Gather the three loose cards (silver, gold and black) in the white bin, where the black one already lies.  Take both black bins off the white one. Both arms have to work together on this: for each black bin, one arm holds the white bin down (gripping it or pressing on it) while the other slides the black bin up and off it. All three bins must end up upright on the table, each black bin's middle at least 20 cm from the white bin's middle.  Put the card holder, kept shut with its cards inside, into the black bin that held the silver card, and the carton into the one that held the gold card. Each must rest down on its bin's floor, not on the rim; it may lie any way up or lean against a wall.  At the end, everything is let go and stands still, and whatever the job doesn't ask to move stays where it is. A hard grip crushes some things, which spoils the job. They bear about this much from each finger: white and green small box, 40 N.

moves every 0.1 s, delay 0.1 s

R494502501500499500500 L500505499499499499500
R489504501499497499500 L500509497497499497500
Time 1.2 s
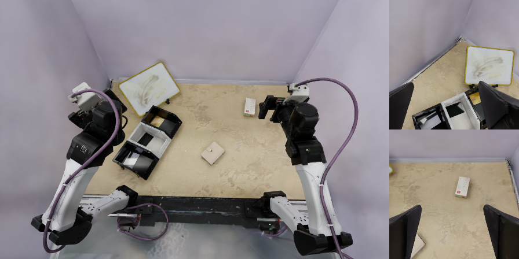C559 R573653379496521598600505503091 L417642364440520577575481563091

R476510503498494498500 L499521494494497494493
R467514506497491497500 L499530491491496491493
R470514506497493497500 L500528492491496491495
R470513508498493496493 L499530490490495490493
R469511509499494496493 L498530488491494489493
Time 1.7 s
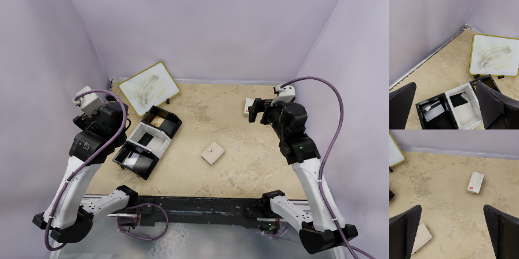C559 R562658380484527595599504515090 L418651362440531574573484566084

R463510509500492496494 L497532486491493487495
R473505508502495497500 L497523488494494489500
R473506509502495497495 L498526488492494489493
R472506509502494497500 L499531488491494490493
R463507511502491496500 L499538487488494489495
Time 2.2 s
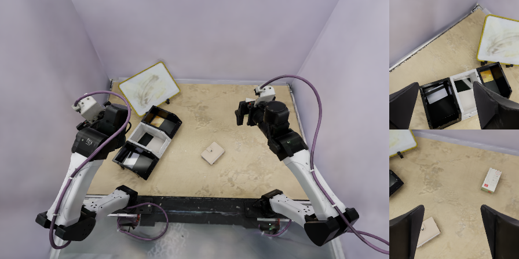C559 R549665381474532591596502527081 L417661358440546566567483572074

R471505510502493497500 L500532490490495491500
R470505510502493497500 L500531489490495490493
R468503509502492498500 L501531489491495490493
R459504509502490497500 L500537488489494489495
R467501509502492498500 L500528489491495491500
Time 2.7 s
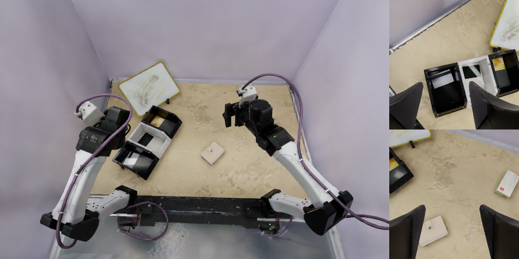C559 R535673384464539585592499539080 L417675354443562553560488579065

R466497509503491499492 L500527489492495490493
R464490510504491500492 L501528489492495490493
R455489510504488501494 L500535487490494489495
R461488509504490501500 L501527491492495491500
R462493508504490501500 L502526491492495490494
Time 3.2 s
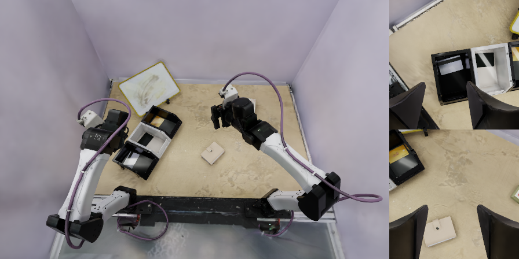C559 R522680386457546578586497550072 L417687349447575540554493584058

R461493508504489501500 L502527492492495490494
R453493509503487501500 L501534490490494489495
R461491509504489501500 L501527493493496491500
R460492508503489501492 L502526495494497491493
R459493508503489501492 L503526496494498491493
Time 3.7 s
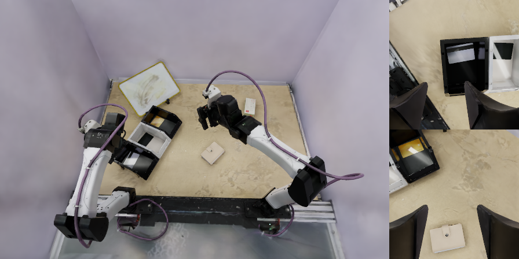C559 R510686388450550570580496560070 L417697345454584527547498588050

R452494509502487501494 L502531494492497491495
R460494507502489501500 L502523496494498493500
R461498506502488501500 L501521499496499495500
R460497505502488500500 L501520500497500496500
R452497507502486500500 L500524499497499496500
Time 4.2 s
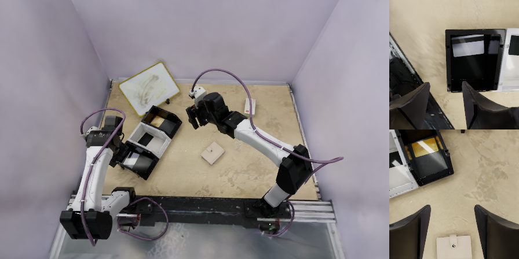C559 R498690390443553563573497569064 L418706342460590518544502590046

R460497505501489500500 L500518500498500497500
R462502503500488499492 L499513502
R463504502499488498492 L499510504
R455504504499486498494 L498511503
R463503501499488499500 L498509502
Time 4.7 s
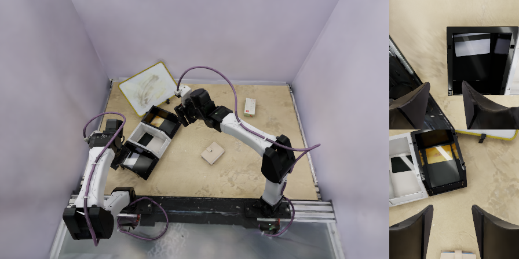C559 R482694394436555553562498578056 L418714341463592514543503590046

R464507498499488498495 L498506502
R464508498498488498495 L498503503
R456506502499487498500 L498503502
R465504500499489499500 L498502501
R468512495499490498500 L498502501
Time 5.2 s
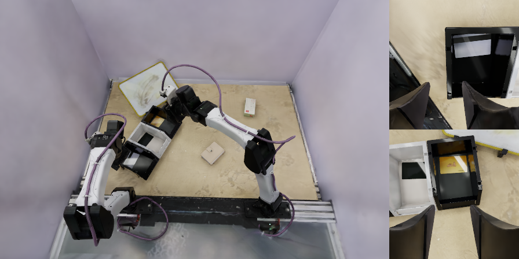C559 R467699397431558543552499585052 L418715342463592515543503590046

R469515493498491497500 L498501500
R468509496500492499500 L498501500
R468512494500493500500
R475515491500495499500
R478511493501496500500
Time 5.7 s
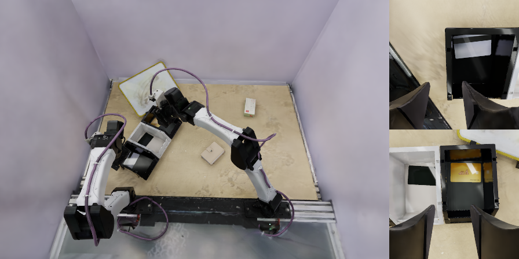C559 R458707396430562536546500589052 L418716342463592515544503590046

R482502496502497501500
R485500498502498502500
R486497500503499502500
R485497501503500503500
R484497500503500503500
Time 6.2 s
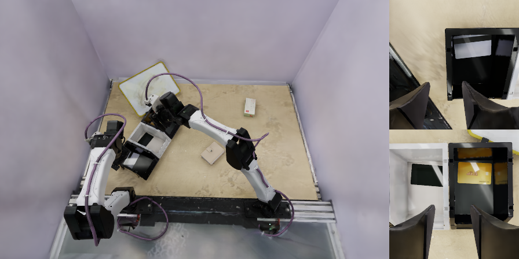C559 R454712394430564533544501590052 L418716342463592515544503590046

R485496500503500503500
R485495501503500503500
R485493503504501504500
R486493504504501504500
R488493504503501504500
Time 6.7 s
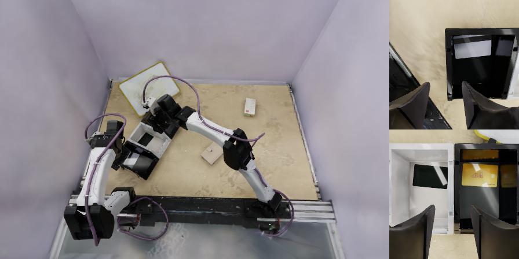C559 R452715392430564532543501590052 L418716342463592515544503590046

R489493503503501503500
R490491504503501503500
R490489504503501504500
R491488503503501504500
R492489503503501503500
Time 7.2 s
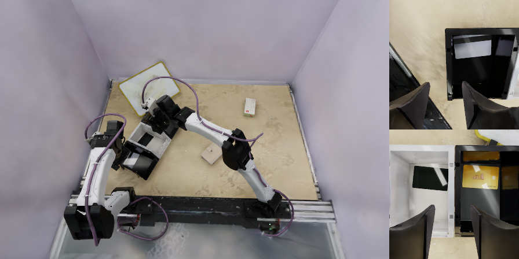C559 R451716393430564532543501590052 L418716342463592515544503590046

R493490503503501503500
R494492502502501503500
R498497501
hold
hold
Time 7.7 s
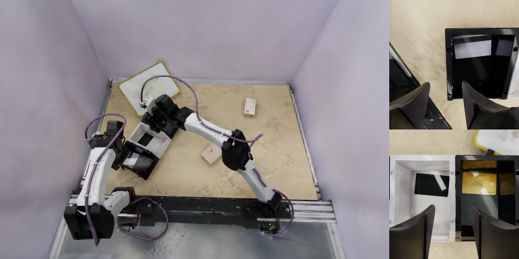C559 R448713393428560535543500590052 L418716342463592515544503590046

R502502500
R502503500
R502503500
R502503499
R502502500
R502502500
R502502500
R502501500
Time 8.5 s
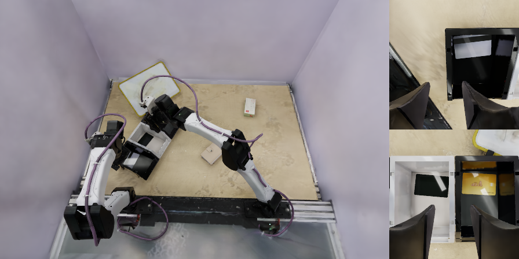C559 R448713393428560535544500590052 L418716342463592515544503590046

R502505500 L500503500
R502507500 L500507500
R502517501500500500495 L502518501
R503523501501500500495 L503526502
R502527502502500502494 L504534504
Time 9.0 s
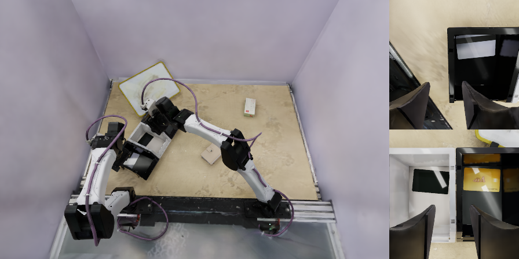C559 R449719392430563533543500590049 L418719340463592512544506590046

R501527503502500503500 L504537507503499500500
R498519505504500504500 L504536511505500500500
R495512507505500506500 L504533513506500500500
R494506508505500506500 L503526514507500500500
R495507508504500504500 L503520514506500500500
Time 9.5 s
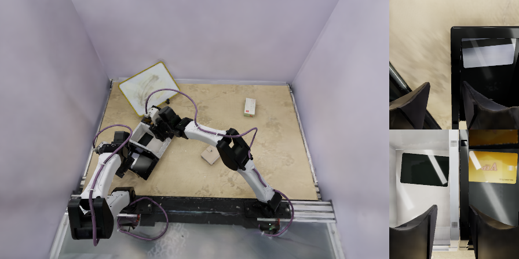C559 R451734391431564533544501590045 L418735338463592511543507590046

R496503507503500503485 L502512513506500500489
R496502507502500503485 L502507512505500500489
R498504505501500501470 L502502509504500500472
R499506503500500501479 L502501507503500500479
R499506502500499500485 L502499505503500500486
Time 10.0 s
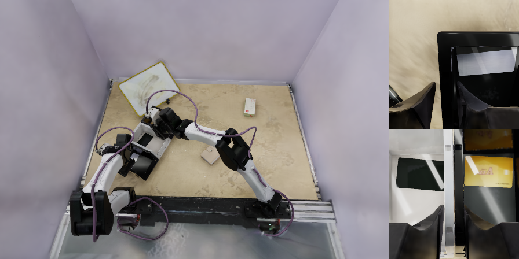C559 R450733392429561535544499590022 L418739341463592513543505590016

R499506502500499500489 L503500503
R499506502500499500489 L503500503
R500505502500499500489 L503499503
R500505502 L502499503
R501506501 L501499502501499500485
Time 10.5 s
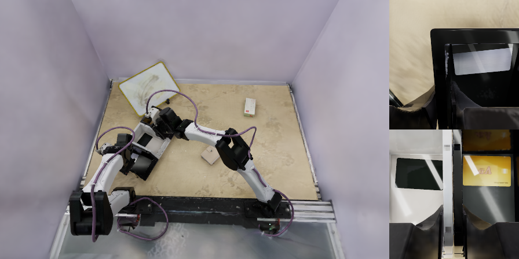C559 R450733392429560535544499590022 L419739341463592513543504590015

R502506500 L500498501501499500485
R503507499 L500494501500500500490
R503508497 L500491498498502500491
R504509496 L500483497498502500491
R504509496 L500475498498502500491
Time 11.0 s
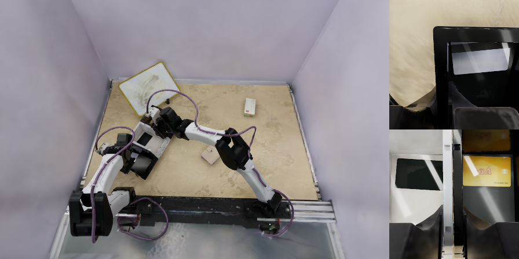C559 R450733393428559536544499590022 L419739342463592515541502591009

R504509496 L500467498
R504509495 L500464497
R504509495 L500463495498502500492
R505509495 L500462495497502500492
R505509495498500497490 L499461494497502500492
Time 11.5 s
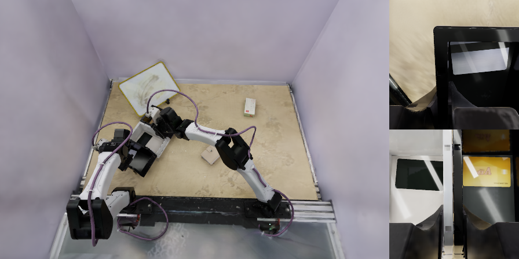C559 R450733394427558536544499590022 L419728343463591516541501591008

R505509495498500497490 L499459493497502500492
R506509495498500496490 L499461493497502500492
R506509495498500496490 L499462494
R506509495498500496490 L499468494
R506509495498500496490 L498473494
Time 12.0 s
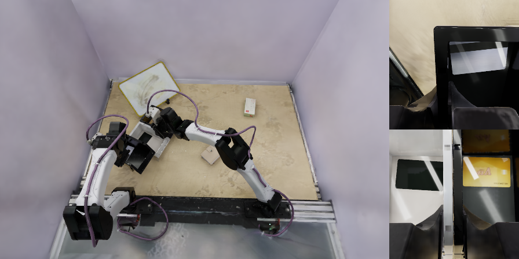C559 R449733394427558536544499590022 L419715342463591516542502591008

R506509495498500496490 L492479494498504500492
R505508495498500496490 L487482495499507500492
R505507495498500496514 L476485496499513500492
R504506496498500496511 L469486497500519499492
R504501496498500496521 L463487500502525498492
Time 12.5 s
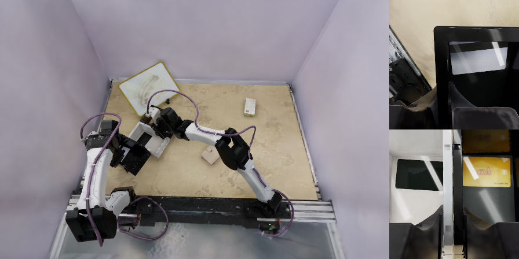C559 R450736393428560535543500590033 L412712338462592512545507589008

R500487499500500499511 L460489505504531498492
R496462502502501502509 L460490508505535498492
R495447503503501503500 L461491511506537499492
R494435503503501503500 L466490514507535500492
R493426505504501505500 L471489517507532501492
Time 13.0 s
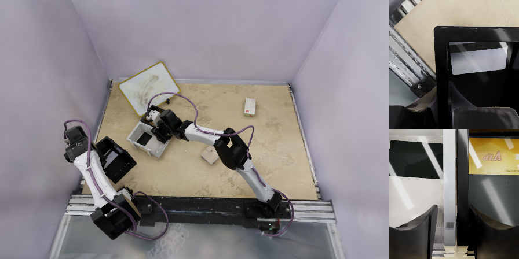C559 R453739391432566531543502590044 L397712333470594517564506577008

R492424505505500506500 L477486519509527502492
R493426505505501507500 L481485519509521503492
R494429503505500507500 L484484517510516503492
R494431503506501507500 L486484516509513503492
R494432503506501507500 L488485515509510502492
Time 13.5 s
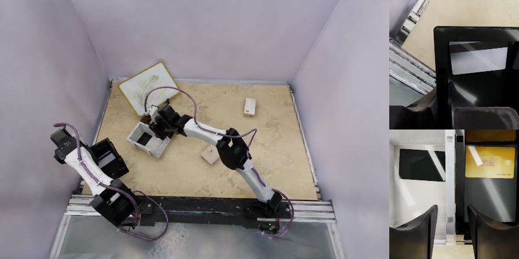C559 R452731392433568531543502590044 L391713334477595522578505563008

R494435504506501508500 L490485514509508502492
R494435505506501508500 L491485514509507502492
R494436504507501508500 L492486514509506502492
R493435504507500509500 L492486514509505502492
R493438504507500509500 L492486514509505502492
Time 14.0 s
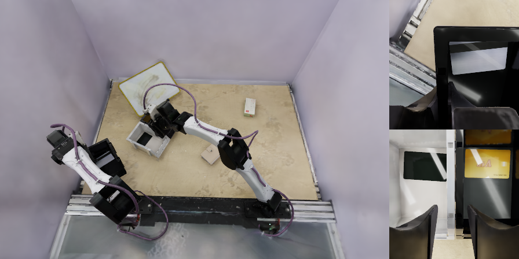C559 R452727392434568530543502590044 L390712334478595524580504559008

R494439504507501509500 L493486514508504502492
R493439504507501509500 L493486514508504502492
R493441504507501509500 L493486514508504502492
R493440505507501509500 L494487513508503502492
R493442504507500509500 L497492509506502501492
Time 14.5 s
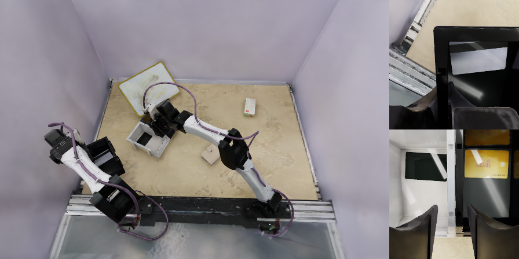C559 R452726392434568530543502590044 L388710336477593529582503557008

R493444504507501509500 L500497505503501500492
R493445504507501509500 L501500502
R494448504507501508500
R496455504506501507500
R498467503504501505500
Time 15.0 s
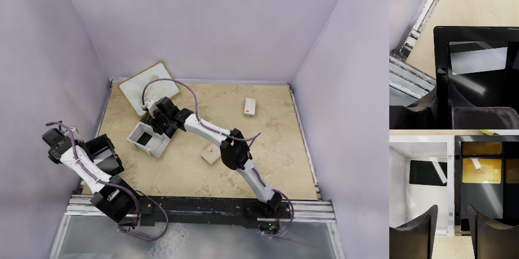C559 R450715393430563533543500590044 L388709338477592532583501556008

R500487501
R501505500
R501516499498500498500
R501517499498500497500
R501517499498500498500
R501516499498500498500
R501516499498500498500
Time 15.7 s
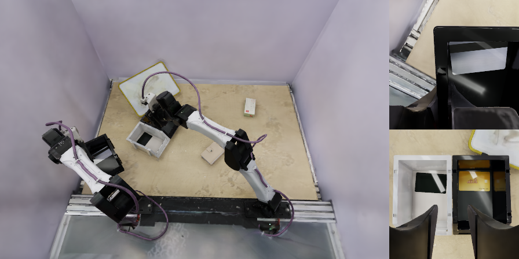C559 R450709393428560535544499590044 L388709338477592532583501556008

R499509500
R498505501
R498505501
R498505501
R503502503 L500504499
R508499505 L500507499
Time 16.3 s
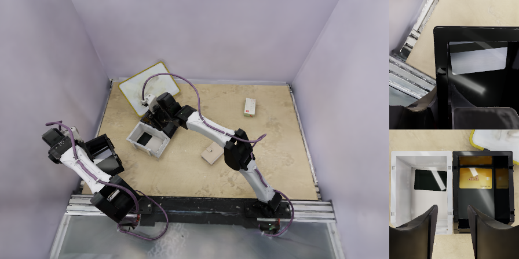C559 R450710393429560535544499590044 L388709338477592532583501556008

R519491509 L500516499
R529481514 L501526498
R531476515 L503528497
R538466513501501501500 L503530497
R541455507503501502500 L500529499
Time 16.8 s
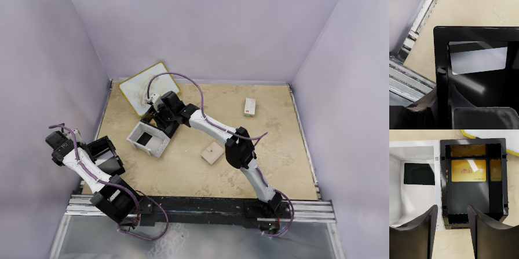C559 R457714398431564535547501588044 L388714338477592532583501556008

R543449502503502503500 L500533499
R546448499504504503500 L500534498
R549453499504506503500 L500534499
R550461497504508503500 L500533499
R536468499504507503500 L500525499
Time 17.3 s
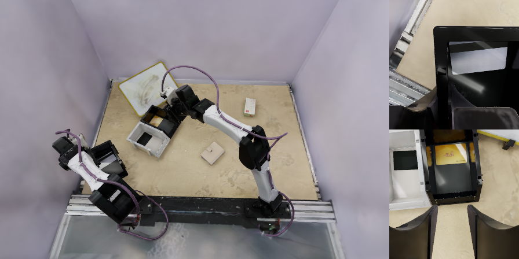C559 R475705398435564540553501585044 L388726337477592532583501556008

R535468501505508504500 L500523499
R536467502506510504500 L500522499
R546469500505513503500 L501526498
R538467502505511504500 L503524496
R538464504506512504500 L503521497
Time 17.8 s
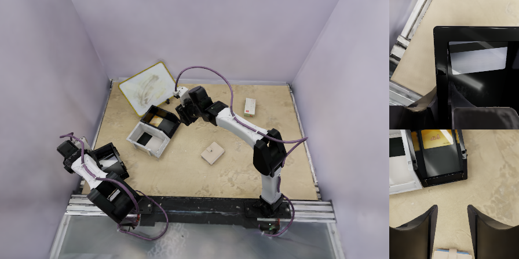C559 R489701396440564548562500578044 L387732338476592532583502556008

R539466503506512504500 L502519497
R547472500504514503500 L503520497
R540474500504511503500 L504519496
R540471501505512503500 L504517496
R541472500505512503500 L504516496
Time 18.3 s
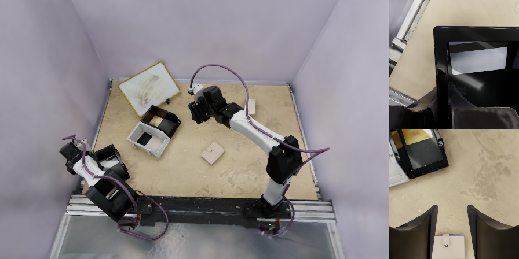C559 R502695397446562557572499569044 L387735338476591533583502556008

R547475498504514502500 L504517496
R540477499503511502500 L506516495498500497492
R541476499503512502500 L506514495498500497509
R543479497503512501500 L506512495498500498500
R550483494501514500500 L506511495
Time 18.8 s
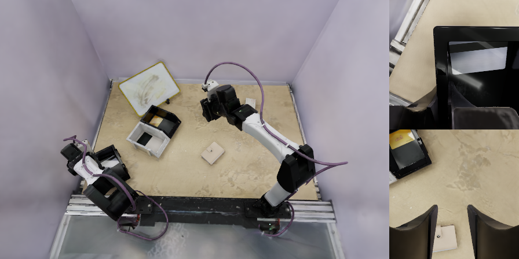C559 R514690397452559565580499560044 L387737338475591533583502556008

R542484495501511500500 L507512495498500497500
R542482495501512500500 L507511494498500497528
R544485493501512500500 L506509495498500497527
R551488491500513499500 L506506496498500498520
R543489492500511499500 L503503498
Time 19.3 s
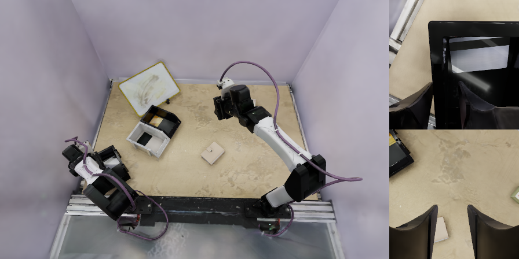C559 R531686396462557573588498547044 L388740337477592532583501556035

R542486492500511500500 L502498499499500499508
R542487492500511500500 L501493498500500499508
R550488490499513499500 L501489499500500499506
R541490490499511499500 L501489499
R540488490500511499500 L500480501
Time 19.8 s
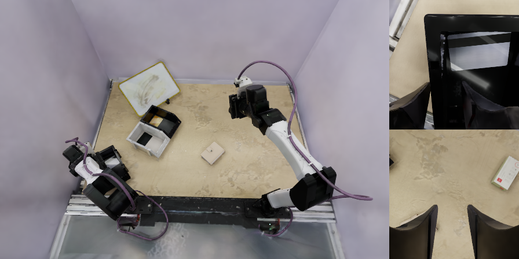C559 R546681395473556578594498534044 L389740336478593531583501556043

R541490489499511499500 L497471503
R549491490499513500500 L496462504
R541492490499511500500 L496467504
R539491489499510500500 L499467501
R538490488499510500500 L502466499
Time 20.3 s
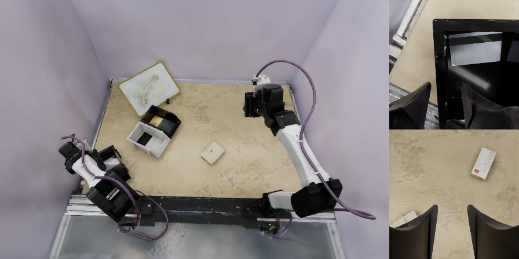C559 R560678394484555582598498520044 L388732337477592532583501556043

R544490488499511500500 L501460500
R547487488500512500500 L500455502500502501500
R546484488501511500500 L502456502500504500500
R531486489500507500500 L504467500499504500500
R524486490501505500500 L505476502499510499500
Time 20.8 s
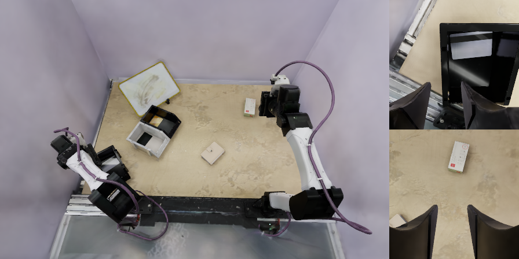C559 R577677393498556583600498504044 L387720338476592532583502556043

R518484491501503500500 L506482505498515499500
R516482492502502500500 L505485510498522499500
R513481493503502500500 L504487515499527500500
R506482493 L504490517500530500500
R502484493502498499500 L505491518501531500500
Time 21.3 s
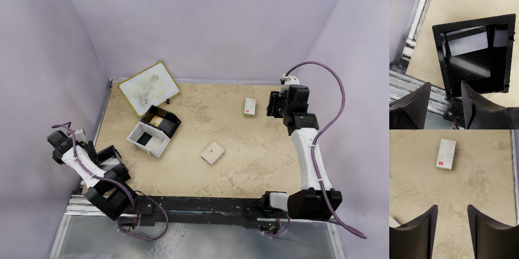C559 R584676392503557582600499497044 L387717340483593532591502541043

R501484494502498499500 L504490519501532501500
R501484494503498499500 L504490520501532501500
R500485494503498499500 L504490520501533501500
R501486494503498499500 L504490520501533500500
R501486495 L505490519502533500500
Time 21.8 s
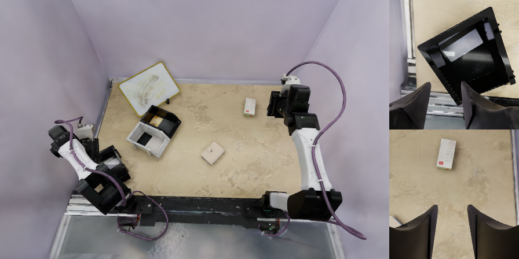C559 R584676391502557582600500497044 L387718345495594534600503508043

R500489497 L505490519502532500500
R500495499 L507491519502532500500
R499502499 L507491519501532499500
R500504500 L507491519501533499500
R500504500 L507491518501532499500
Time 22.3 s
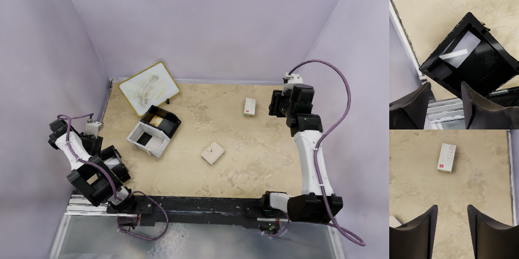C559 R584672390502554584600499499044 L386718351507594532595503470043

R500503501 L508491517501532499500
R500503501 L508491517501532498500
R500503501 L508491516501531498500
R500503501 L508491514501528498500
R500503501 L510491510501523497500
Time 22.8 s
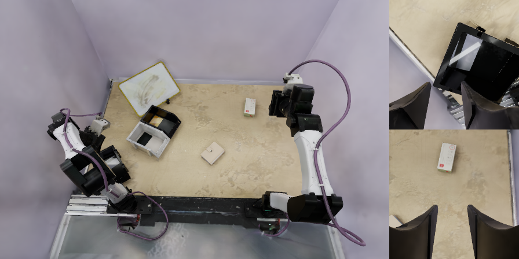C559 R584672390501554584600499499044 L385718357515595528581504442043

R500503501 L510491509501522497500
R500503501 L510491510500521497500
R500503501 L510491508500517497500
R500503501 L510492507500515496500
R500502501 L509491505500513497500
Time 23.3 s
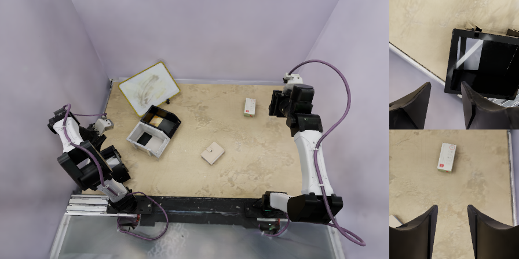C559 R584672390501554584600499499044 L386718360521595523566503425043

R500503501 L508491504500511497500
R500503501 L509491504500509497500
R500502501 L509491502500506497500
L508491501500504496500
L508492501500503496500
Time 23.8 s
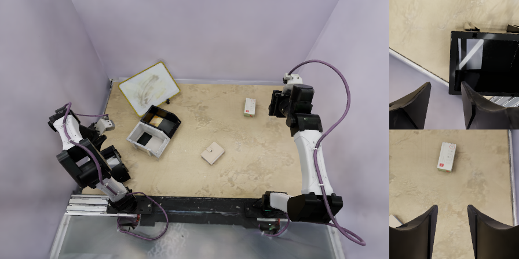C559 R584672390501555584600499499044 L386718362523595521560503420043

L507492501500503497500
L507493501501502497500
L507495500501502497500
L505497499
L503498500
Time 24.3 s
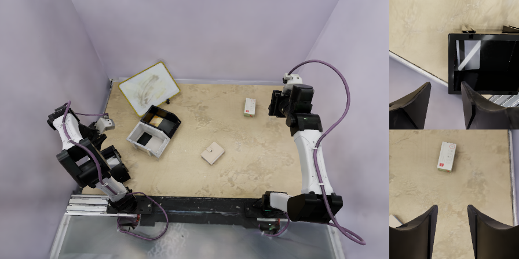C559 R584672390501555583600499499044 L388716362526594520557501418043

hold
hold
hold
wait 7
L498503501502500502500
L498507501503500503500
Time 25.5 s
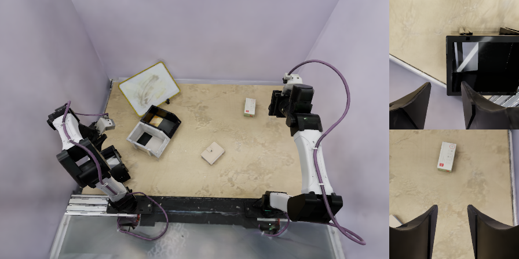C559 R584672390501555583600499499044 L388716362527594520557502418043

L497518501507501505500
L498531499509502506500
L497541501511502507500
L492543507513503508500
L488539513512502507500
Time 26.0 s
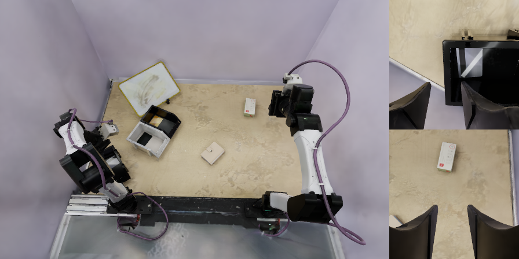C559 R584672390501555584600499499044 L390725361522593528555512417043

L485535516510501506500
L485531515507500504500
L487533512504500502500
L492535506
L494535503
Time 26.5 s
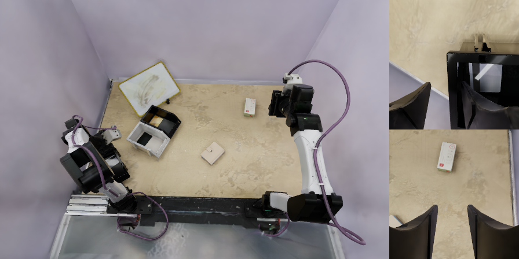C559 R584672390501555584600499499044 L386735366518592536552522418043

L497533499
L499532496
L500528494
L501525492
L500520492
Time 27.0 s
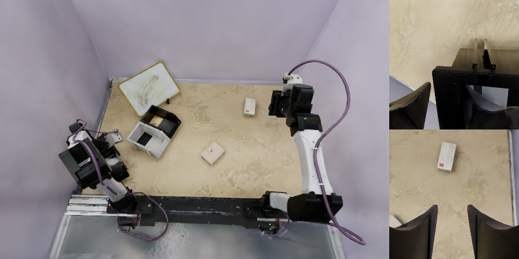C559 R584672390501555584600499499044 L385742367517591537552524418043

L501517492
L502514490
L503513489498499498500
L506512486498499498512
L508510483498499498512
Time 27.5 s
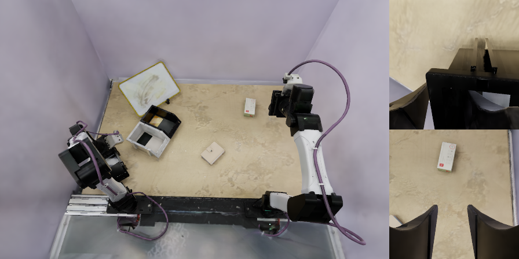C559 R584672390501555584600499499044 L385743367516591538552525418046

L512509478497499497522
L515509473496499496514
L517509471496499496522
L519509470495499496513
L518508472496499496520
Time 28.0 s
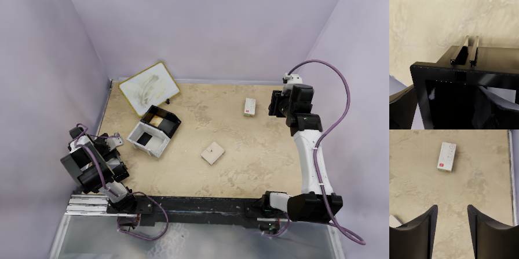C559 R584672390501555584600499499044 L386742364515590540551528419075

L517508474495499496511
L512506480495499496508
L509505484496499496500
L506498488493499495500
L504489491492499494500
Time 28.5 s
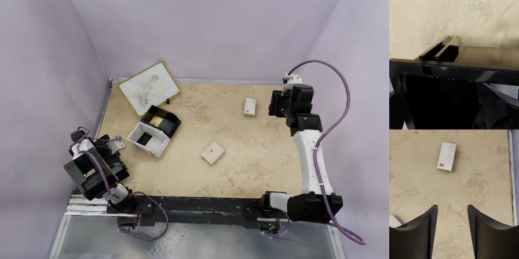C559 R584672390501555584600499499044 L390741359516591538552525418090

L502473494489498493500
L500462497487498492500
L504458491484498490500
L510460483481497488500
L520469470481497488500
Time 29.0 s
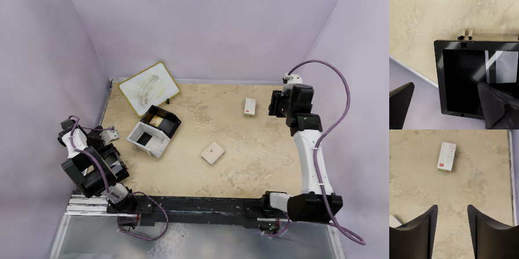C559 R584672390501555584600499499044 L387726362519592535553520417090

L526477460481497489500
L531493449483497491500
L532501445487497494500
L523504456490497497500
L520521460491498497500
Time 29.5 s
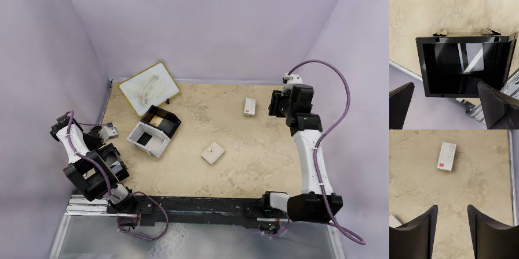C559 R584672390501555584600499499044 L396716351526593525554508416090

L513533467491498497500
L509547473491498497500
L503547482494499500500
L496538491496500502500
L494534494497500503500
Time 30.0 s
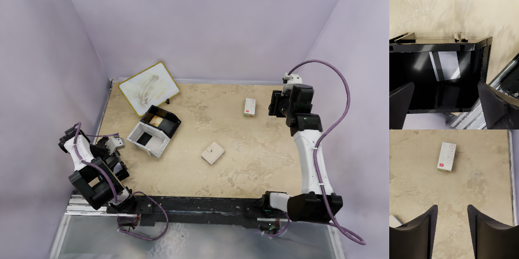C559 R584672390501555584600499499044 L401728344530593520555501417090

L493530495497500502500
L496531493496500501500
L497528492495500501500
L498525491496499501500
L498522491496499501500
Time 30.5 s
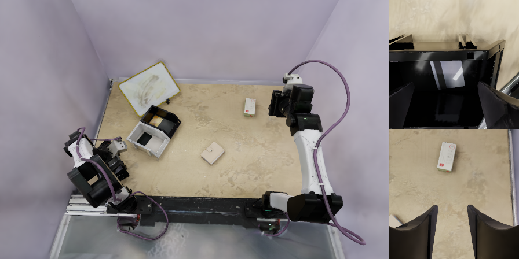C559 R584672390501555584600499499044 L400734345528593522555503417090

L499522490495499500500
L499521490495499500500
L500521489494499499500
L501520488494499499500
L501517488494499499500
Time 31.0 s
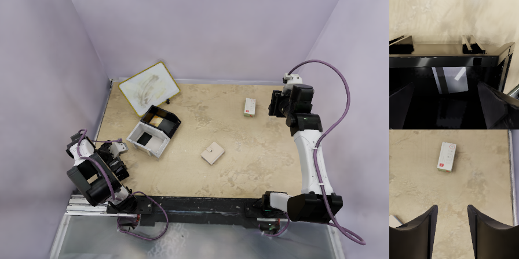C559 R584672390501555584600499499044 L399738346527593523555504417090

L501515488494499499500
L502513487494499499500
L502512487494499499500
L503512486494499499500
L503512486494499499500
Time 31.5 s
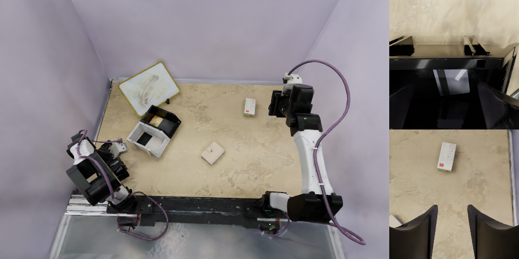C559 R584672390501555584600499499044 L399739346527594523555504417090

L502510488494499499500
L500506492496500500500
L499502497
L499501498
hold
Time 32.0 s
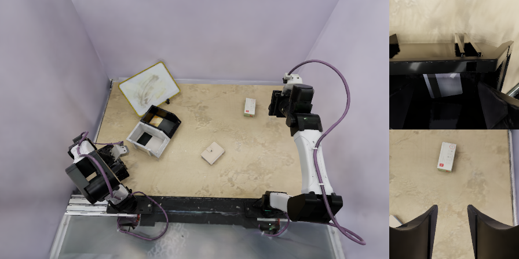C559 R584672390501555584600499499044 L399741343528594518555500417090

hold
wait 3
L500500502501499499500
L500500502501497499500
L499501504501494499486
L499503506500492499486
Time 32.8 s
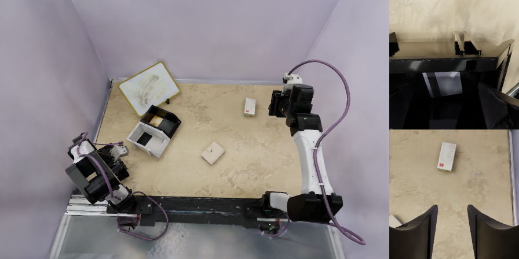C559 R584672390501555584600499499044 L399741343527595518556500417087

L499507506500490499483
L499510506500489499492
L500512504500491499495
L499512504500493499500
L499509504500495499500
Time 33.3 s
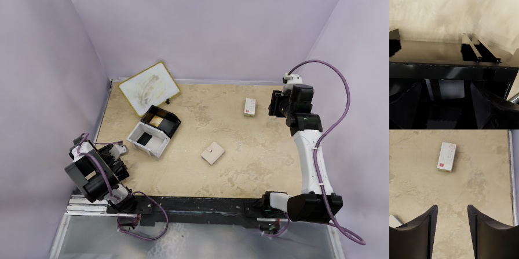C559 R584672390501555584600499499044 L398745343525595520562500422070

L500506504501496499500
L501505503500497498500
L501505503500497499500
L501505503500497499490
L501505503500497499490
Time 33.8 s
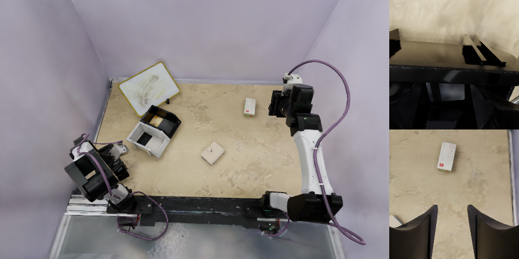C559 R584672390501555584600499499044 L398745343525595520563500422068

L502504502500497498487
L503504500499498498494
L504504499498498497490
L504503499498499497494
L505503499499499497494
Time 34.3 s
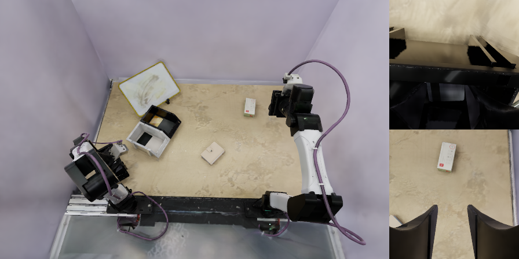C559 R584672390501555584600499499044 L397745344524595522564502423053

L504503499499499498495
L504500500499500498495
L504497500499500498495
L504492499499503498504
L503487499499506498500
L502479498499508498500
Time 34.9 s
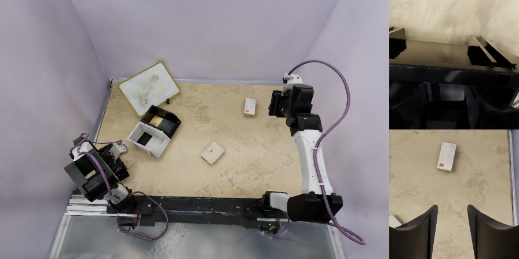C559 R584672390501555584600499499044 L397745344524595522564502423053

L501472499499510498500
L498464502500509499500
L498460501501507500500
L500456500501505500500
L501453498
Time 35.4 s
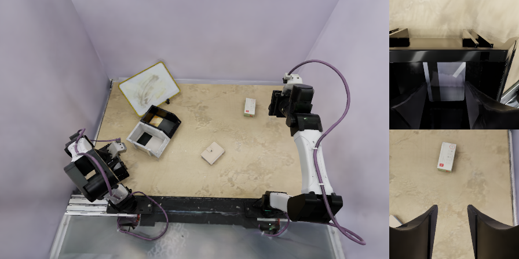C559 R584672390501555584600499499044 L397736344527594519557500418053

L503450498
L504449498
L512452503499498499500
L521456509499495498500
L531466516499491498500
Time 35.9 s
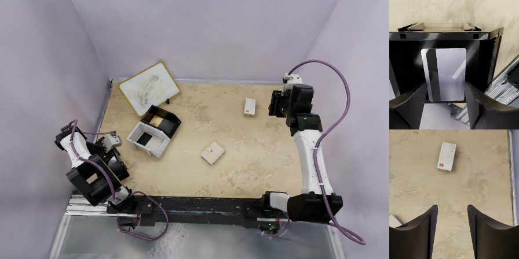C559 R584672390501555584600499499044 L396722346526594520556502417053

L538473523499488498500
L536480524499485498500
L533482528500483499500
L530483533502481501500
L529483536503481502500
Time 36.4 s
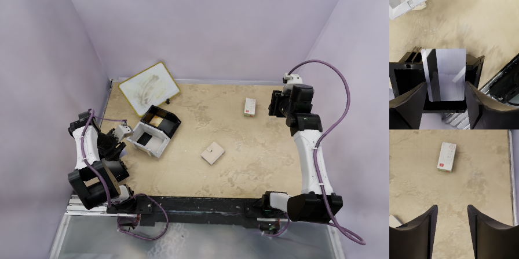C559 R584672390501555584600499499044 L412717353527595517564496423053

L529485539504480502500
L528487540504479502500
L526490540504480502500
L527491541504480502500
L527491542505480502500
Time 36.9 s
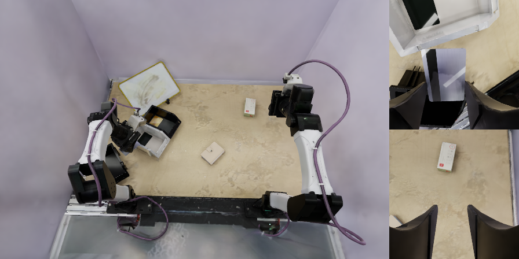C559 R584672390501555584600499499044 L424717362523596518574496433053

L524491540506482502500
L521490537507484502500
L517489533507485502500
L515488531507487501500
L514488529507489501500
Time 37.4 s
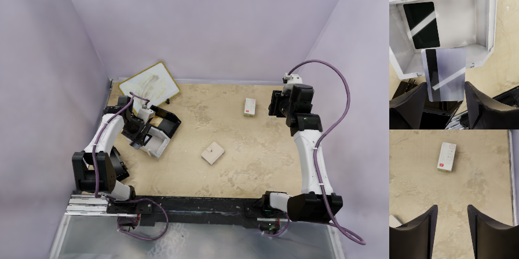C559 R584672390501555584600499499044 L433719370517596520583497445053

L509488524507492501500
L508487522507494501500
L507487521507495501500
L509487522507495501500
L510487522507495501500
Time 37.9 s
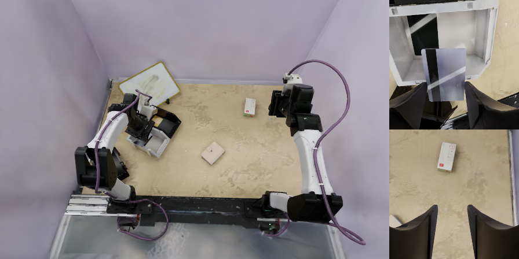C559 R584672390501555584600499499044 L437719374515597522587498451053

L509487521507496501500
L507486520507496501500
L506486520507497500500
L505486519507497500500
L505487517507498500500
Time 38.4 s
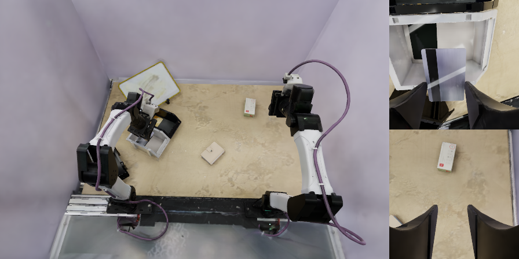C559 R584672390501555584600499499044 L439719375513597522589498454053

L504486516507498500500
L504487515507499501500
L504486515507499501500
L504486515507499501500
L503488514506499500500
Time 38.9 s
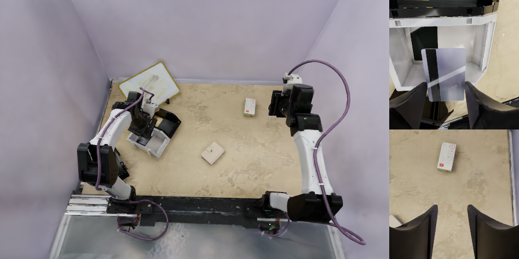C559 R584672390501555584600499499044 L439719377513596523589499455053

L501492509504499500500
L500497504
hold
hold
hold
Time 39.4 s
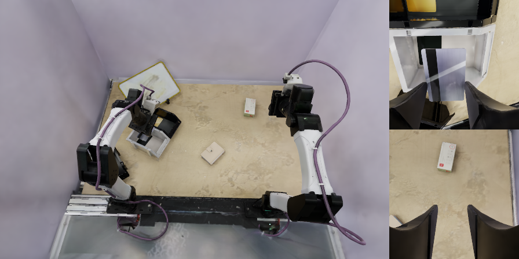C559 R584672390501555584600499499044 L440716380513595528590501456053

L500502500
L500503500
L500508499
L500512499
L499520498
L499529495
L499538492497500500500
L499542492497500500500
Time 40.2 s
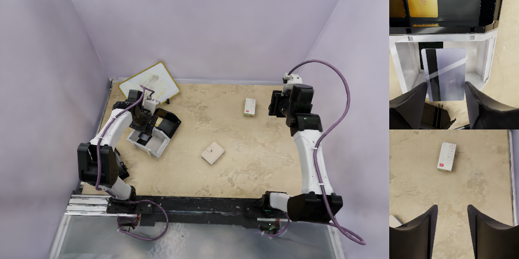C559 R584672390501555584600499499044 L440720381513595530590502456053

L499544494
L499545496
L499544497
L499542498
L499536498
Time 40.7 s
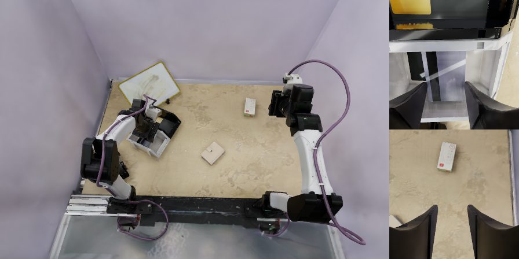C559 R584672390501555584600499499044 L440735380513595528590501456053

L499530498
L499523496
L499519495
L499515493498500500514
L498513492498500500506
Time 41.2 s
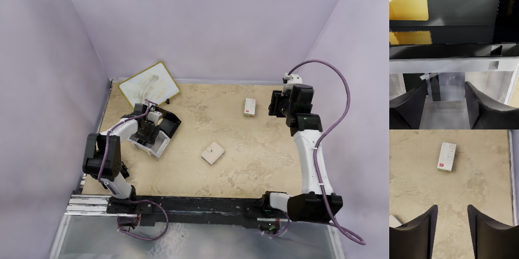C559 R584672390501555584600499499044 L440741381513595530590502456054

L498508492498500500515
L498505490497500500507
L498495488497500500508
L498484488497500500500
L498467489497500500500
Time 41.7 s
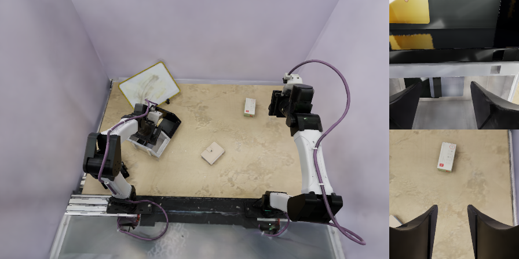C559 R584672390501555584600499499044 L440741381513595530590502456069

L498451492
L499441494
L499442489
L507453480497501499500
L516462474497502498500
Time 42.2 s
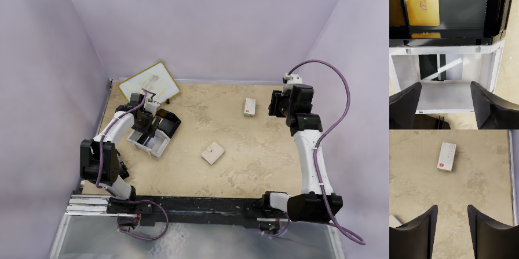C559 R584672390501555584600499499044 L441721384513593534590503456069

L529476469500504496507
L537483470503505494507
L538489474505504494505
L538498474505504493505
L539504476506503493505
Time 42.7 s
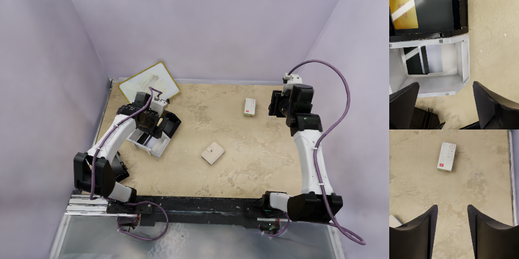C559 R584672390501555584600499499044 L454711376522590538586501449077

L541505479508503492500
L530504486507501494500
L530502489508501493510
L531502490509500493510
L538504486510502493507
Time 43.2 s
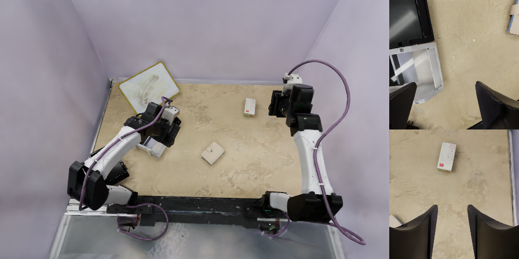C559 R584672390501555584600499499044 L467712370530585543583499444087

L530503488508502494500
L529503491509501494500
L530506492510500493500
L536510488511501493500
L529508490509501494500
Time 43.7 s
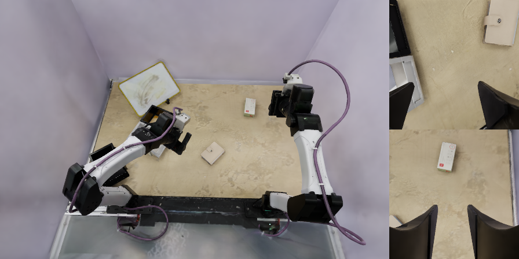C559 R584672390501555584600499499044 L483713363540577549578499438090

L527508495510500493500
L527511497511499492500
L532516493512500492500
L535518490511502493500
L532516496510500493500
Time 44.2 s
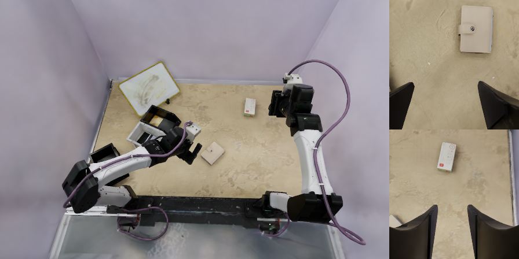C559 R584672390501555584600499499044 L496718357549569554574500433090

L525515500509499493500
L518512501508498494500
L514510500507498495500
L511508501506498495500
L509509500505499496500
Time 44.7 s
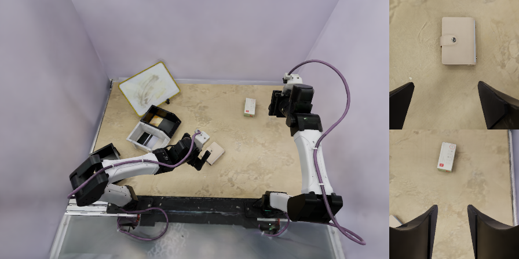C559 R584672390501555584600499499044 L504721356553562558573500432090

L505510500504499498500
L504510499504499498500
L502509499503499499500
L501510498503499499500
L501511498503499499500
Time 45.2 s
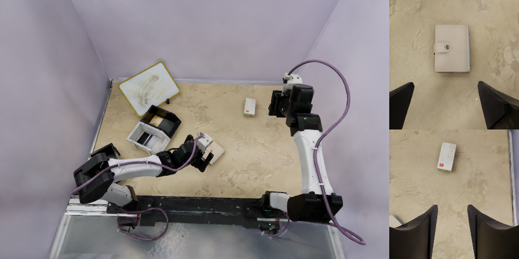C559 R584672390501555584600499499044 L509722355556558560573500431090

L499511498
L497511499
L496509500
L495508500
L495509499
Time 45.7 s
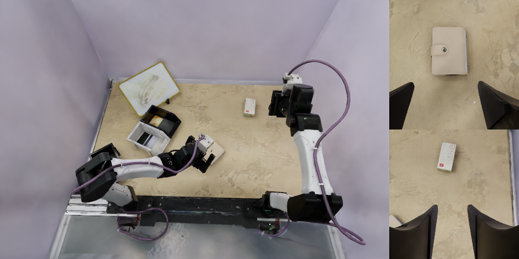C559 R584672390501555584600499499044 L510723355557556560573501431090

L494509499
L495508499
L497504500
hold
hold
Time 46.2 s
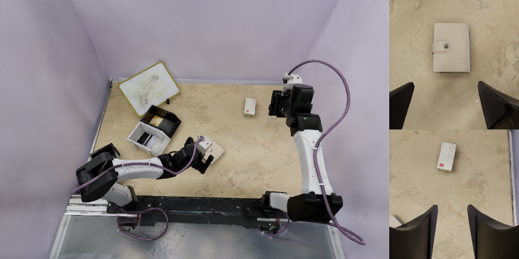C559 R584672390501555584600499499044 L509725355556556561573502432090

hold
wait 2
L500504499
L500507499
L502516499
L505523499
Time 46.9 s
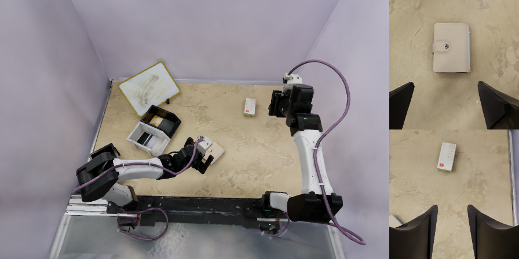C559 R584672390501555584600499499044 L508727355555556561573502432090

L508531500
L510533500
L512528504
L515520507502500496500
L519509513503500495500
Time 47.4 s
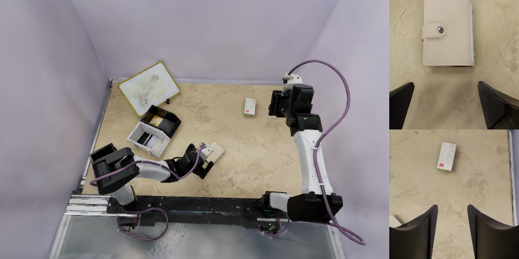C559 R584672390501555584600499499044 L509742354553560560573504432090

L520503516503500495500
L522498519502500495500
L522496521502500497500
L521498520
L517500520
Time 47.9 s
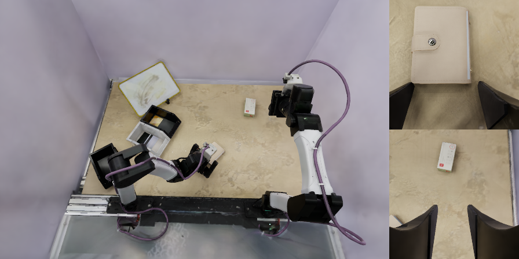C559 R584672390501555584600499499044 L516745357555557561574501432090

L513500516
L510501513
L506501508500502501487
L504501506500503502487
L503501505499503502490
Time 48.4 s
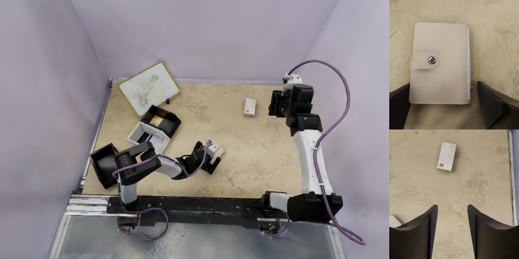C559 R584672390501555584600499499044 L519745361555555563575501433083

L503501504499503502500
L503501504499503502500
L502501504499503502500
L502501503499502502489
L501501502499502502489
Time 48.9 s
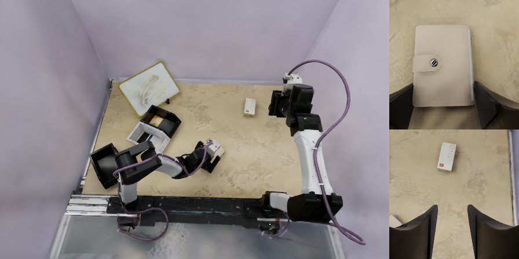C559 R584672390501555584600499499044 L520745362556555562574501432077

L500497500500501501489
L500494500
L498484499500500501490
L496475499500499501490
L489463498499497500490
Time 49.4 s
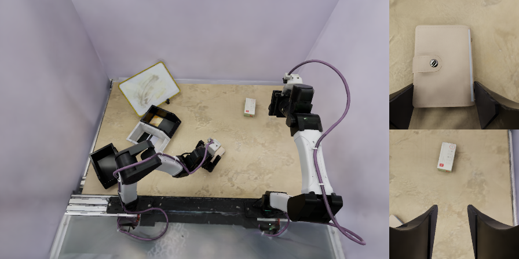C559 R584672390501555584600499499044 L519745362555558560573502431077

L484451498499495498490
L478438500499492496490
L473431501498489494490
L465434500496486495490
L457441497494483496490
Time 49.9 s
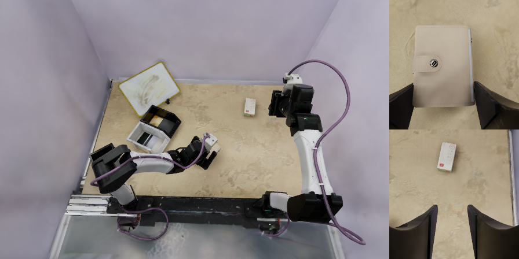C559 R584672390501555584600499499044 L510727360551561560576501435077

L452455495493481498490
L450466494492480499490
L451473495492480499490
L452475496492479499490
L453473497493479498490
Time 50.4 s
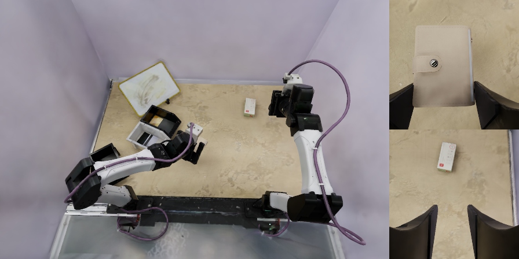C559 R584672390501555584600499499044 L495716358540568561585496448077

L453471497494479497490
L466477499497483497490
L465479498497483497490
L464481497497483498490
L456479498496481498490
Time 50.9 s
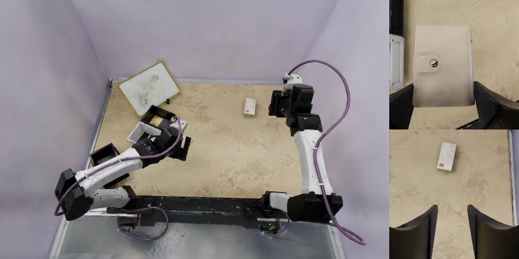C559 R584672390501555584600499499044 L480711356528575560593494464077

L453478497496480497490
L452480496495480497490
L454486493494481497490
L454491491493482498490
L455493490494483498490
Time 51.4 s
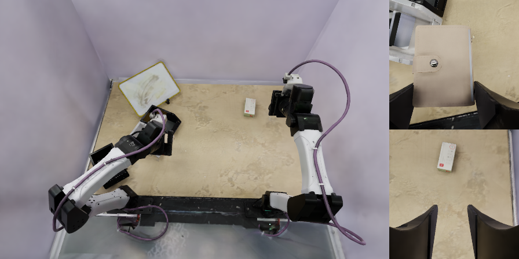C559 R584672390501555584600499499044 L460706355512581557599493490077

L455493490494483498490
L456493491494484498490
L456492492495485498490
L457493492495487499490
L457494491495488499490
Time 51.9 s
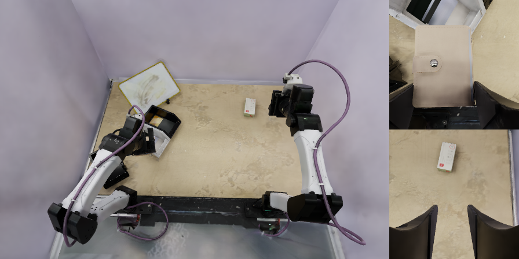C559 R584672390501555584600499499044 L441706352499588548598492516077

L458494492495489500490
L458494492495489500490
L458494493494490500490
L458495493494490501490
L459496494494491501490
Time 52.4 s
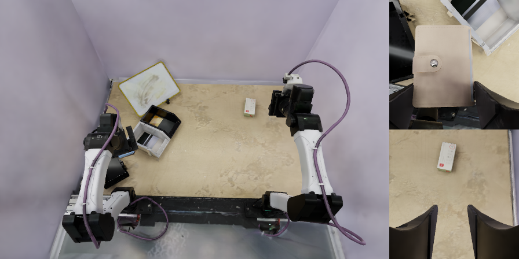C559 R584672390501555584600499499044 L424704350490591540593494536077

L462497494494492501490
L465496495495493501490
L470495496497494501490
L479494498499496502490
L483495499499497502490
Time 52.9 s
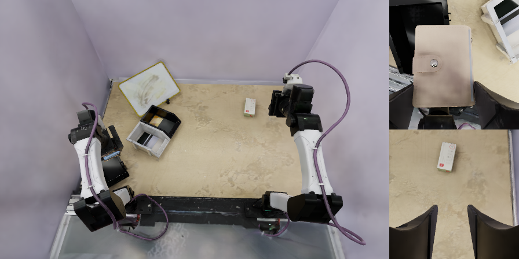C559 R584672390501555584600499499044 L409705348486595528587499550077

L486496499499498502490
L485496499499497502490
L487496499500497502490
L489495500500497502490
L492495500
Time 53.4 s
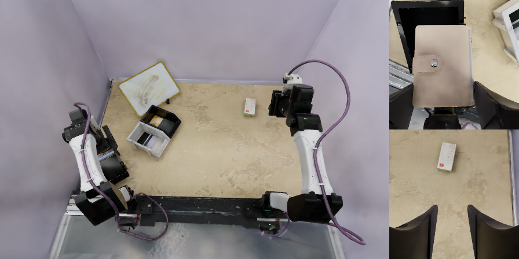C559 R584672390501555584600499499044 L404705347485596524584500554077

L491495500501498502490
L491495499500498502490
L491495500500497502490
L493495501
L495496500
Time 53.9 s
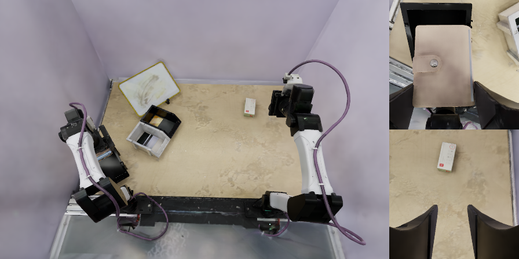C559 R584672390501555584600499499044 L401705347484596522583501556077

L496496500
L497495500
L498495500
L498495501
L498496501
L498496501
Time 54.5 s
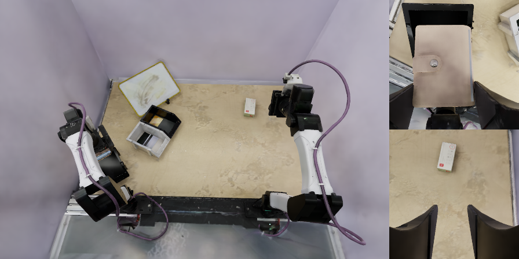C559 R584672390501555584600499499044 L401705347484596522582501557077

L498497500
L499497500
L499498500
L499498500
hold
hold
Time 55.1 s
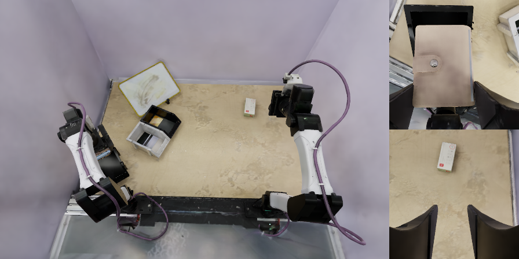C559 R584672390501555584600499499044 L401704347483596523582501557077

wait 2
L499501501
L498502501
L495504501499500499490
L493506501
L491511501498501498490
L489514502497502497490
L491522503496503497490
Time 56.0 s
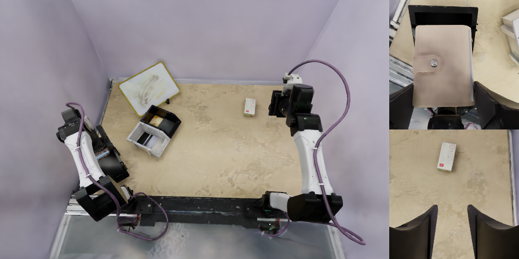C559 R584672390501555584600499499044 L399705346482596521582502558077

L493528503496503496490
L497535503496502495490
L500542500495502494490
L502546500495502494490
L502546500496502495490
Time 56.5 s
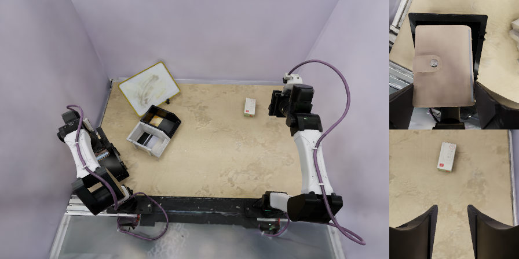C559 R584672390501555584600499499044 L396714347485598516582503557077

R496501501 L502543500498501496490
R493502502500498500500 L502540500499501497490
R478506507500494501500 L503535500499501497490
R466509511501491501500 L503530500500501497490
R468509511501491501500 L503523499499501497490
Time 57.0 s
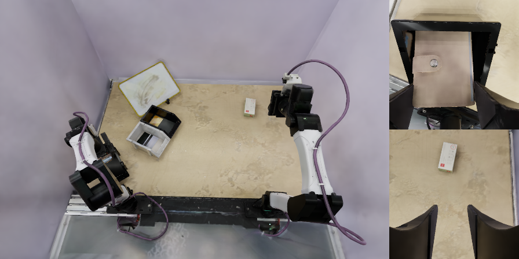C559 R582672390499554584600499501044 L396724348486598515582503557077

R466514514501491501500 L504519498499501497490
R466517515500491501500 L505516497499501497490
R458519517500489502500 L506516496499501497490
R465516514500491501500 L507515495498501496490
R465515514500492502500 L507514494498501496514
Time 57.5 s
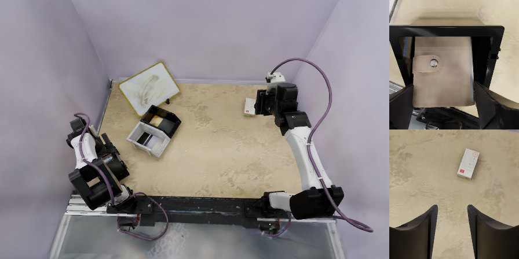C559 R566675395486553584598499517044 L395727349485598516582503557077

R463515515501491502500 L507513494498501496500
R455516517501489502500 L507513494498501496500
R464516514501491502500 L508513493497501496489
R464516513501490502500 L508512493497501496495
R462514513501490502500 L506508495498501497500
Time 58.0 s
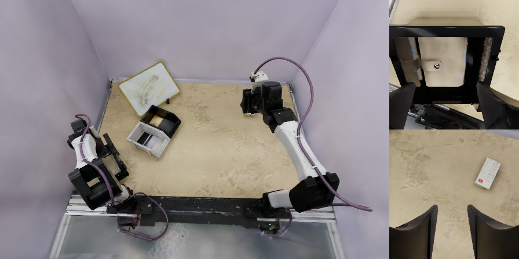C559 R555679400476552582596500527044 L395729348486598516582503557084

R454515515502487502500 L504504498
R461514513501489501500
R462511513502489501500 L500496500
R461507514503489502500 L500493500
R453506516504487502500 L500490500
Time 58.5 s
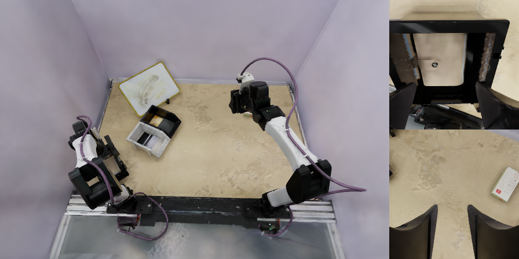C559 R543684404466552579592502538044 L397730347488598514583502556084

R460503514504488501500 L500489500
R460501515505488501500 L500481500
R459499515506487502500 L499473501
R452500517506486502500 L497466503
R459501513505488502500 L498470502
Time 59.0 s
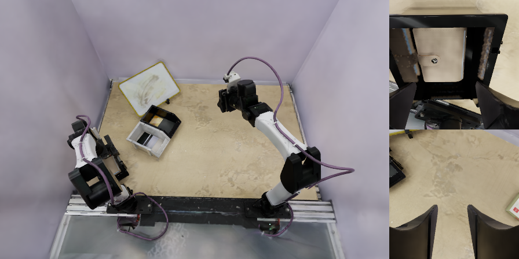C559 R529688409455550574586503550044 L397728347489599513583502556084

R458504512504487501500 L502471501
R458502513505487502500 L505471501500498501500
R451501516506485502500 L507466503501497501500
R459502512505488502500 L505470504502497502500
R458504510504487501500 L513475507502493503491
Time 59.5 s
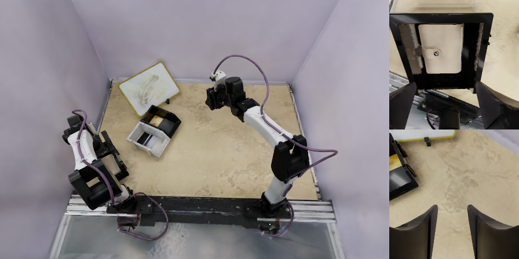C559 R515691414445548568579503562044 L397720348489598514583501556084

R457504510504487501500 L519481509502490503491
R451503514505485502500 L524481514502487504493
R459504509504487502500 L516482512503488505500
R459508508503487501500 L517484514504484507490
R458507508503486501500 L520486517505481508490
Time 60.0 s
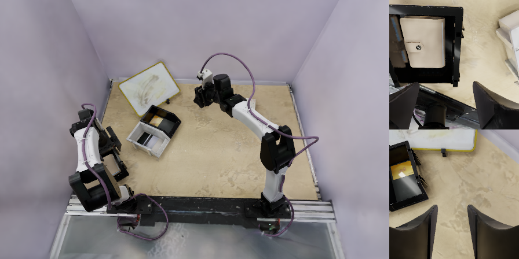C559 R502695419435545561570503572044 L405717352488598515580501560074

R450505512504485502500 L528488521505479509493
R459507506503487501500 L520489518505482508500
R459513503502486500500 L517490518506479508490
R459514503501486500500 L516490520506477508490
R453512507502485500500 L522491525506477509493
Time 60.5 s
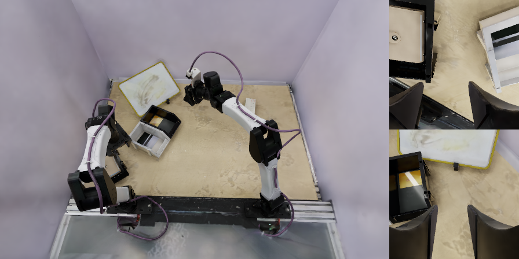C559 R488696425427541554560502580044 L416717357481597515571503571060

R463513501501488499500 L517490521505482508500
R464521494499488498500 L515490520506480508493
R463525491498489498500 L515489519506478509493
R465521494499490499500 L514489518506480509494
R467526489499492499500 L515490517505483509495
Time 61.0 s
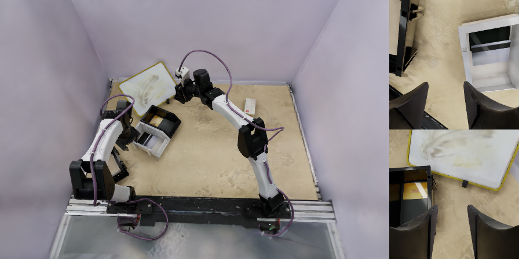C559 R475699429420538546550500587044 L427717365473595514558504581050

R473529484498494498500 L507490512505484508495
R476525485499495498500 L504489511505486508500
R481520489499497499500 L501489508505489507500
R484522491 L498489506504491507500
R487522493 L496489505503493507500
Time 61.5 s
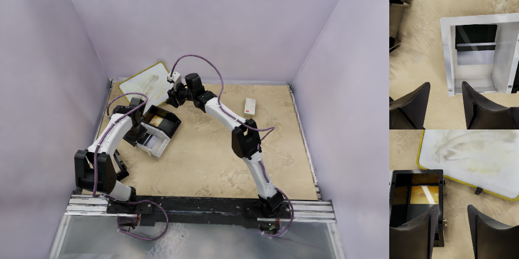C559 R466705425417539541544501590044 L433718369469594513547503588045

R488520494 L496489505503494506500
R487522493 L497489505503496506500
R489522494 L497489504503496506500
R489524494 L496489504502497506500
R490525494 L495489503502497506500
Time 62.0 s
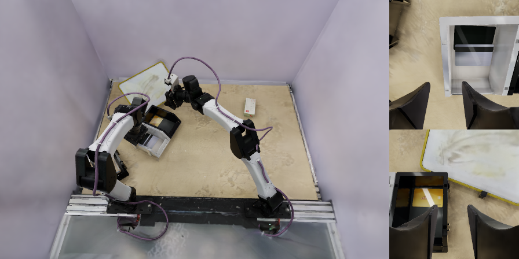C559 R463706424417538540543499590044 L434718370467594513545503589045

R491525494498500498500 L495489503502497506500
R492524494498500498500 L494489502502497506500
R492522494498500498500 L494489502502498506500
R494520496498501498500 L495490502502498505500
R495519496498501498500 L495494500501499504500
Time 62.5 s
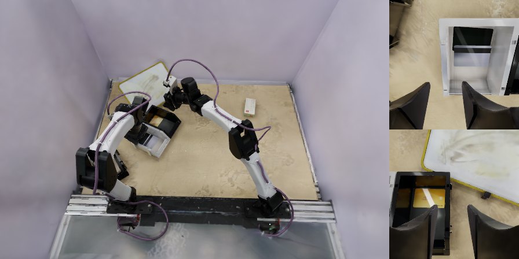C559 R462708423417538540543499590044 L433716371464592514543503590045

R495519496498501498500 L497497499
R495519496498500498500
R496517496497500498500
R497512497
R500505499
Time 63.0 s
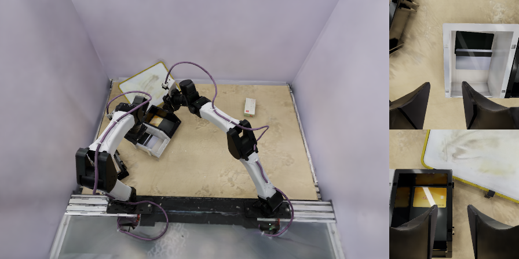C559 R460713422417540540543500590044 L432715370462591513542505591045

hold
R501497500
R501497500
R501497500
R501497500
R501497500
R501497500
R501497500
R501497500
R501497500
R501497500
R501497501
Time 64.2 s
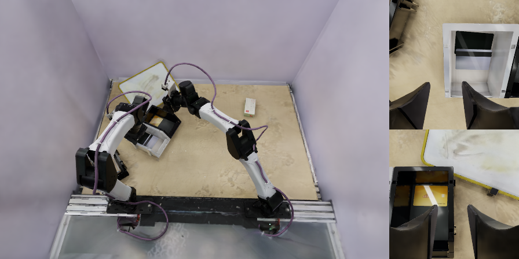C559 R460714422418541539543501590044 L432715370462591513542505591045

R500496501
R500496501
R499500500 L501504500
R499503501 L501508500
R499514501502500502500 L500519500
R498525501502500503500 L500530499
R498537501502500503500 L499543497
R496536503503500504500 L498548497
R494531506505500505500 L499546500
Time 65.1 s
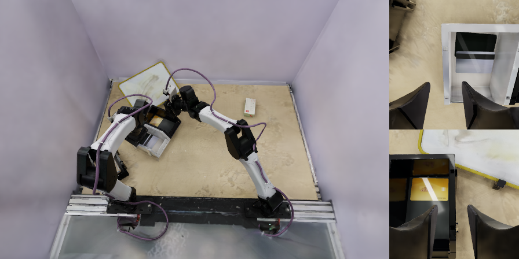C559 R461723421418542539544502590044 L432723370462591513542504591045

R494535505504500505500 L499544502
R496535503502500503500 L499537502
R497533502 L499531501
R497522502501500502485 L498522500500501499483
R497515502501500502485 L498517498499501499483
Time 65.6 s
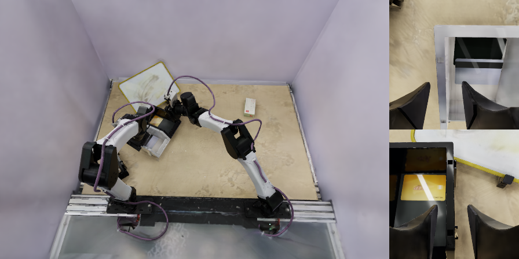C559 R460731422417538540544500590040 L432733371462591515542503591040

R498512501501499501470 L498514495498501500469
R499513501500499501480 L498513494497501500480
R499514500500499500486 L498513493497500500486
R498514499 L497512494
R499514498 L498512494
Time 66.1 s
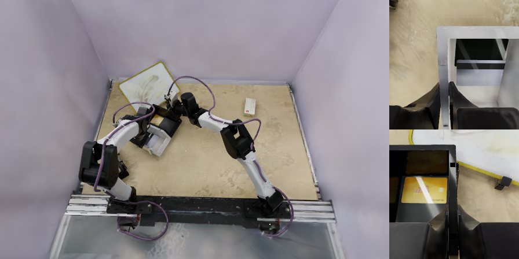C559 R460732423417537541544500590010 L432734372462591516543502590010

R499510498 L499512494497501500500
R500504498 L499510493497500500500
R499499498500499500490 L499511493496500500490
R500497499500500500490 L499511493496500500490
R500492498500500500492 L499511492496500500490
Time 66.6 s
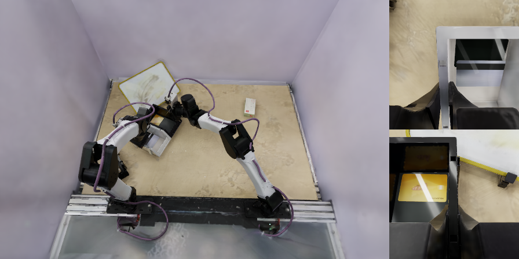C559 R460734423416537541544500590009 L432734372462591517543501590010

R500486499500500500492 L499512491496500500490
R500478499500500500492 L499513491496500500491
R500469499 L499514490496500500491
R500460499 L499514490496500500491
R500452500 L499514491496500500491
R500442500 L499514491495500500491
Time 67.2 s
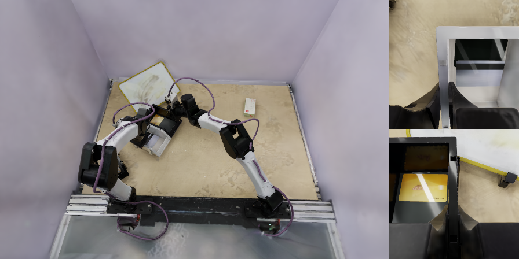C559 R460734423417538540544501590009 L432734372463591518544500590010

R501433501 L499514491495500500491
R501424501503500502492 L499514491495500500491
R501428502504500503492 L499514491495500500491
R500423502505500503492 L499514490495500500491
R501424502505500504492 L499514490494500500491
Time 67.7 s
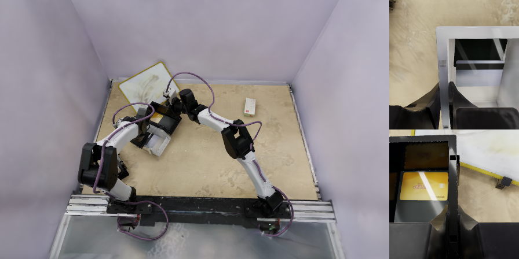C559 R460727423418542539544503590009 L432734372463591519544499590010

R501423502505500504492 L499514490494500500491
R503426502506500504492 L499514490494500500491
R503428501507500505492 L499514490494500500491
R513433499507500505492 L499513491494500500514
R522436496507500505492 L499512491494500500500
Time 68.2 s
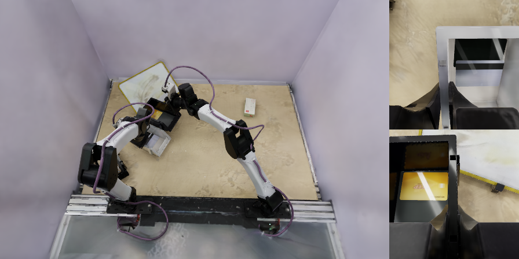C559 R460720423418543538544504590009 L432734372463591519544499590010

R535440494507500505492 L499511491494500500533
R545443495508500506492 L499502496497500500522
R541446500509500507492 L499496500500500500515
R540448500510500507492 L499491500
R539450499511500507492 L499486500
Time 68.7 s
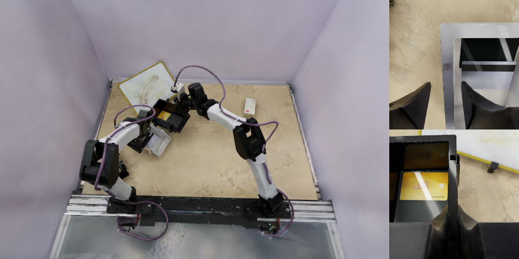C559 R473716419419545537545506589009 L432738370463592514544504590043

R535454494510499506492 L499483500
R537453494510499506492 L499471502
R538452497511499507492 L499460503
R534454497511499506492 L499458504
R531456497510499506492 L499457501
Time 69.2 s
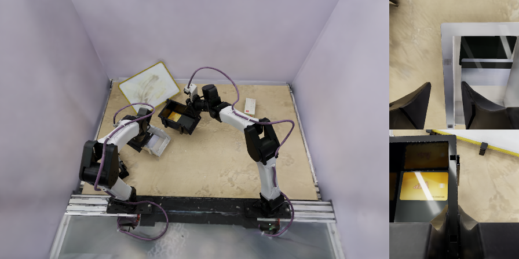C559 R490715415419544538546507589009 L433732371463592515544503590043

R526458498510498505492 L498461497
R523461496509498505492 L498464496
R518463498509498504492 L498470497
R515464499509498504492 L498472496
R512465499509499504492 L498474496
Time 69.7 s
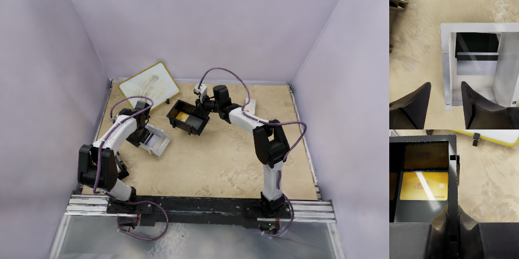C559 R498713413418542539545506589009 L433723371463592514544504590043

R511466498508499504492 L498474498
R511466499508499504492 L499474499
R509464500508499504492 L499476499
R509465501508499504492 L498477499
R509466500508499503492 L498477499
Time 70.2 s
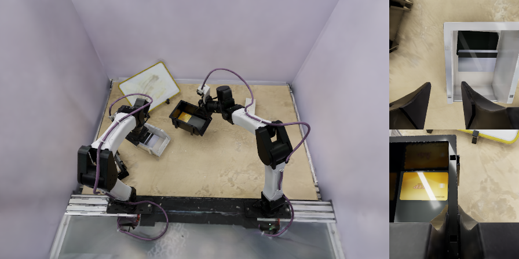C559 R500713412418542539545506589009 L433720371463592513544505590043

R507467500508499503492 L499478499
R506467500508499503492 L499480499
R505467500507500503492 L499482499
R504468501507500503492 L499484499
R504468501507500503492 L499484500
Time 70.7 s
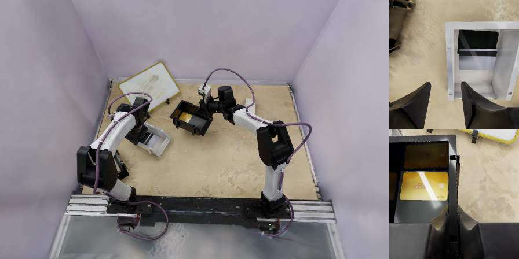C559 R501712412418541539544505589009 L433718370462592513544506590043

R504468501507500503492 L499484501
R504470501507500503492 L499484501
R503478501505500502492 L499486501
R501491501 L499492499
R499503501 L499498498
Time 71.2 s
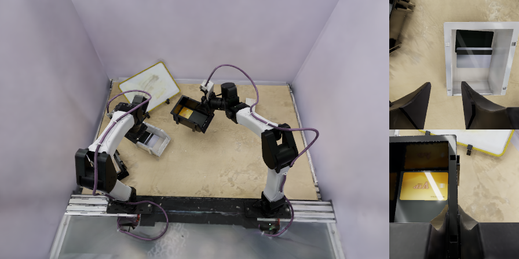C559 R502702412416536542544500590009 L433714371463592516544502590043

R499508501 L499501499
R499508501
R499508501 L499502501
R499507501 L499501502
R499507501 L499501502
R499507501 L500501502
R499507501
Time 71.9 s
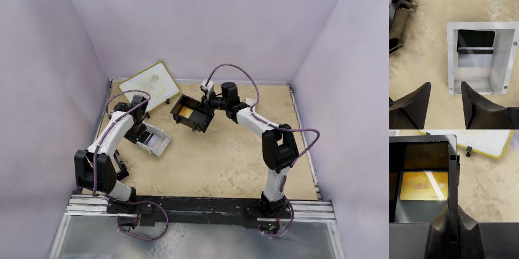C559 R502703412416536542544500590009 L432713370463592515544503590043

R499506500
R500503500
hold
hold
hold
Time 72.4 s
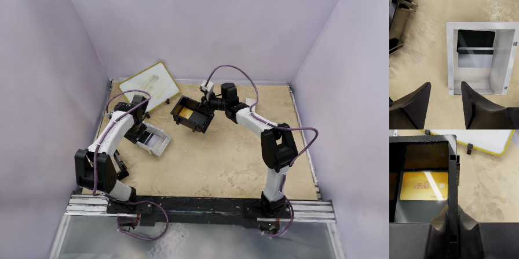C559 R502704412417537541544501590009 L432714370463592514544504590043

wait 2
R500502500 L501500501500502500500
R500506500 L503500502500504500500
R500516500 L508499507499509500500
R500527500 L512499512499515500500
R500540500 L518498517499521500500
R500548500 L523499519499526499500
R499548501 L527498522499529499500
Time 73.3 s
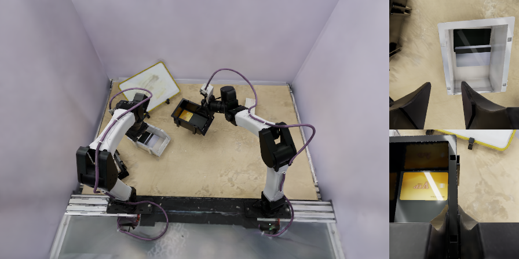C559 R503714412417538540544502590009 L435713373464592517556506583043

R499543502 L527497524499530498500
R498535503504500502492 L527497524499531498500
R498529504504500502492 L528497524499531498500
R498523503504500502492 L528497523500532498500
R498519503504500502492 L529498524500532498500
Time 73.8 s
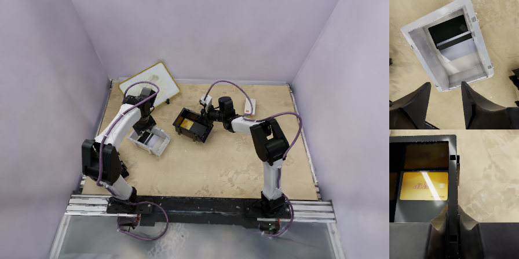C559 R503729411417539540544503590009 L442712380471593524578508563043

R499515502504500502492 L529498524500532498500
R499513501503500502492 L530497525500532498500
R499510500502500502514 L531498526500532497500
R499507500 L533499526500533497500
R500506499501500501528 L535501528500533497500
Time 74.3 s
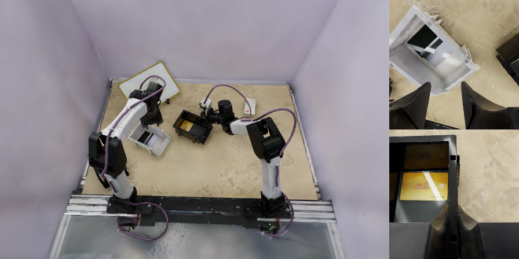C559 R502733412417537541544501590015 L450712388482594529594508533043

R501508497500500500517 L538503529500533497500
R501503496499500499518 L541504531500533497500
R502498495498500499508 L541505531500533497500
R502485495498500499505 L541505531501532497500
R502472495 L540505529500532497500
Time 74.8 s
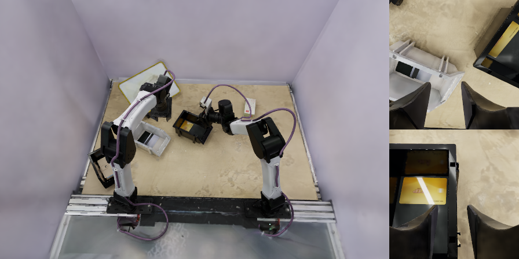C559 R502732413416535542544500590043 L461714398494595531600507498043

R502456496 L537504525500529497500
R501439499 L535504521499527497500
R500444501 L525503511499520498500
R506452501501503501500 L522502506498518498500
R513464500498506499500 L520502504498516498500
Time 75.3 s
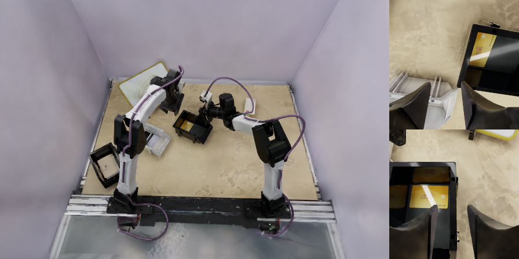C559 R502718413416535542544499590044 L471716409504595531595506469043

R526475502495513498509 L519500505499514498500
R537475508495519498509 L517502503499511498500
R548477513496525498514 L514502498499508498500
R555484513495529498508 L511501497499506497500
R557495511493530497513 L511499498500505497500
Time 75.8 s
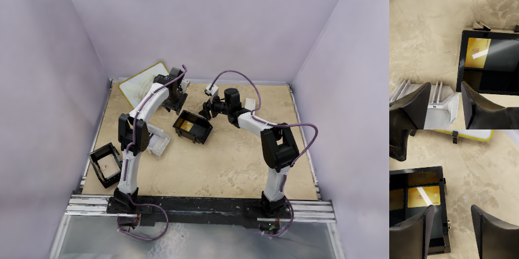C559 R510710415423537553557500582057 L473717411506595530592506461043

R557501510492531497508 L511499498500505497500
R557501510493531498513 L510499498500504497500
R559499510493532498508 L509499498500504497500
R559497510494532498513 L507499499500502498500
R560495510494532498508 L504499500
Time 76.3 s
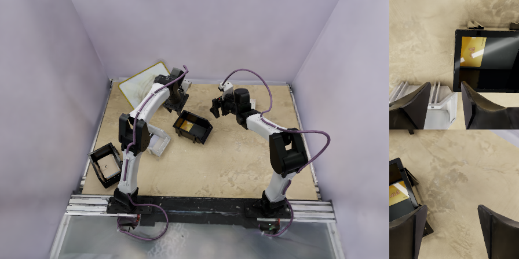C559 R530710420448544574582502557076 L475717410510595528590504457043

R560498509494532498512 L502499501
R560502508494533498507 L500499502
R560507507494532498505 L500499502
R559510507495532498500 L500499502
R546508504497525498500 L500499502
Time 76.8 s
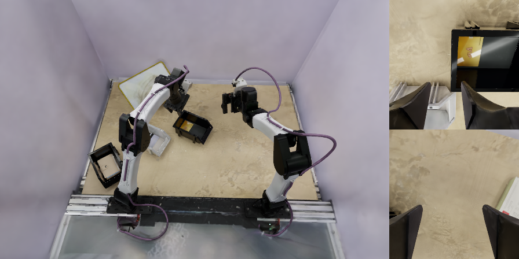C559 R547711424473549583596502529088 L476717410510595528590503457043

R545512504497525498500
R542517504496523498500
R539519503496521498500
R539522503495520498500
R535523502495519498500
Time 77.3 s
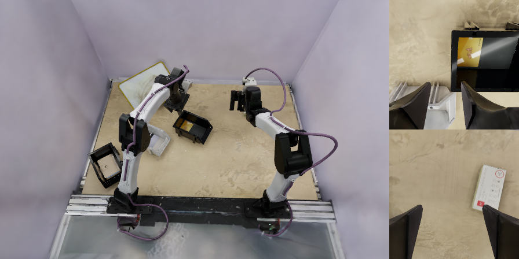C559 R559712427495550586600501506088 L476716410510595529590503457043

R531520502495517499500
R527517501496515499500
R524513501497513499500
R522510502498512499500
R520509502498511499500
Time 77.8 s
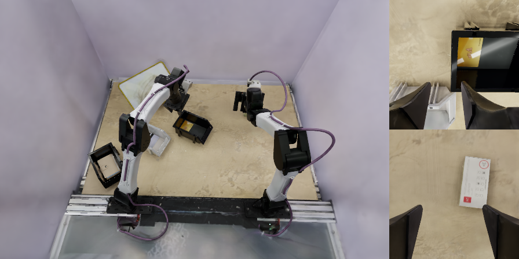C559 R567718427507554584600500492088 L476717410510595528590503457043

R520508502498511499500
R518506502499510499500
R517505503499509499500
R517504503499509499500
R515504503499508499500
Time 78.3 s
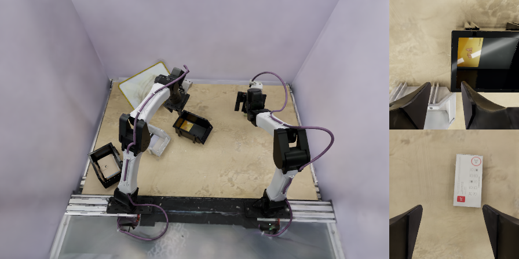C559 R570720428512555583599499487088 L476717410510595528590503457043

R514503502499507499500
R512503501499506499500
R511502501499505499500
R510502501499505499500
R510502501499505499500
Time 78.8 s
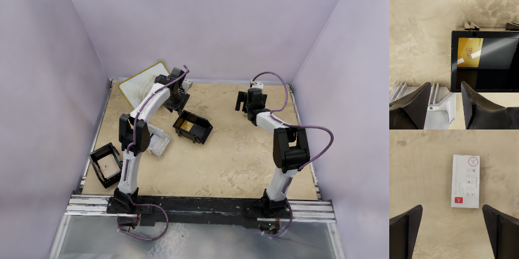C559 R571720428514555583599499484088 L476717410510595529590503457043

R509502500499505499500
R506502499499503499500
R503501499
hold
hold
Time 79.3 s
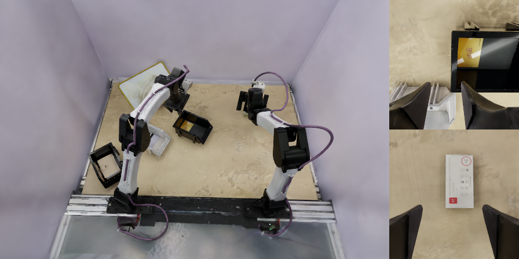C559 R573721428517555581598498481088 L476717410510595529590503457043

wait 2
L500504500501500502500
L500508501502501503500
L501519501504501508500
L502530500505502512500
L500539498505503515500
L498538502507503515500
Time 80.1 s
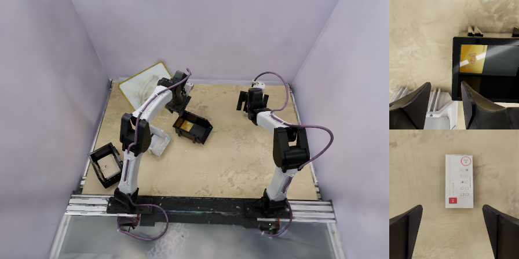C559 R573721428518555581598498480088 L477722411505595532590510457043

L491534506507502512500
L486531509506502509500
L484528509505502506500
L484528508503502505500
L487528505502502504500
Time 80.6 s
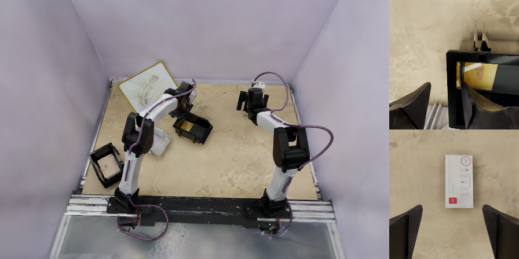C559 R573721428518555581598498480088 L476735412497593538587521455043

L487528504501501503500
L487529500500501503500
L487530496499501504500
L487526493499501504500
L488523492499501504500
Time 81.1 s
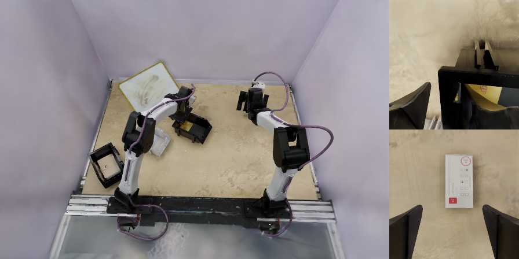C559 R573721428518555581598498480088 L475741413497592539587522455043

L488517493499501503500
L489512494499501503500
L490511493499500503500
L491511492498500503500
L495510490498500503512
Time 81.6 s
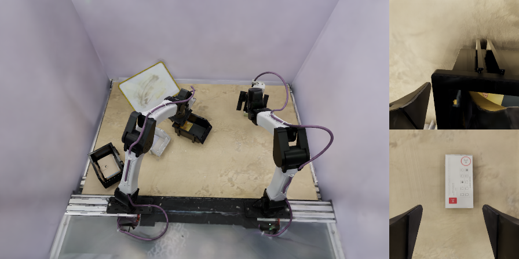C559 R573721428518555581598498480088 L475744412497592540587522455043

L499509488498500503512
L505508486498501503521
L511508483497501502514
L517508480496501501522
L524508477495502500514
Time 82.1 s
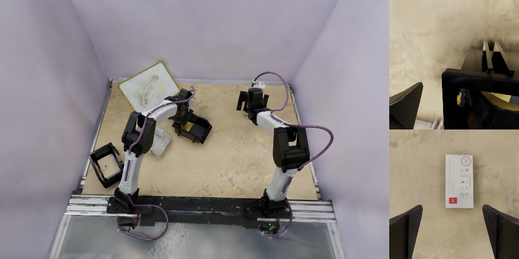C559 R573721428517556581598498481088 L475743413493590543587527457070

L522508477495501500520
L519508478494501500512
L511506482494500500509
L507505485493500501500
L503497489493500498500
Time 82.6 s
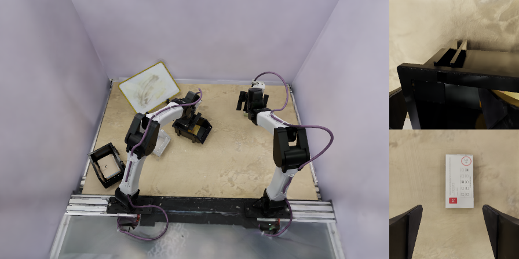C559 R573721428517556581598498481088 L482742409495590543586526456090

L501488491492500496500
L499473492491499492500
L498459494490499490500
L497450494490499488500
L495446492490498488500
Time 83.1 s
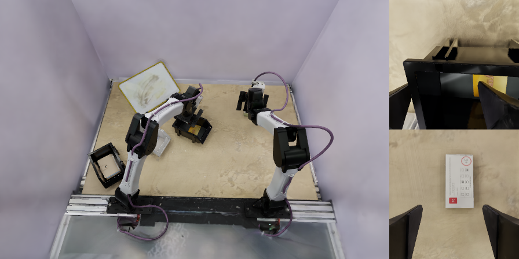C559 R573721428517556581598498481088 L485732411503593538588515455090

L503455482489499490500
L513462473489500492500
L525481465490500495500
L533496461490500497500
L529505464491501499500
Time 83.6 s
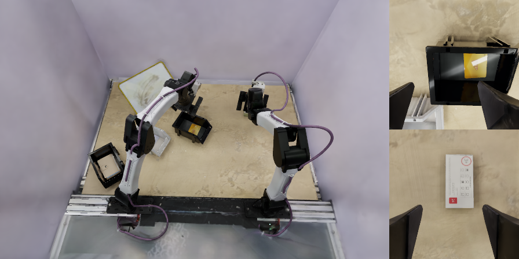C559 R573721428517556581598498481088 L489718408511594534590505457090

L525515470493501499500
L517525478495499500500
L509538484496499500500
L503543489496499500500
L503533494
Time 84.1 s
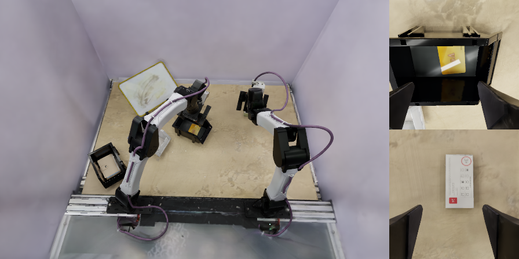C559 R573721428517556581598498481088 L496728400511596527590503456090

L504525498
L505522498
L503524496
L501522494
L501520494
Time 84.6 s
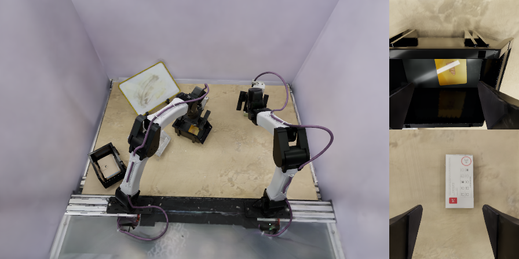C559 R573721428517556581598498481088 L497734401512595529590502456090

L501520493
L500519492
L500519492
L499518491497500501500
L499517491497500501500
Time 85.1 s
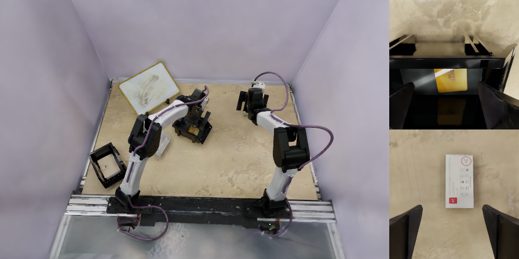C559 R573721428517556581598498481088 L497738401513594530590502456090

L499517490497500501500
L498516490497501502500
L498514490497501502500
L498512490497501502500
L498511490497501502500
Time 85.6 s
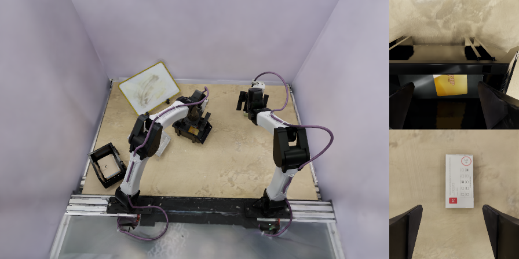C559 R573721428517556581598498481088 L497739401513594531590501457090

L498511490496501502500
L498511489496501502500
L498510490497501502500
L497508492
L498503497
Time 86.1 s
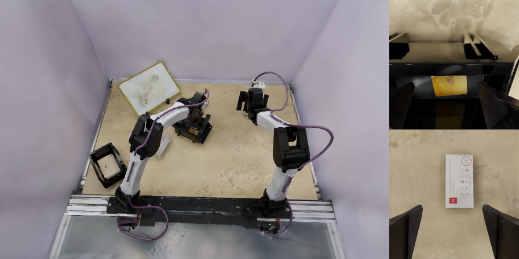C559 R573721428517556581598498481088 L497742399511595528590502456090

hold
L500497502
L500497502
L500497502
L500497502
L501497502
L500497502
L500498502
L501498502
L501498502
R501503501 L501498502
R502506502 L501498502500499499500
R505514504 L502500503500497499486
R507523506 L503501504500496499486
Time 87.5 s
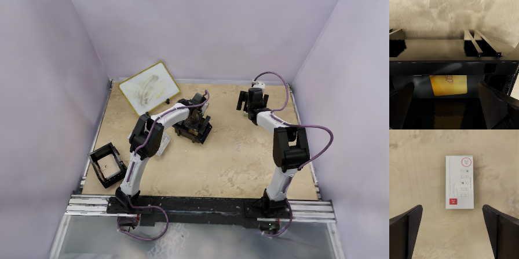C559 R574721429518555582598498480088 L497742398511595528590502456087

R509532508 L503505504500495499483
R510538508 L503509503500495500492
R509538508499500499500 L501514500500496500495
R508536507 L500517499500497500500
R505531507 L498516497
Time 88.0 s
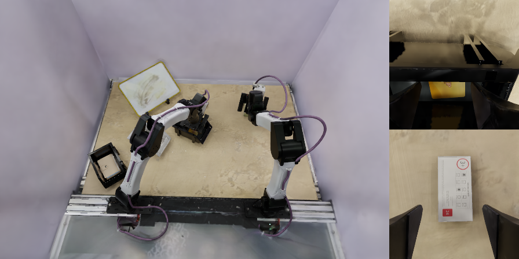C559 R577731433519555581598499479088 L498743399512595528591501459070

R503527507 L496516494
R502521507 L496513494
R502516508 L497510495
R501508507501498500492 L497509496499499502490
R501502507502499500492 L497509496499499502490
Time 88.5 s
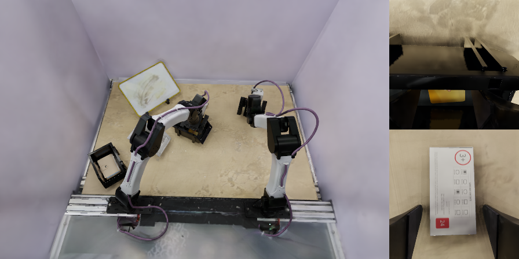C559 R579742435519556580598498478086 L498745399512595529592501460067

R500499504501499500475 L497509495498499502487
R500499503501499499481 L497508495498499502494
R499500501500499499471 L498508494498499501490
R500501500500499499484 L499507494498500501494
R500497499499499499488 L499507494497500501494
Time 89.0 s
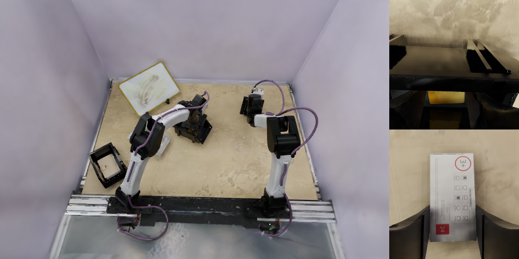C559 R579741437519555582598499479051 L497745400511594531592502461053

R500493499 L499506495497500501495
R498482498 L500503496497501501495
R496471497499498500500 L500499497497501501505
R491458495499496500506 L500495496497503501500
R485446492499494499500 L500490495497505501500
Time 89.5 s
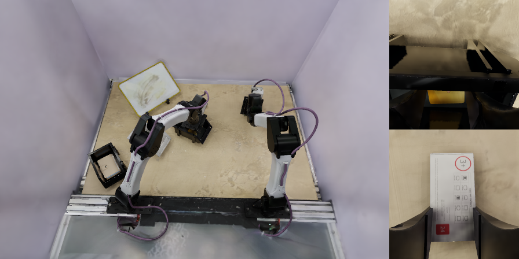C559 R579740436518557580598497480051 L497745400511594531592502461053

R485445493501494499500 L500489495497505501500
R481441492502493499500 L499483494497507501504
R475445488500491499500 L499478494497508501500
R473453485498490499500 L499475494498509501500
R465451481497486499500 L500465497500508500500
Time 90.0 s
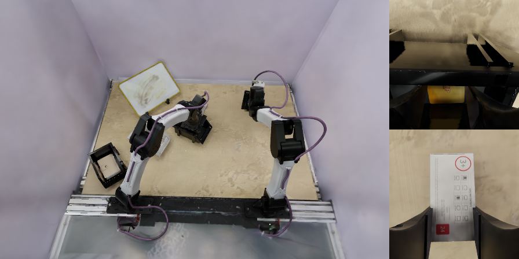C559 R574725435513557581599497486051 L496745398510596527591502458053

R460449477496483498500 L502455500501507499500
R455452473496480498500 L503447501502506498500
R452456472495478498500 L504441504503505497500
R459465473496480498500 L504445503503504497500
R460471472495480497500 L502442501503504497500
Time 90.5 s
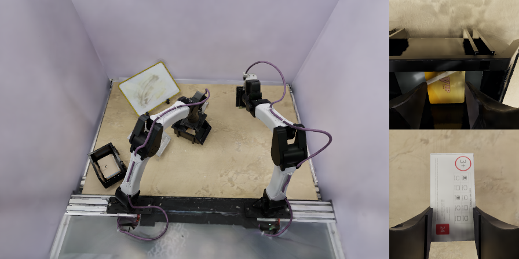C559 R560712430497561579600495508051 L496738397509596525590503456053

R460474470494479497500 L501440501503504497500
R463474472495481498500 L501442500504504497500
R459473471496479498500 L494442498504504497500
R457475470497479498500 L486445494503504497500
R462478472497481498500 L484449494503503497500
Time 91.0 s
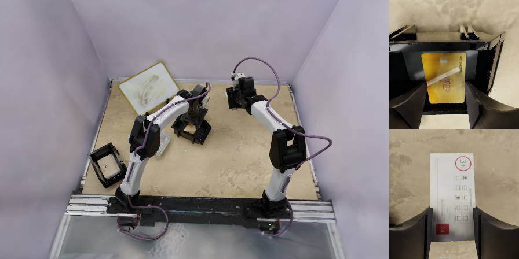C559 R547709424483567572595493529051 L495728397509597524589503455053

R460481471497480499500 L475452493504503497500
R460483470497480499500 L464458492504502497500
R463486471497481499500 L459465490503502498500
R460488471496481499500 L454470490503502498500
R460489471496480499500 L457474491504503497500
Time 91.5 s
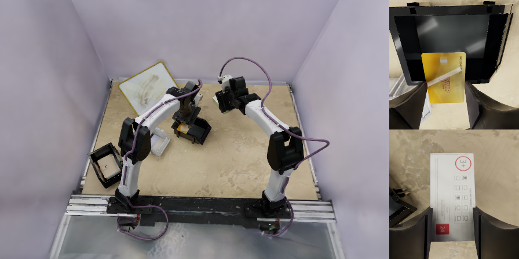C559 R534708417469571563587494550051 L484719393509596525590502456053

R460491472496480498500 L457478489504504497500
R459497471495480498500 L457479491505504497500
R459504470493479497500 L458479493506504496500
R461508470492480496500 L461480494506504496500
R462509469492480496500 L460483493505504497500
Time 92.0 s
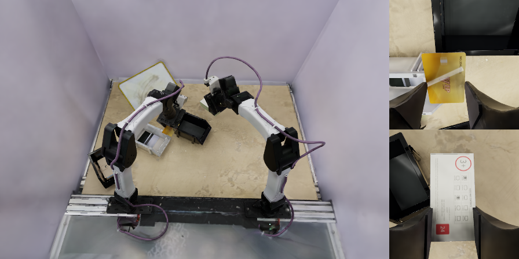C559 R520704412457572555575494566051 L468718387509597523590502457053

R463507469492480496500 L460485493506504497500
R467505470492482497500 L464487493505504497500
R469504472493483497500 L465488493505504497500
R474505473493485497500 L470487496506505497500
R478505475493487497500 L474488496505505498500
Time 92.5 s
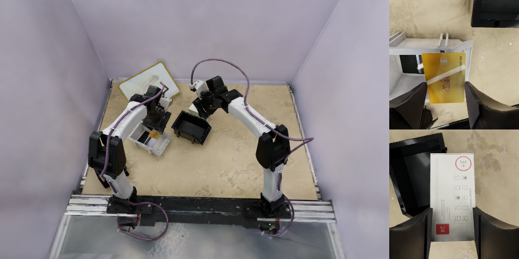C559 R508706406450576542560496580051 L453718383510597524591501459053

R483504478494489498500 L481488498505505498500
R487504479494491498500 L485487500505505498500
R490503480495492499500 L487488500505505497500
R490502482495493499500 L487488499505504498500
R490501483496493499500 L488487500505504498500
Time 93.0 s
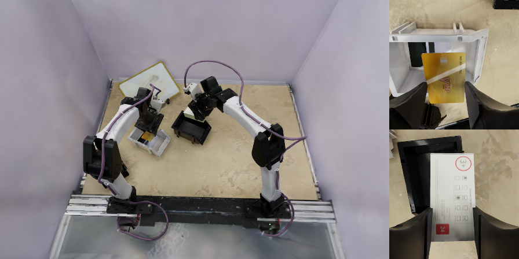C559 R503707403448578535553497585051 L445719381510597524591501458053

R490501484496494499500 L491487500505504498500
R491502484496494499500 L491487501505504498500
R492502484496495499500 L491488500504503498500
R492502484496495499500 L492488501504503498500
R493501485496496499500 L494487501504503497500
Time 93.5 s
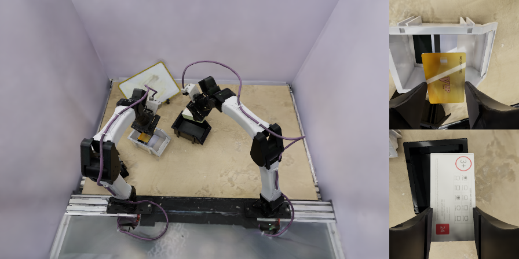C559 R501707402447578533550498587051 L441719380510596524591501458053

R494501486496496499500 L496487501504503497500
R495501486496497500500 L498487501504503498500
R496501487496497500500 L499487502505503498500
R496501486496497500500 L499487502504503498500
R496501487497497500500 L499487502504503498500
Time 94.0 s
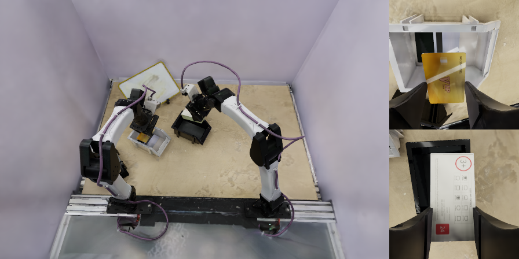C559 R500707401446579531548499588051 L440719380511596525590501457053

R498500490498498500500 L500488502504503498500
R499500495 L500491502503502499500
R502499498 L501494502
R503499499 L500497502
R503499500 L500498502
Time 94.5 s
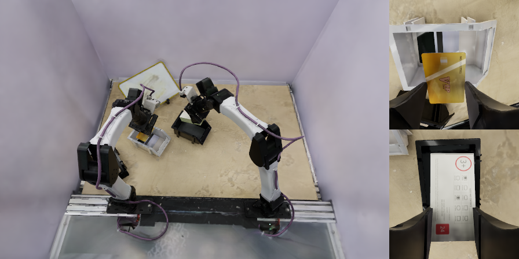C559 R499707399446579528546501589051 L440716380513595528589501455053

R502499500 L500498502
R502499500 L500498502
R502498500
R502497501
R501495502
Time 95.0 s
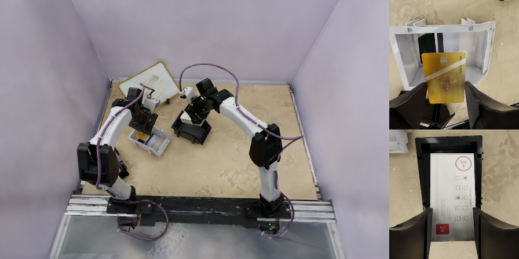C559 R499709398446580527546501589051 L440715381513595528589501455053

R500493502 L500502499
R499493501 L500502499
R499494501
R499494502
R500496502
R500498502
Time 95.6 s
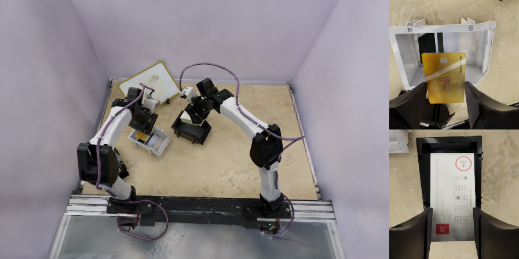C559 R499708398446580528546501589051 L440715381513595528589501455053

R499499502
hold
hold
R499499502
R499499502
hold
R499499502
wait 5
R501502500
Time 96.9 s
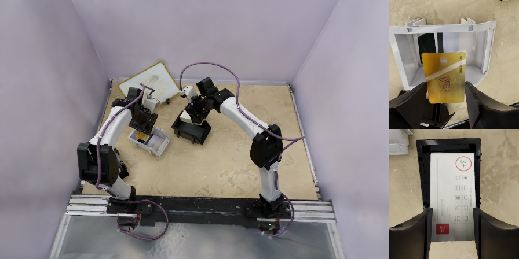C559 R499707399445579528546500589051 L440716381513595528589501455053

R501502500
R500503500 L499502501
R498503500499500499500 L500504501
R495505501499499498500 L501508503
R492507502498499497500 L503512504
R490515501497498495500 L503519505501499500500
R490528498494497493500 L503524506
R493541494492497491500 L502528506
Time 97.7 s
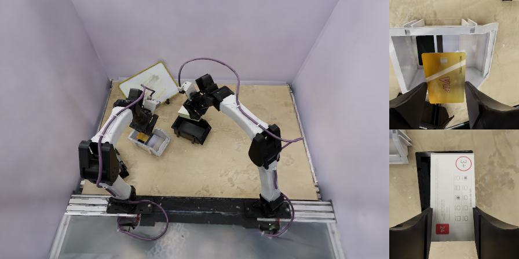C559 R496703402444576532546497589051 L440719381513596527590500456053

R496546493491498490500 L503530507
R499549493492499489500 L503534506
R499550494493499490500 L503536507
R500550494494499491500 L503536507503500500500
R501551495495499492500 L503537506
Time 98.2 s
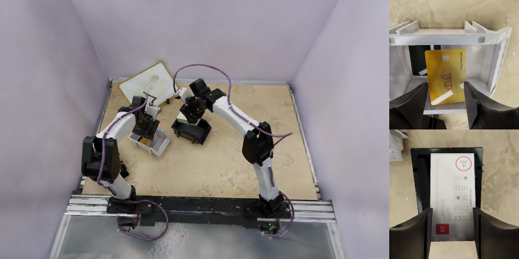C559 R494714402449582527545499589051 L440732380512596526590500457049

R502553495495499494500 L503528508504501500500
R502554494495499494500 L503521509505501499500
R500500500500500500500 L500500500500500500500
R500500500500500500500 L500500500
R500495500 L500497499
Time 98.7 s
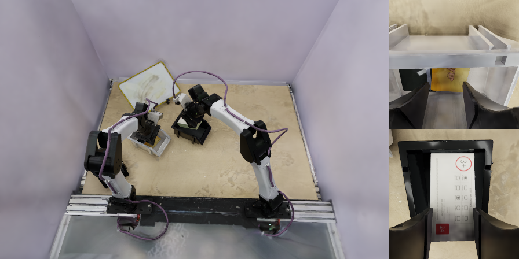C559 R494722402452584525545499589051 L440741380512596525590500457047

R501501497 L500497502
R503503496 L500497503
R503503496 L500497503
R503504495 L501493503501500500514
R503504495 L501490503
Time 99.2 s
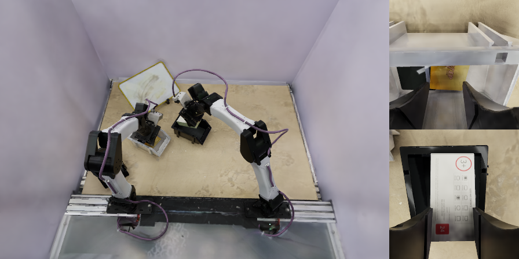C559 R494721402451583526545498589051 L440741379512596524590499457049

R503507492498499498500 L501480505
R504509490498498498500 L502470507502500500495
R505514488498498498500 L502457508503500500504
R505516487498497498500 L502449506
R503516489499497499500 L501443501502500500508
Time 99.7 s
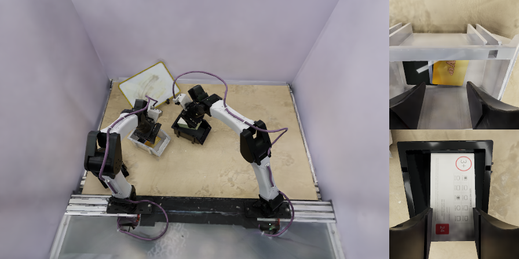C559 R495724401452584525545499589051 L440736381512597523591499458061

R500514492 L501440498
R499509494 L500453495
R498509494 L495457487502499500505
R498509495 L490458481504497499505
R498508495 L490463483504497499500
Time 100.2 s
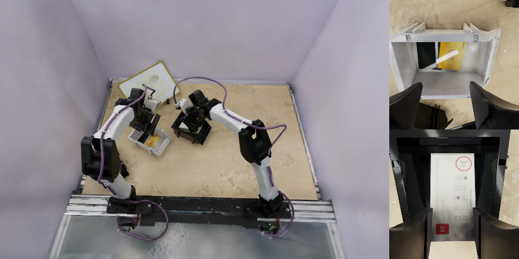C559 R496731400453585524544500590051 L440720382512596526591500458068

R498506494 L485462482509495498509
R498505494 L479464480512493497509
R498504494 L479470479512492496507
R499504493499498500514 L477473473513492495500
R500503492 L479477472513493494500
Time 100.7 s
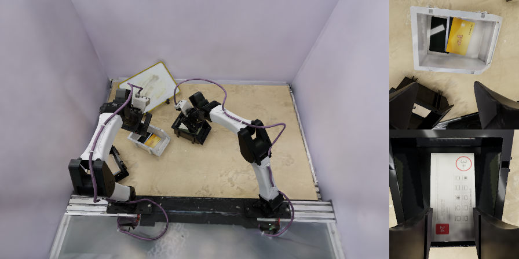C559 R496733400452584525544499590053 L432705375510591541595504468079

R500503492 L485485477509495495500
R500503492 L487485481509496495500
R501503491 L490487484509498496500
R501500492 L492492484507499496500
R500496493 L493493486506500497500
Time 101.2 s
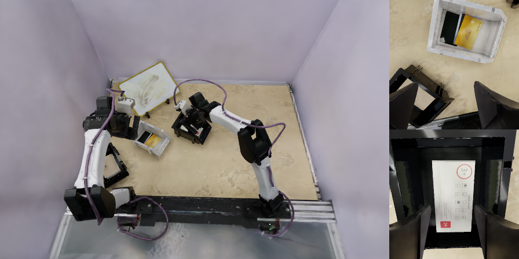C559 R496734399452585524544499590064 L424699368509585552598502480079

R499483496 L500495492505503498500
R499474496 L502499496503504498500
R499461497 L503503497501504498500
R498449499 L503502498501504499500
R502443497 L503502499501504499500
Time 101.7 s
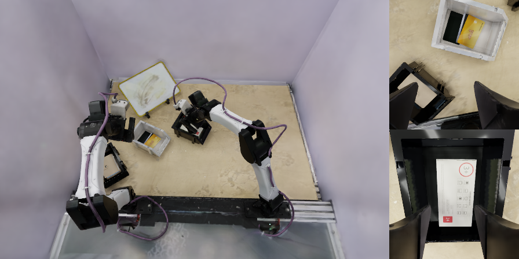C559 R495727400452584524543499590064 L423697366509583555598501481079

R508444494 L503502499501504499500
R520452488497499498506 L503501499501503499500
R530459485496500497506
R532470486496500497500
R538473488497500498505
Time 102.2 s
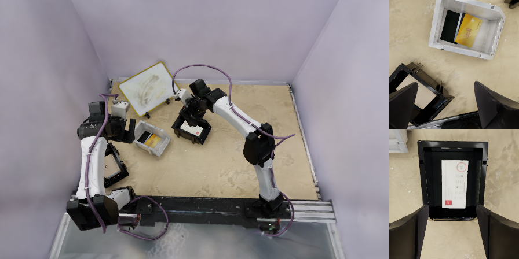C559 R496709398451583525542498591069 L424698366512583555598500478079

R542474491497501499505
R545477489497501498500
R543482488496501498506
R537488487495500498506
R530494488495499498500
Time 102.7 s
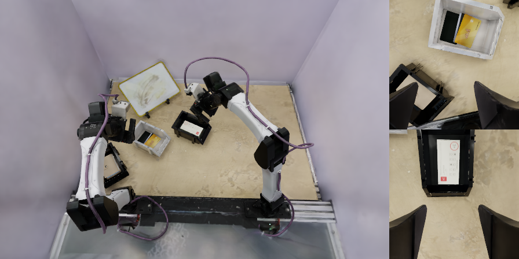C559 R510696395450582527543496590079 L424698365512582555597500478079

R526498490494499498500
R519502492494500497500
R517502492495500498500
R515501493495500498500
R515499494496500499500
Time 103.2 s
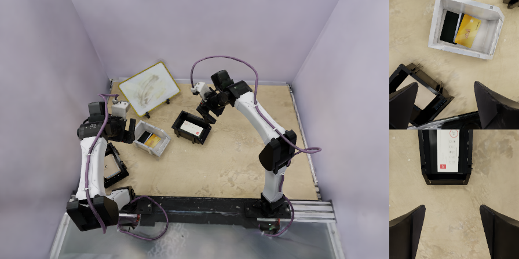C559 R515694393451583525542497591080 L424698365512582555597500478079

R516498495496501499500
R516498495497501499500
R515498495497501499500
R514499495496501499500
R512501495496501499500
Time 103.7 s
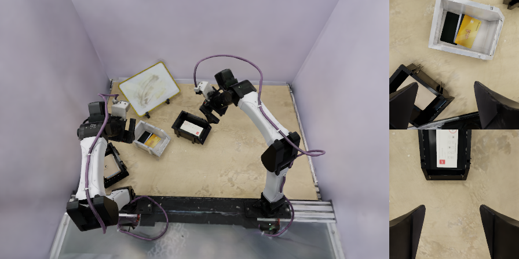C559 R518692392451583526542496591080 L424698366512582556597501478079

R510504496495501499500
R508504497496501499500
R507504497496501499500
R507504497496501499500
R507504497496501499500
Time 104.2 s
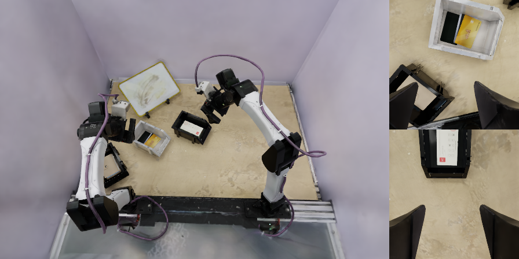C559 R519691392451583525542497591080 L424698366512582556597501478079

R507503498497501499500
R504503499
R501502499
hold
hold
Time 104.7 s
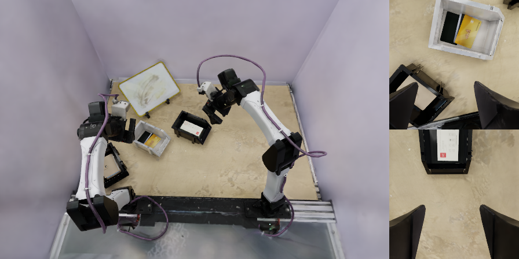C559 R521692391452584523543499590080 L424698366512582556597501478079

hold
hold
hold
hold
hold
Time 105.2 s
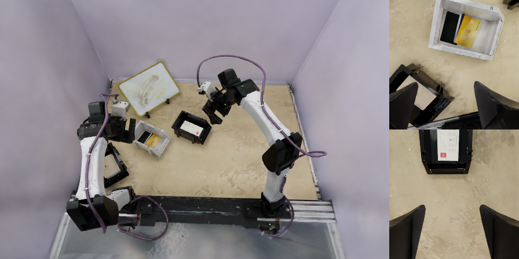C559 R521692391452584523543499591080 L424698366512582556597501478079

hold
hold
hold
hold
hold
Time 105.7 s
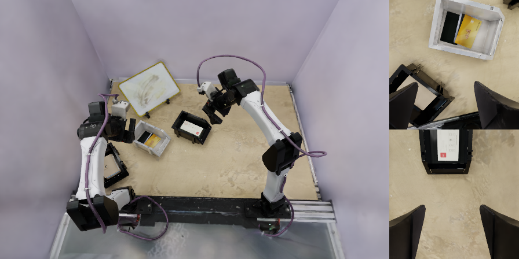C559 R521692391452584523543499591080 L424698366512582556597501478079

hold
hold
hold
hold
hold
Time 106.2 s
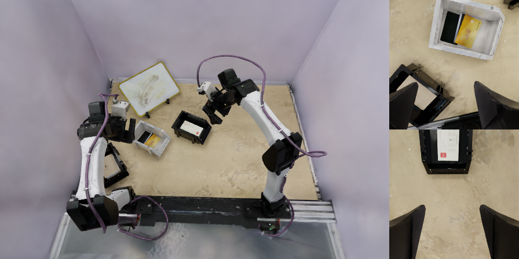C559 R521692391452584523543499591080 L424698366512582556597501478079

done
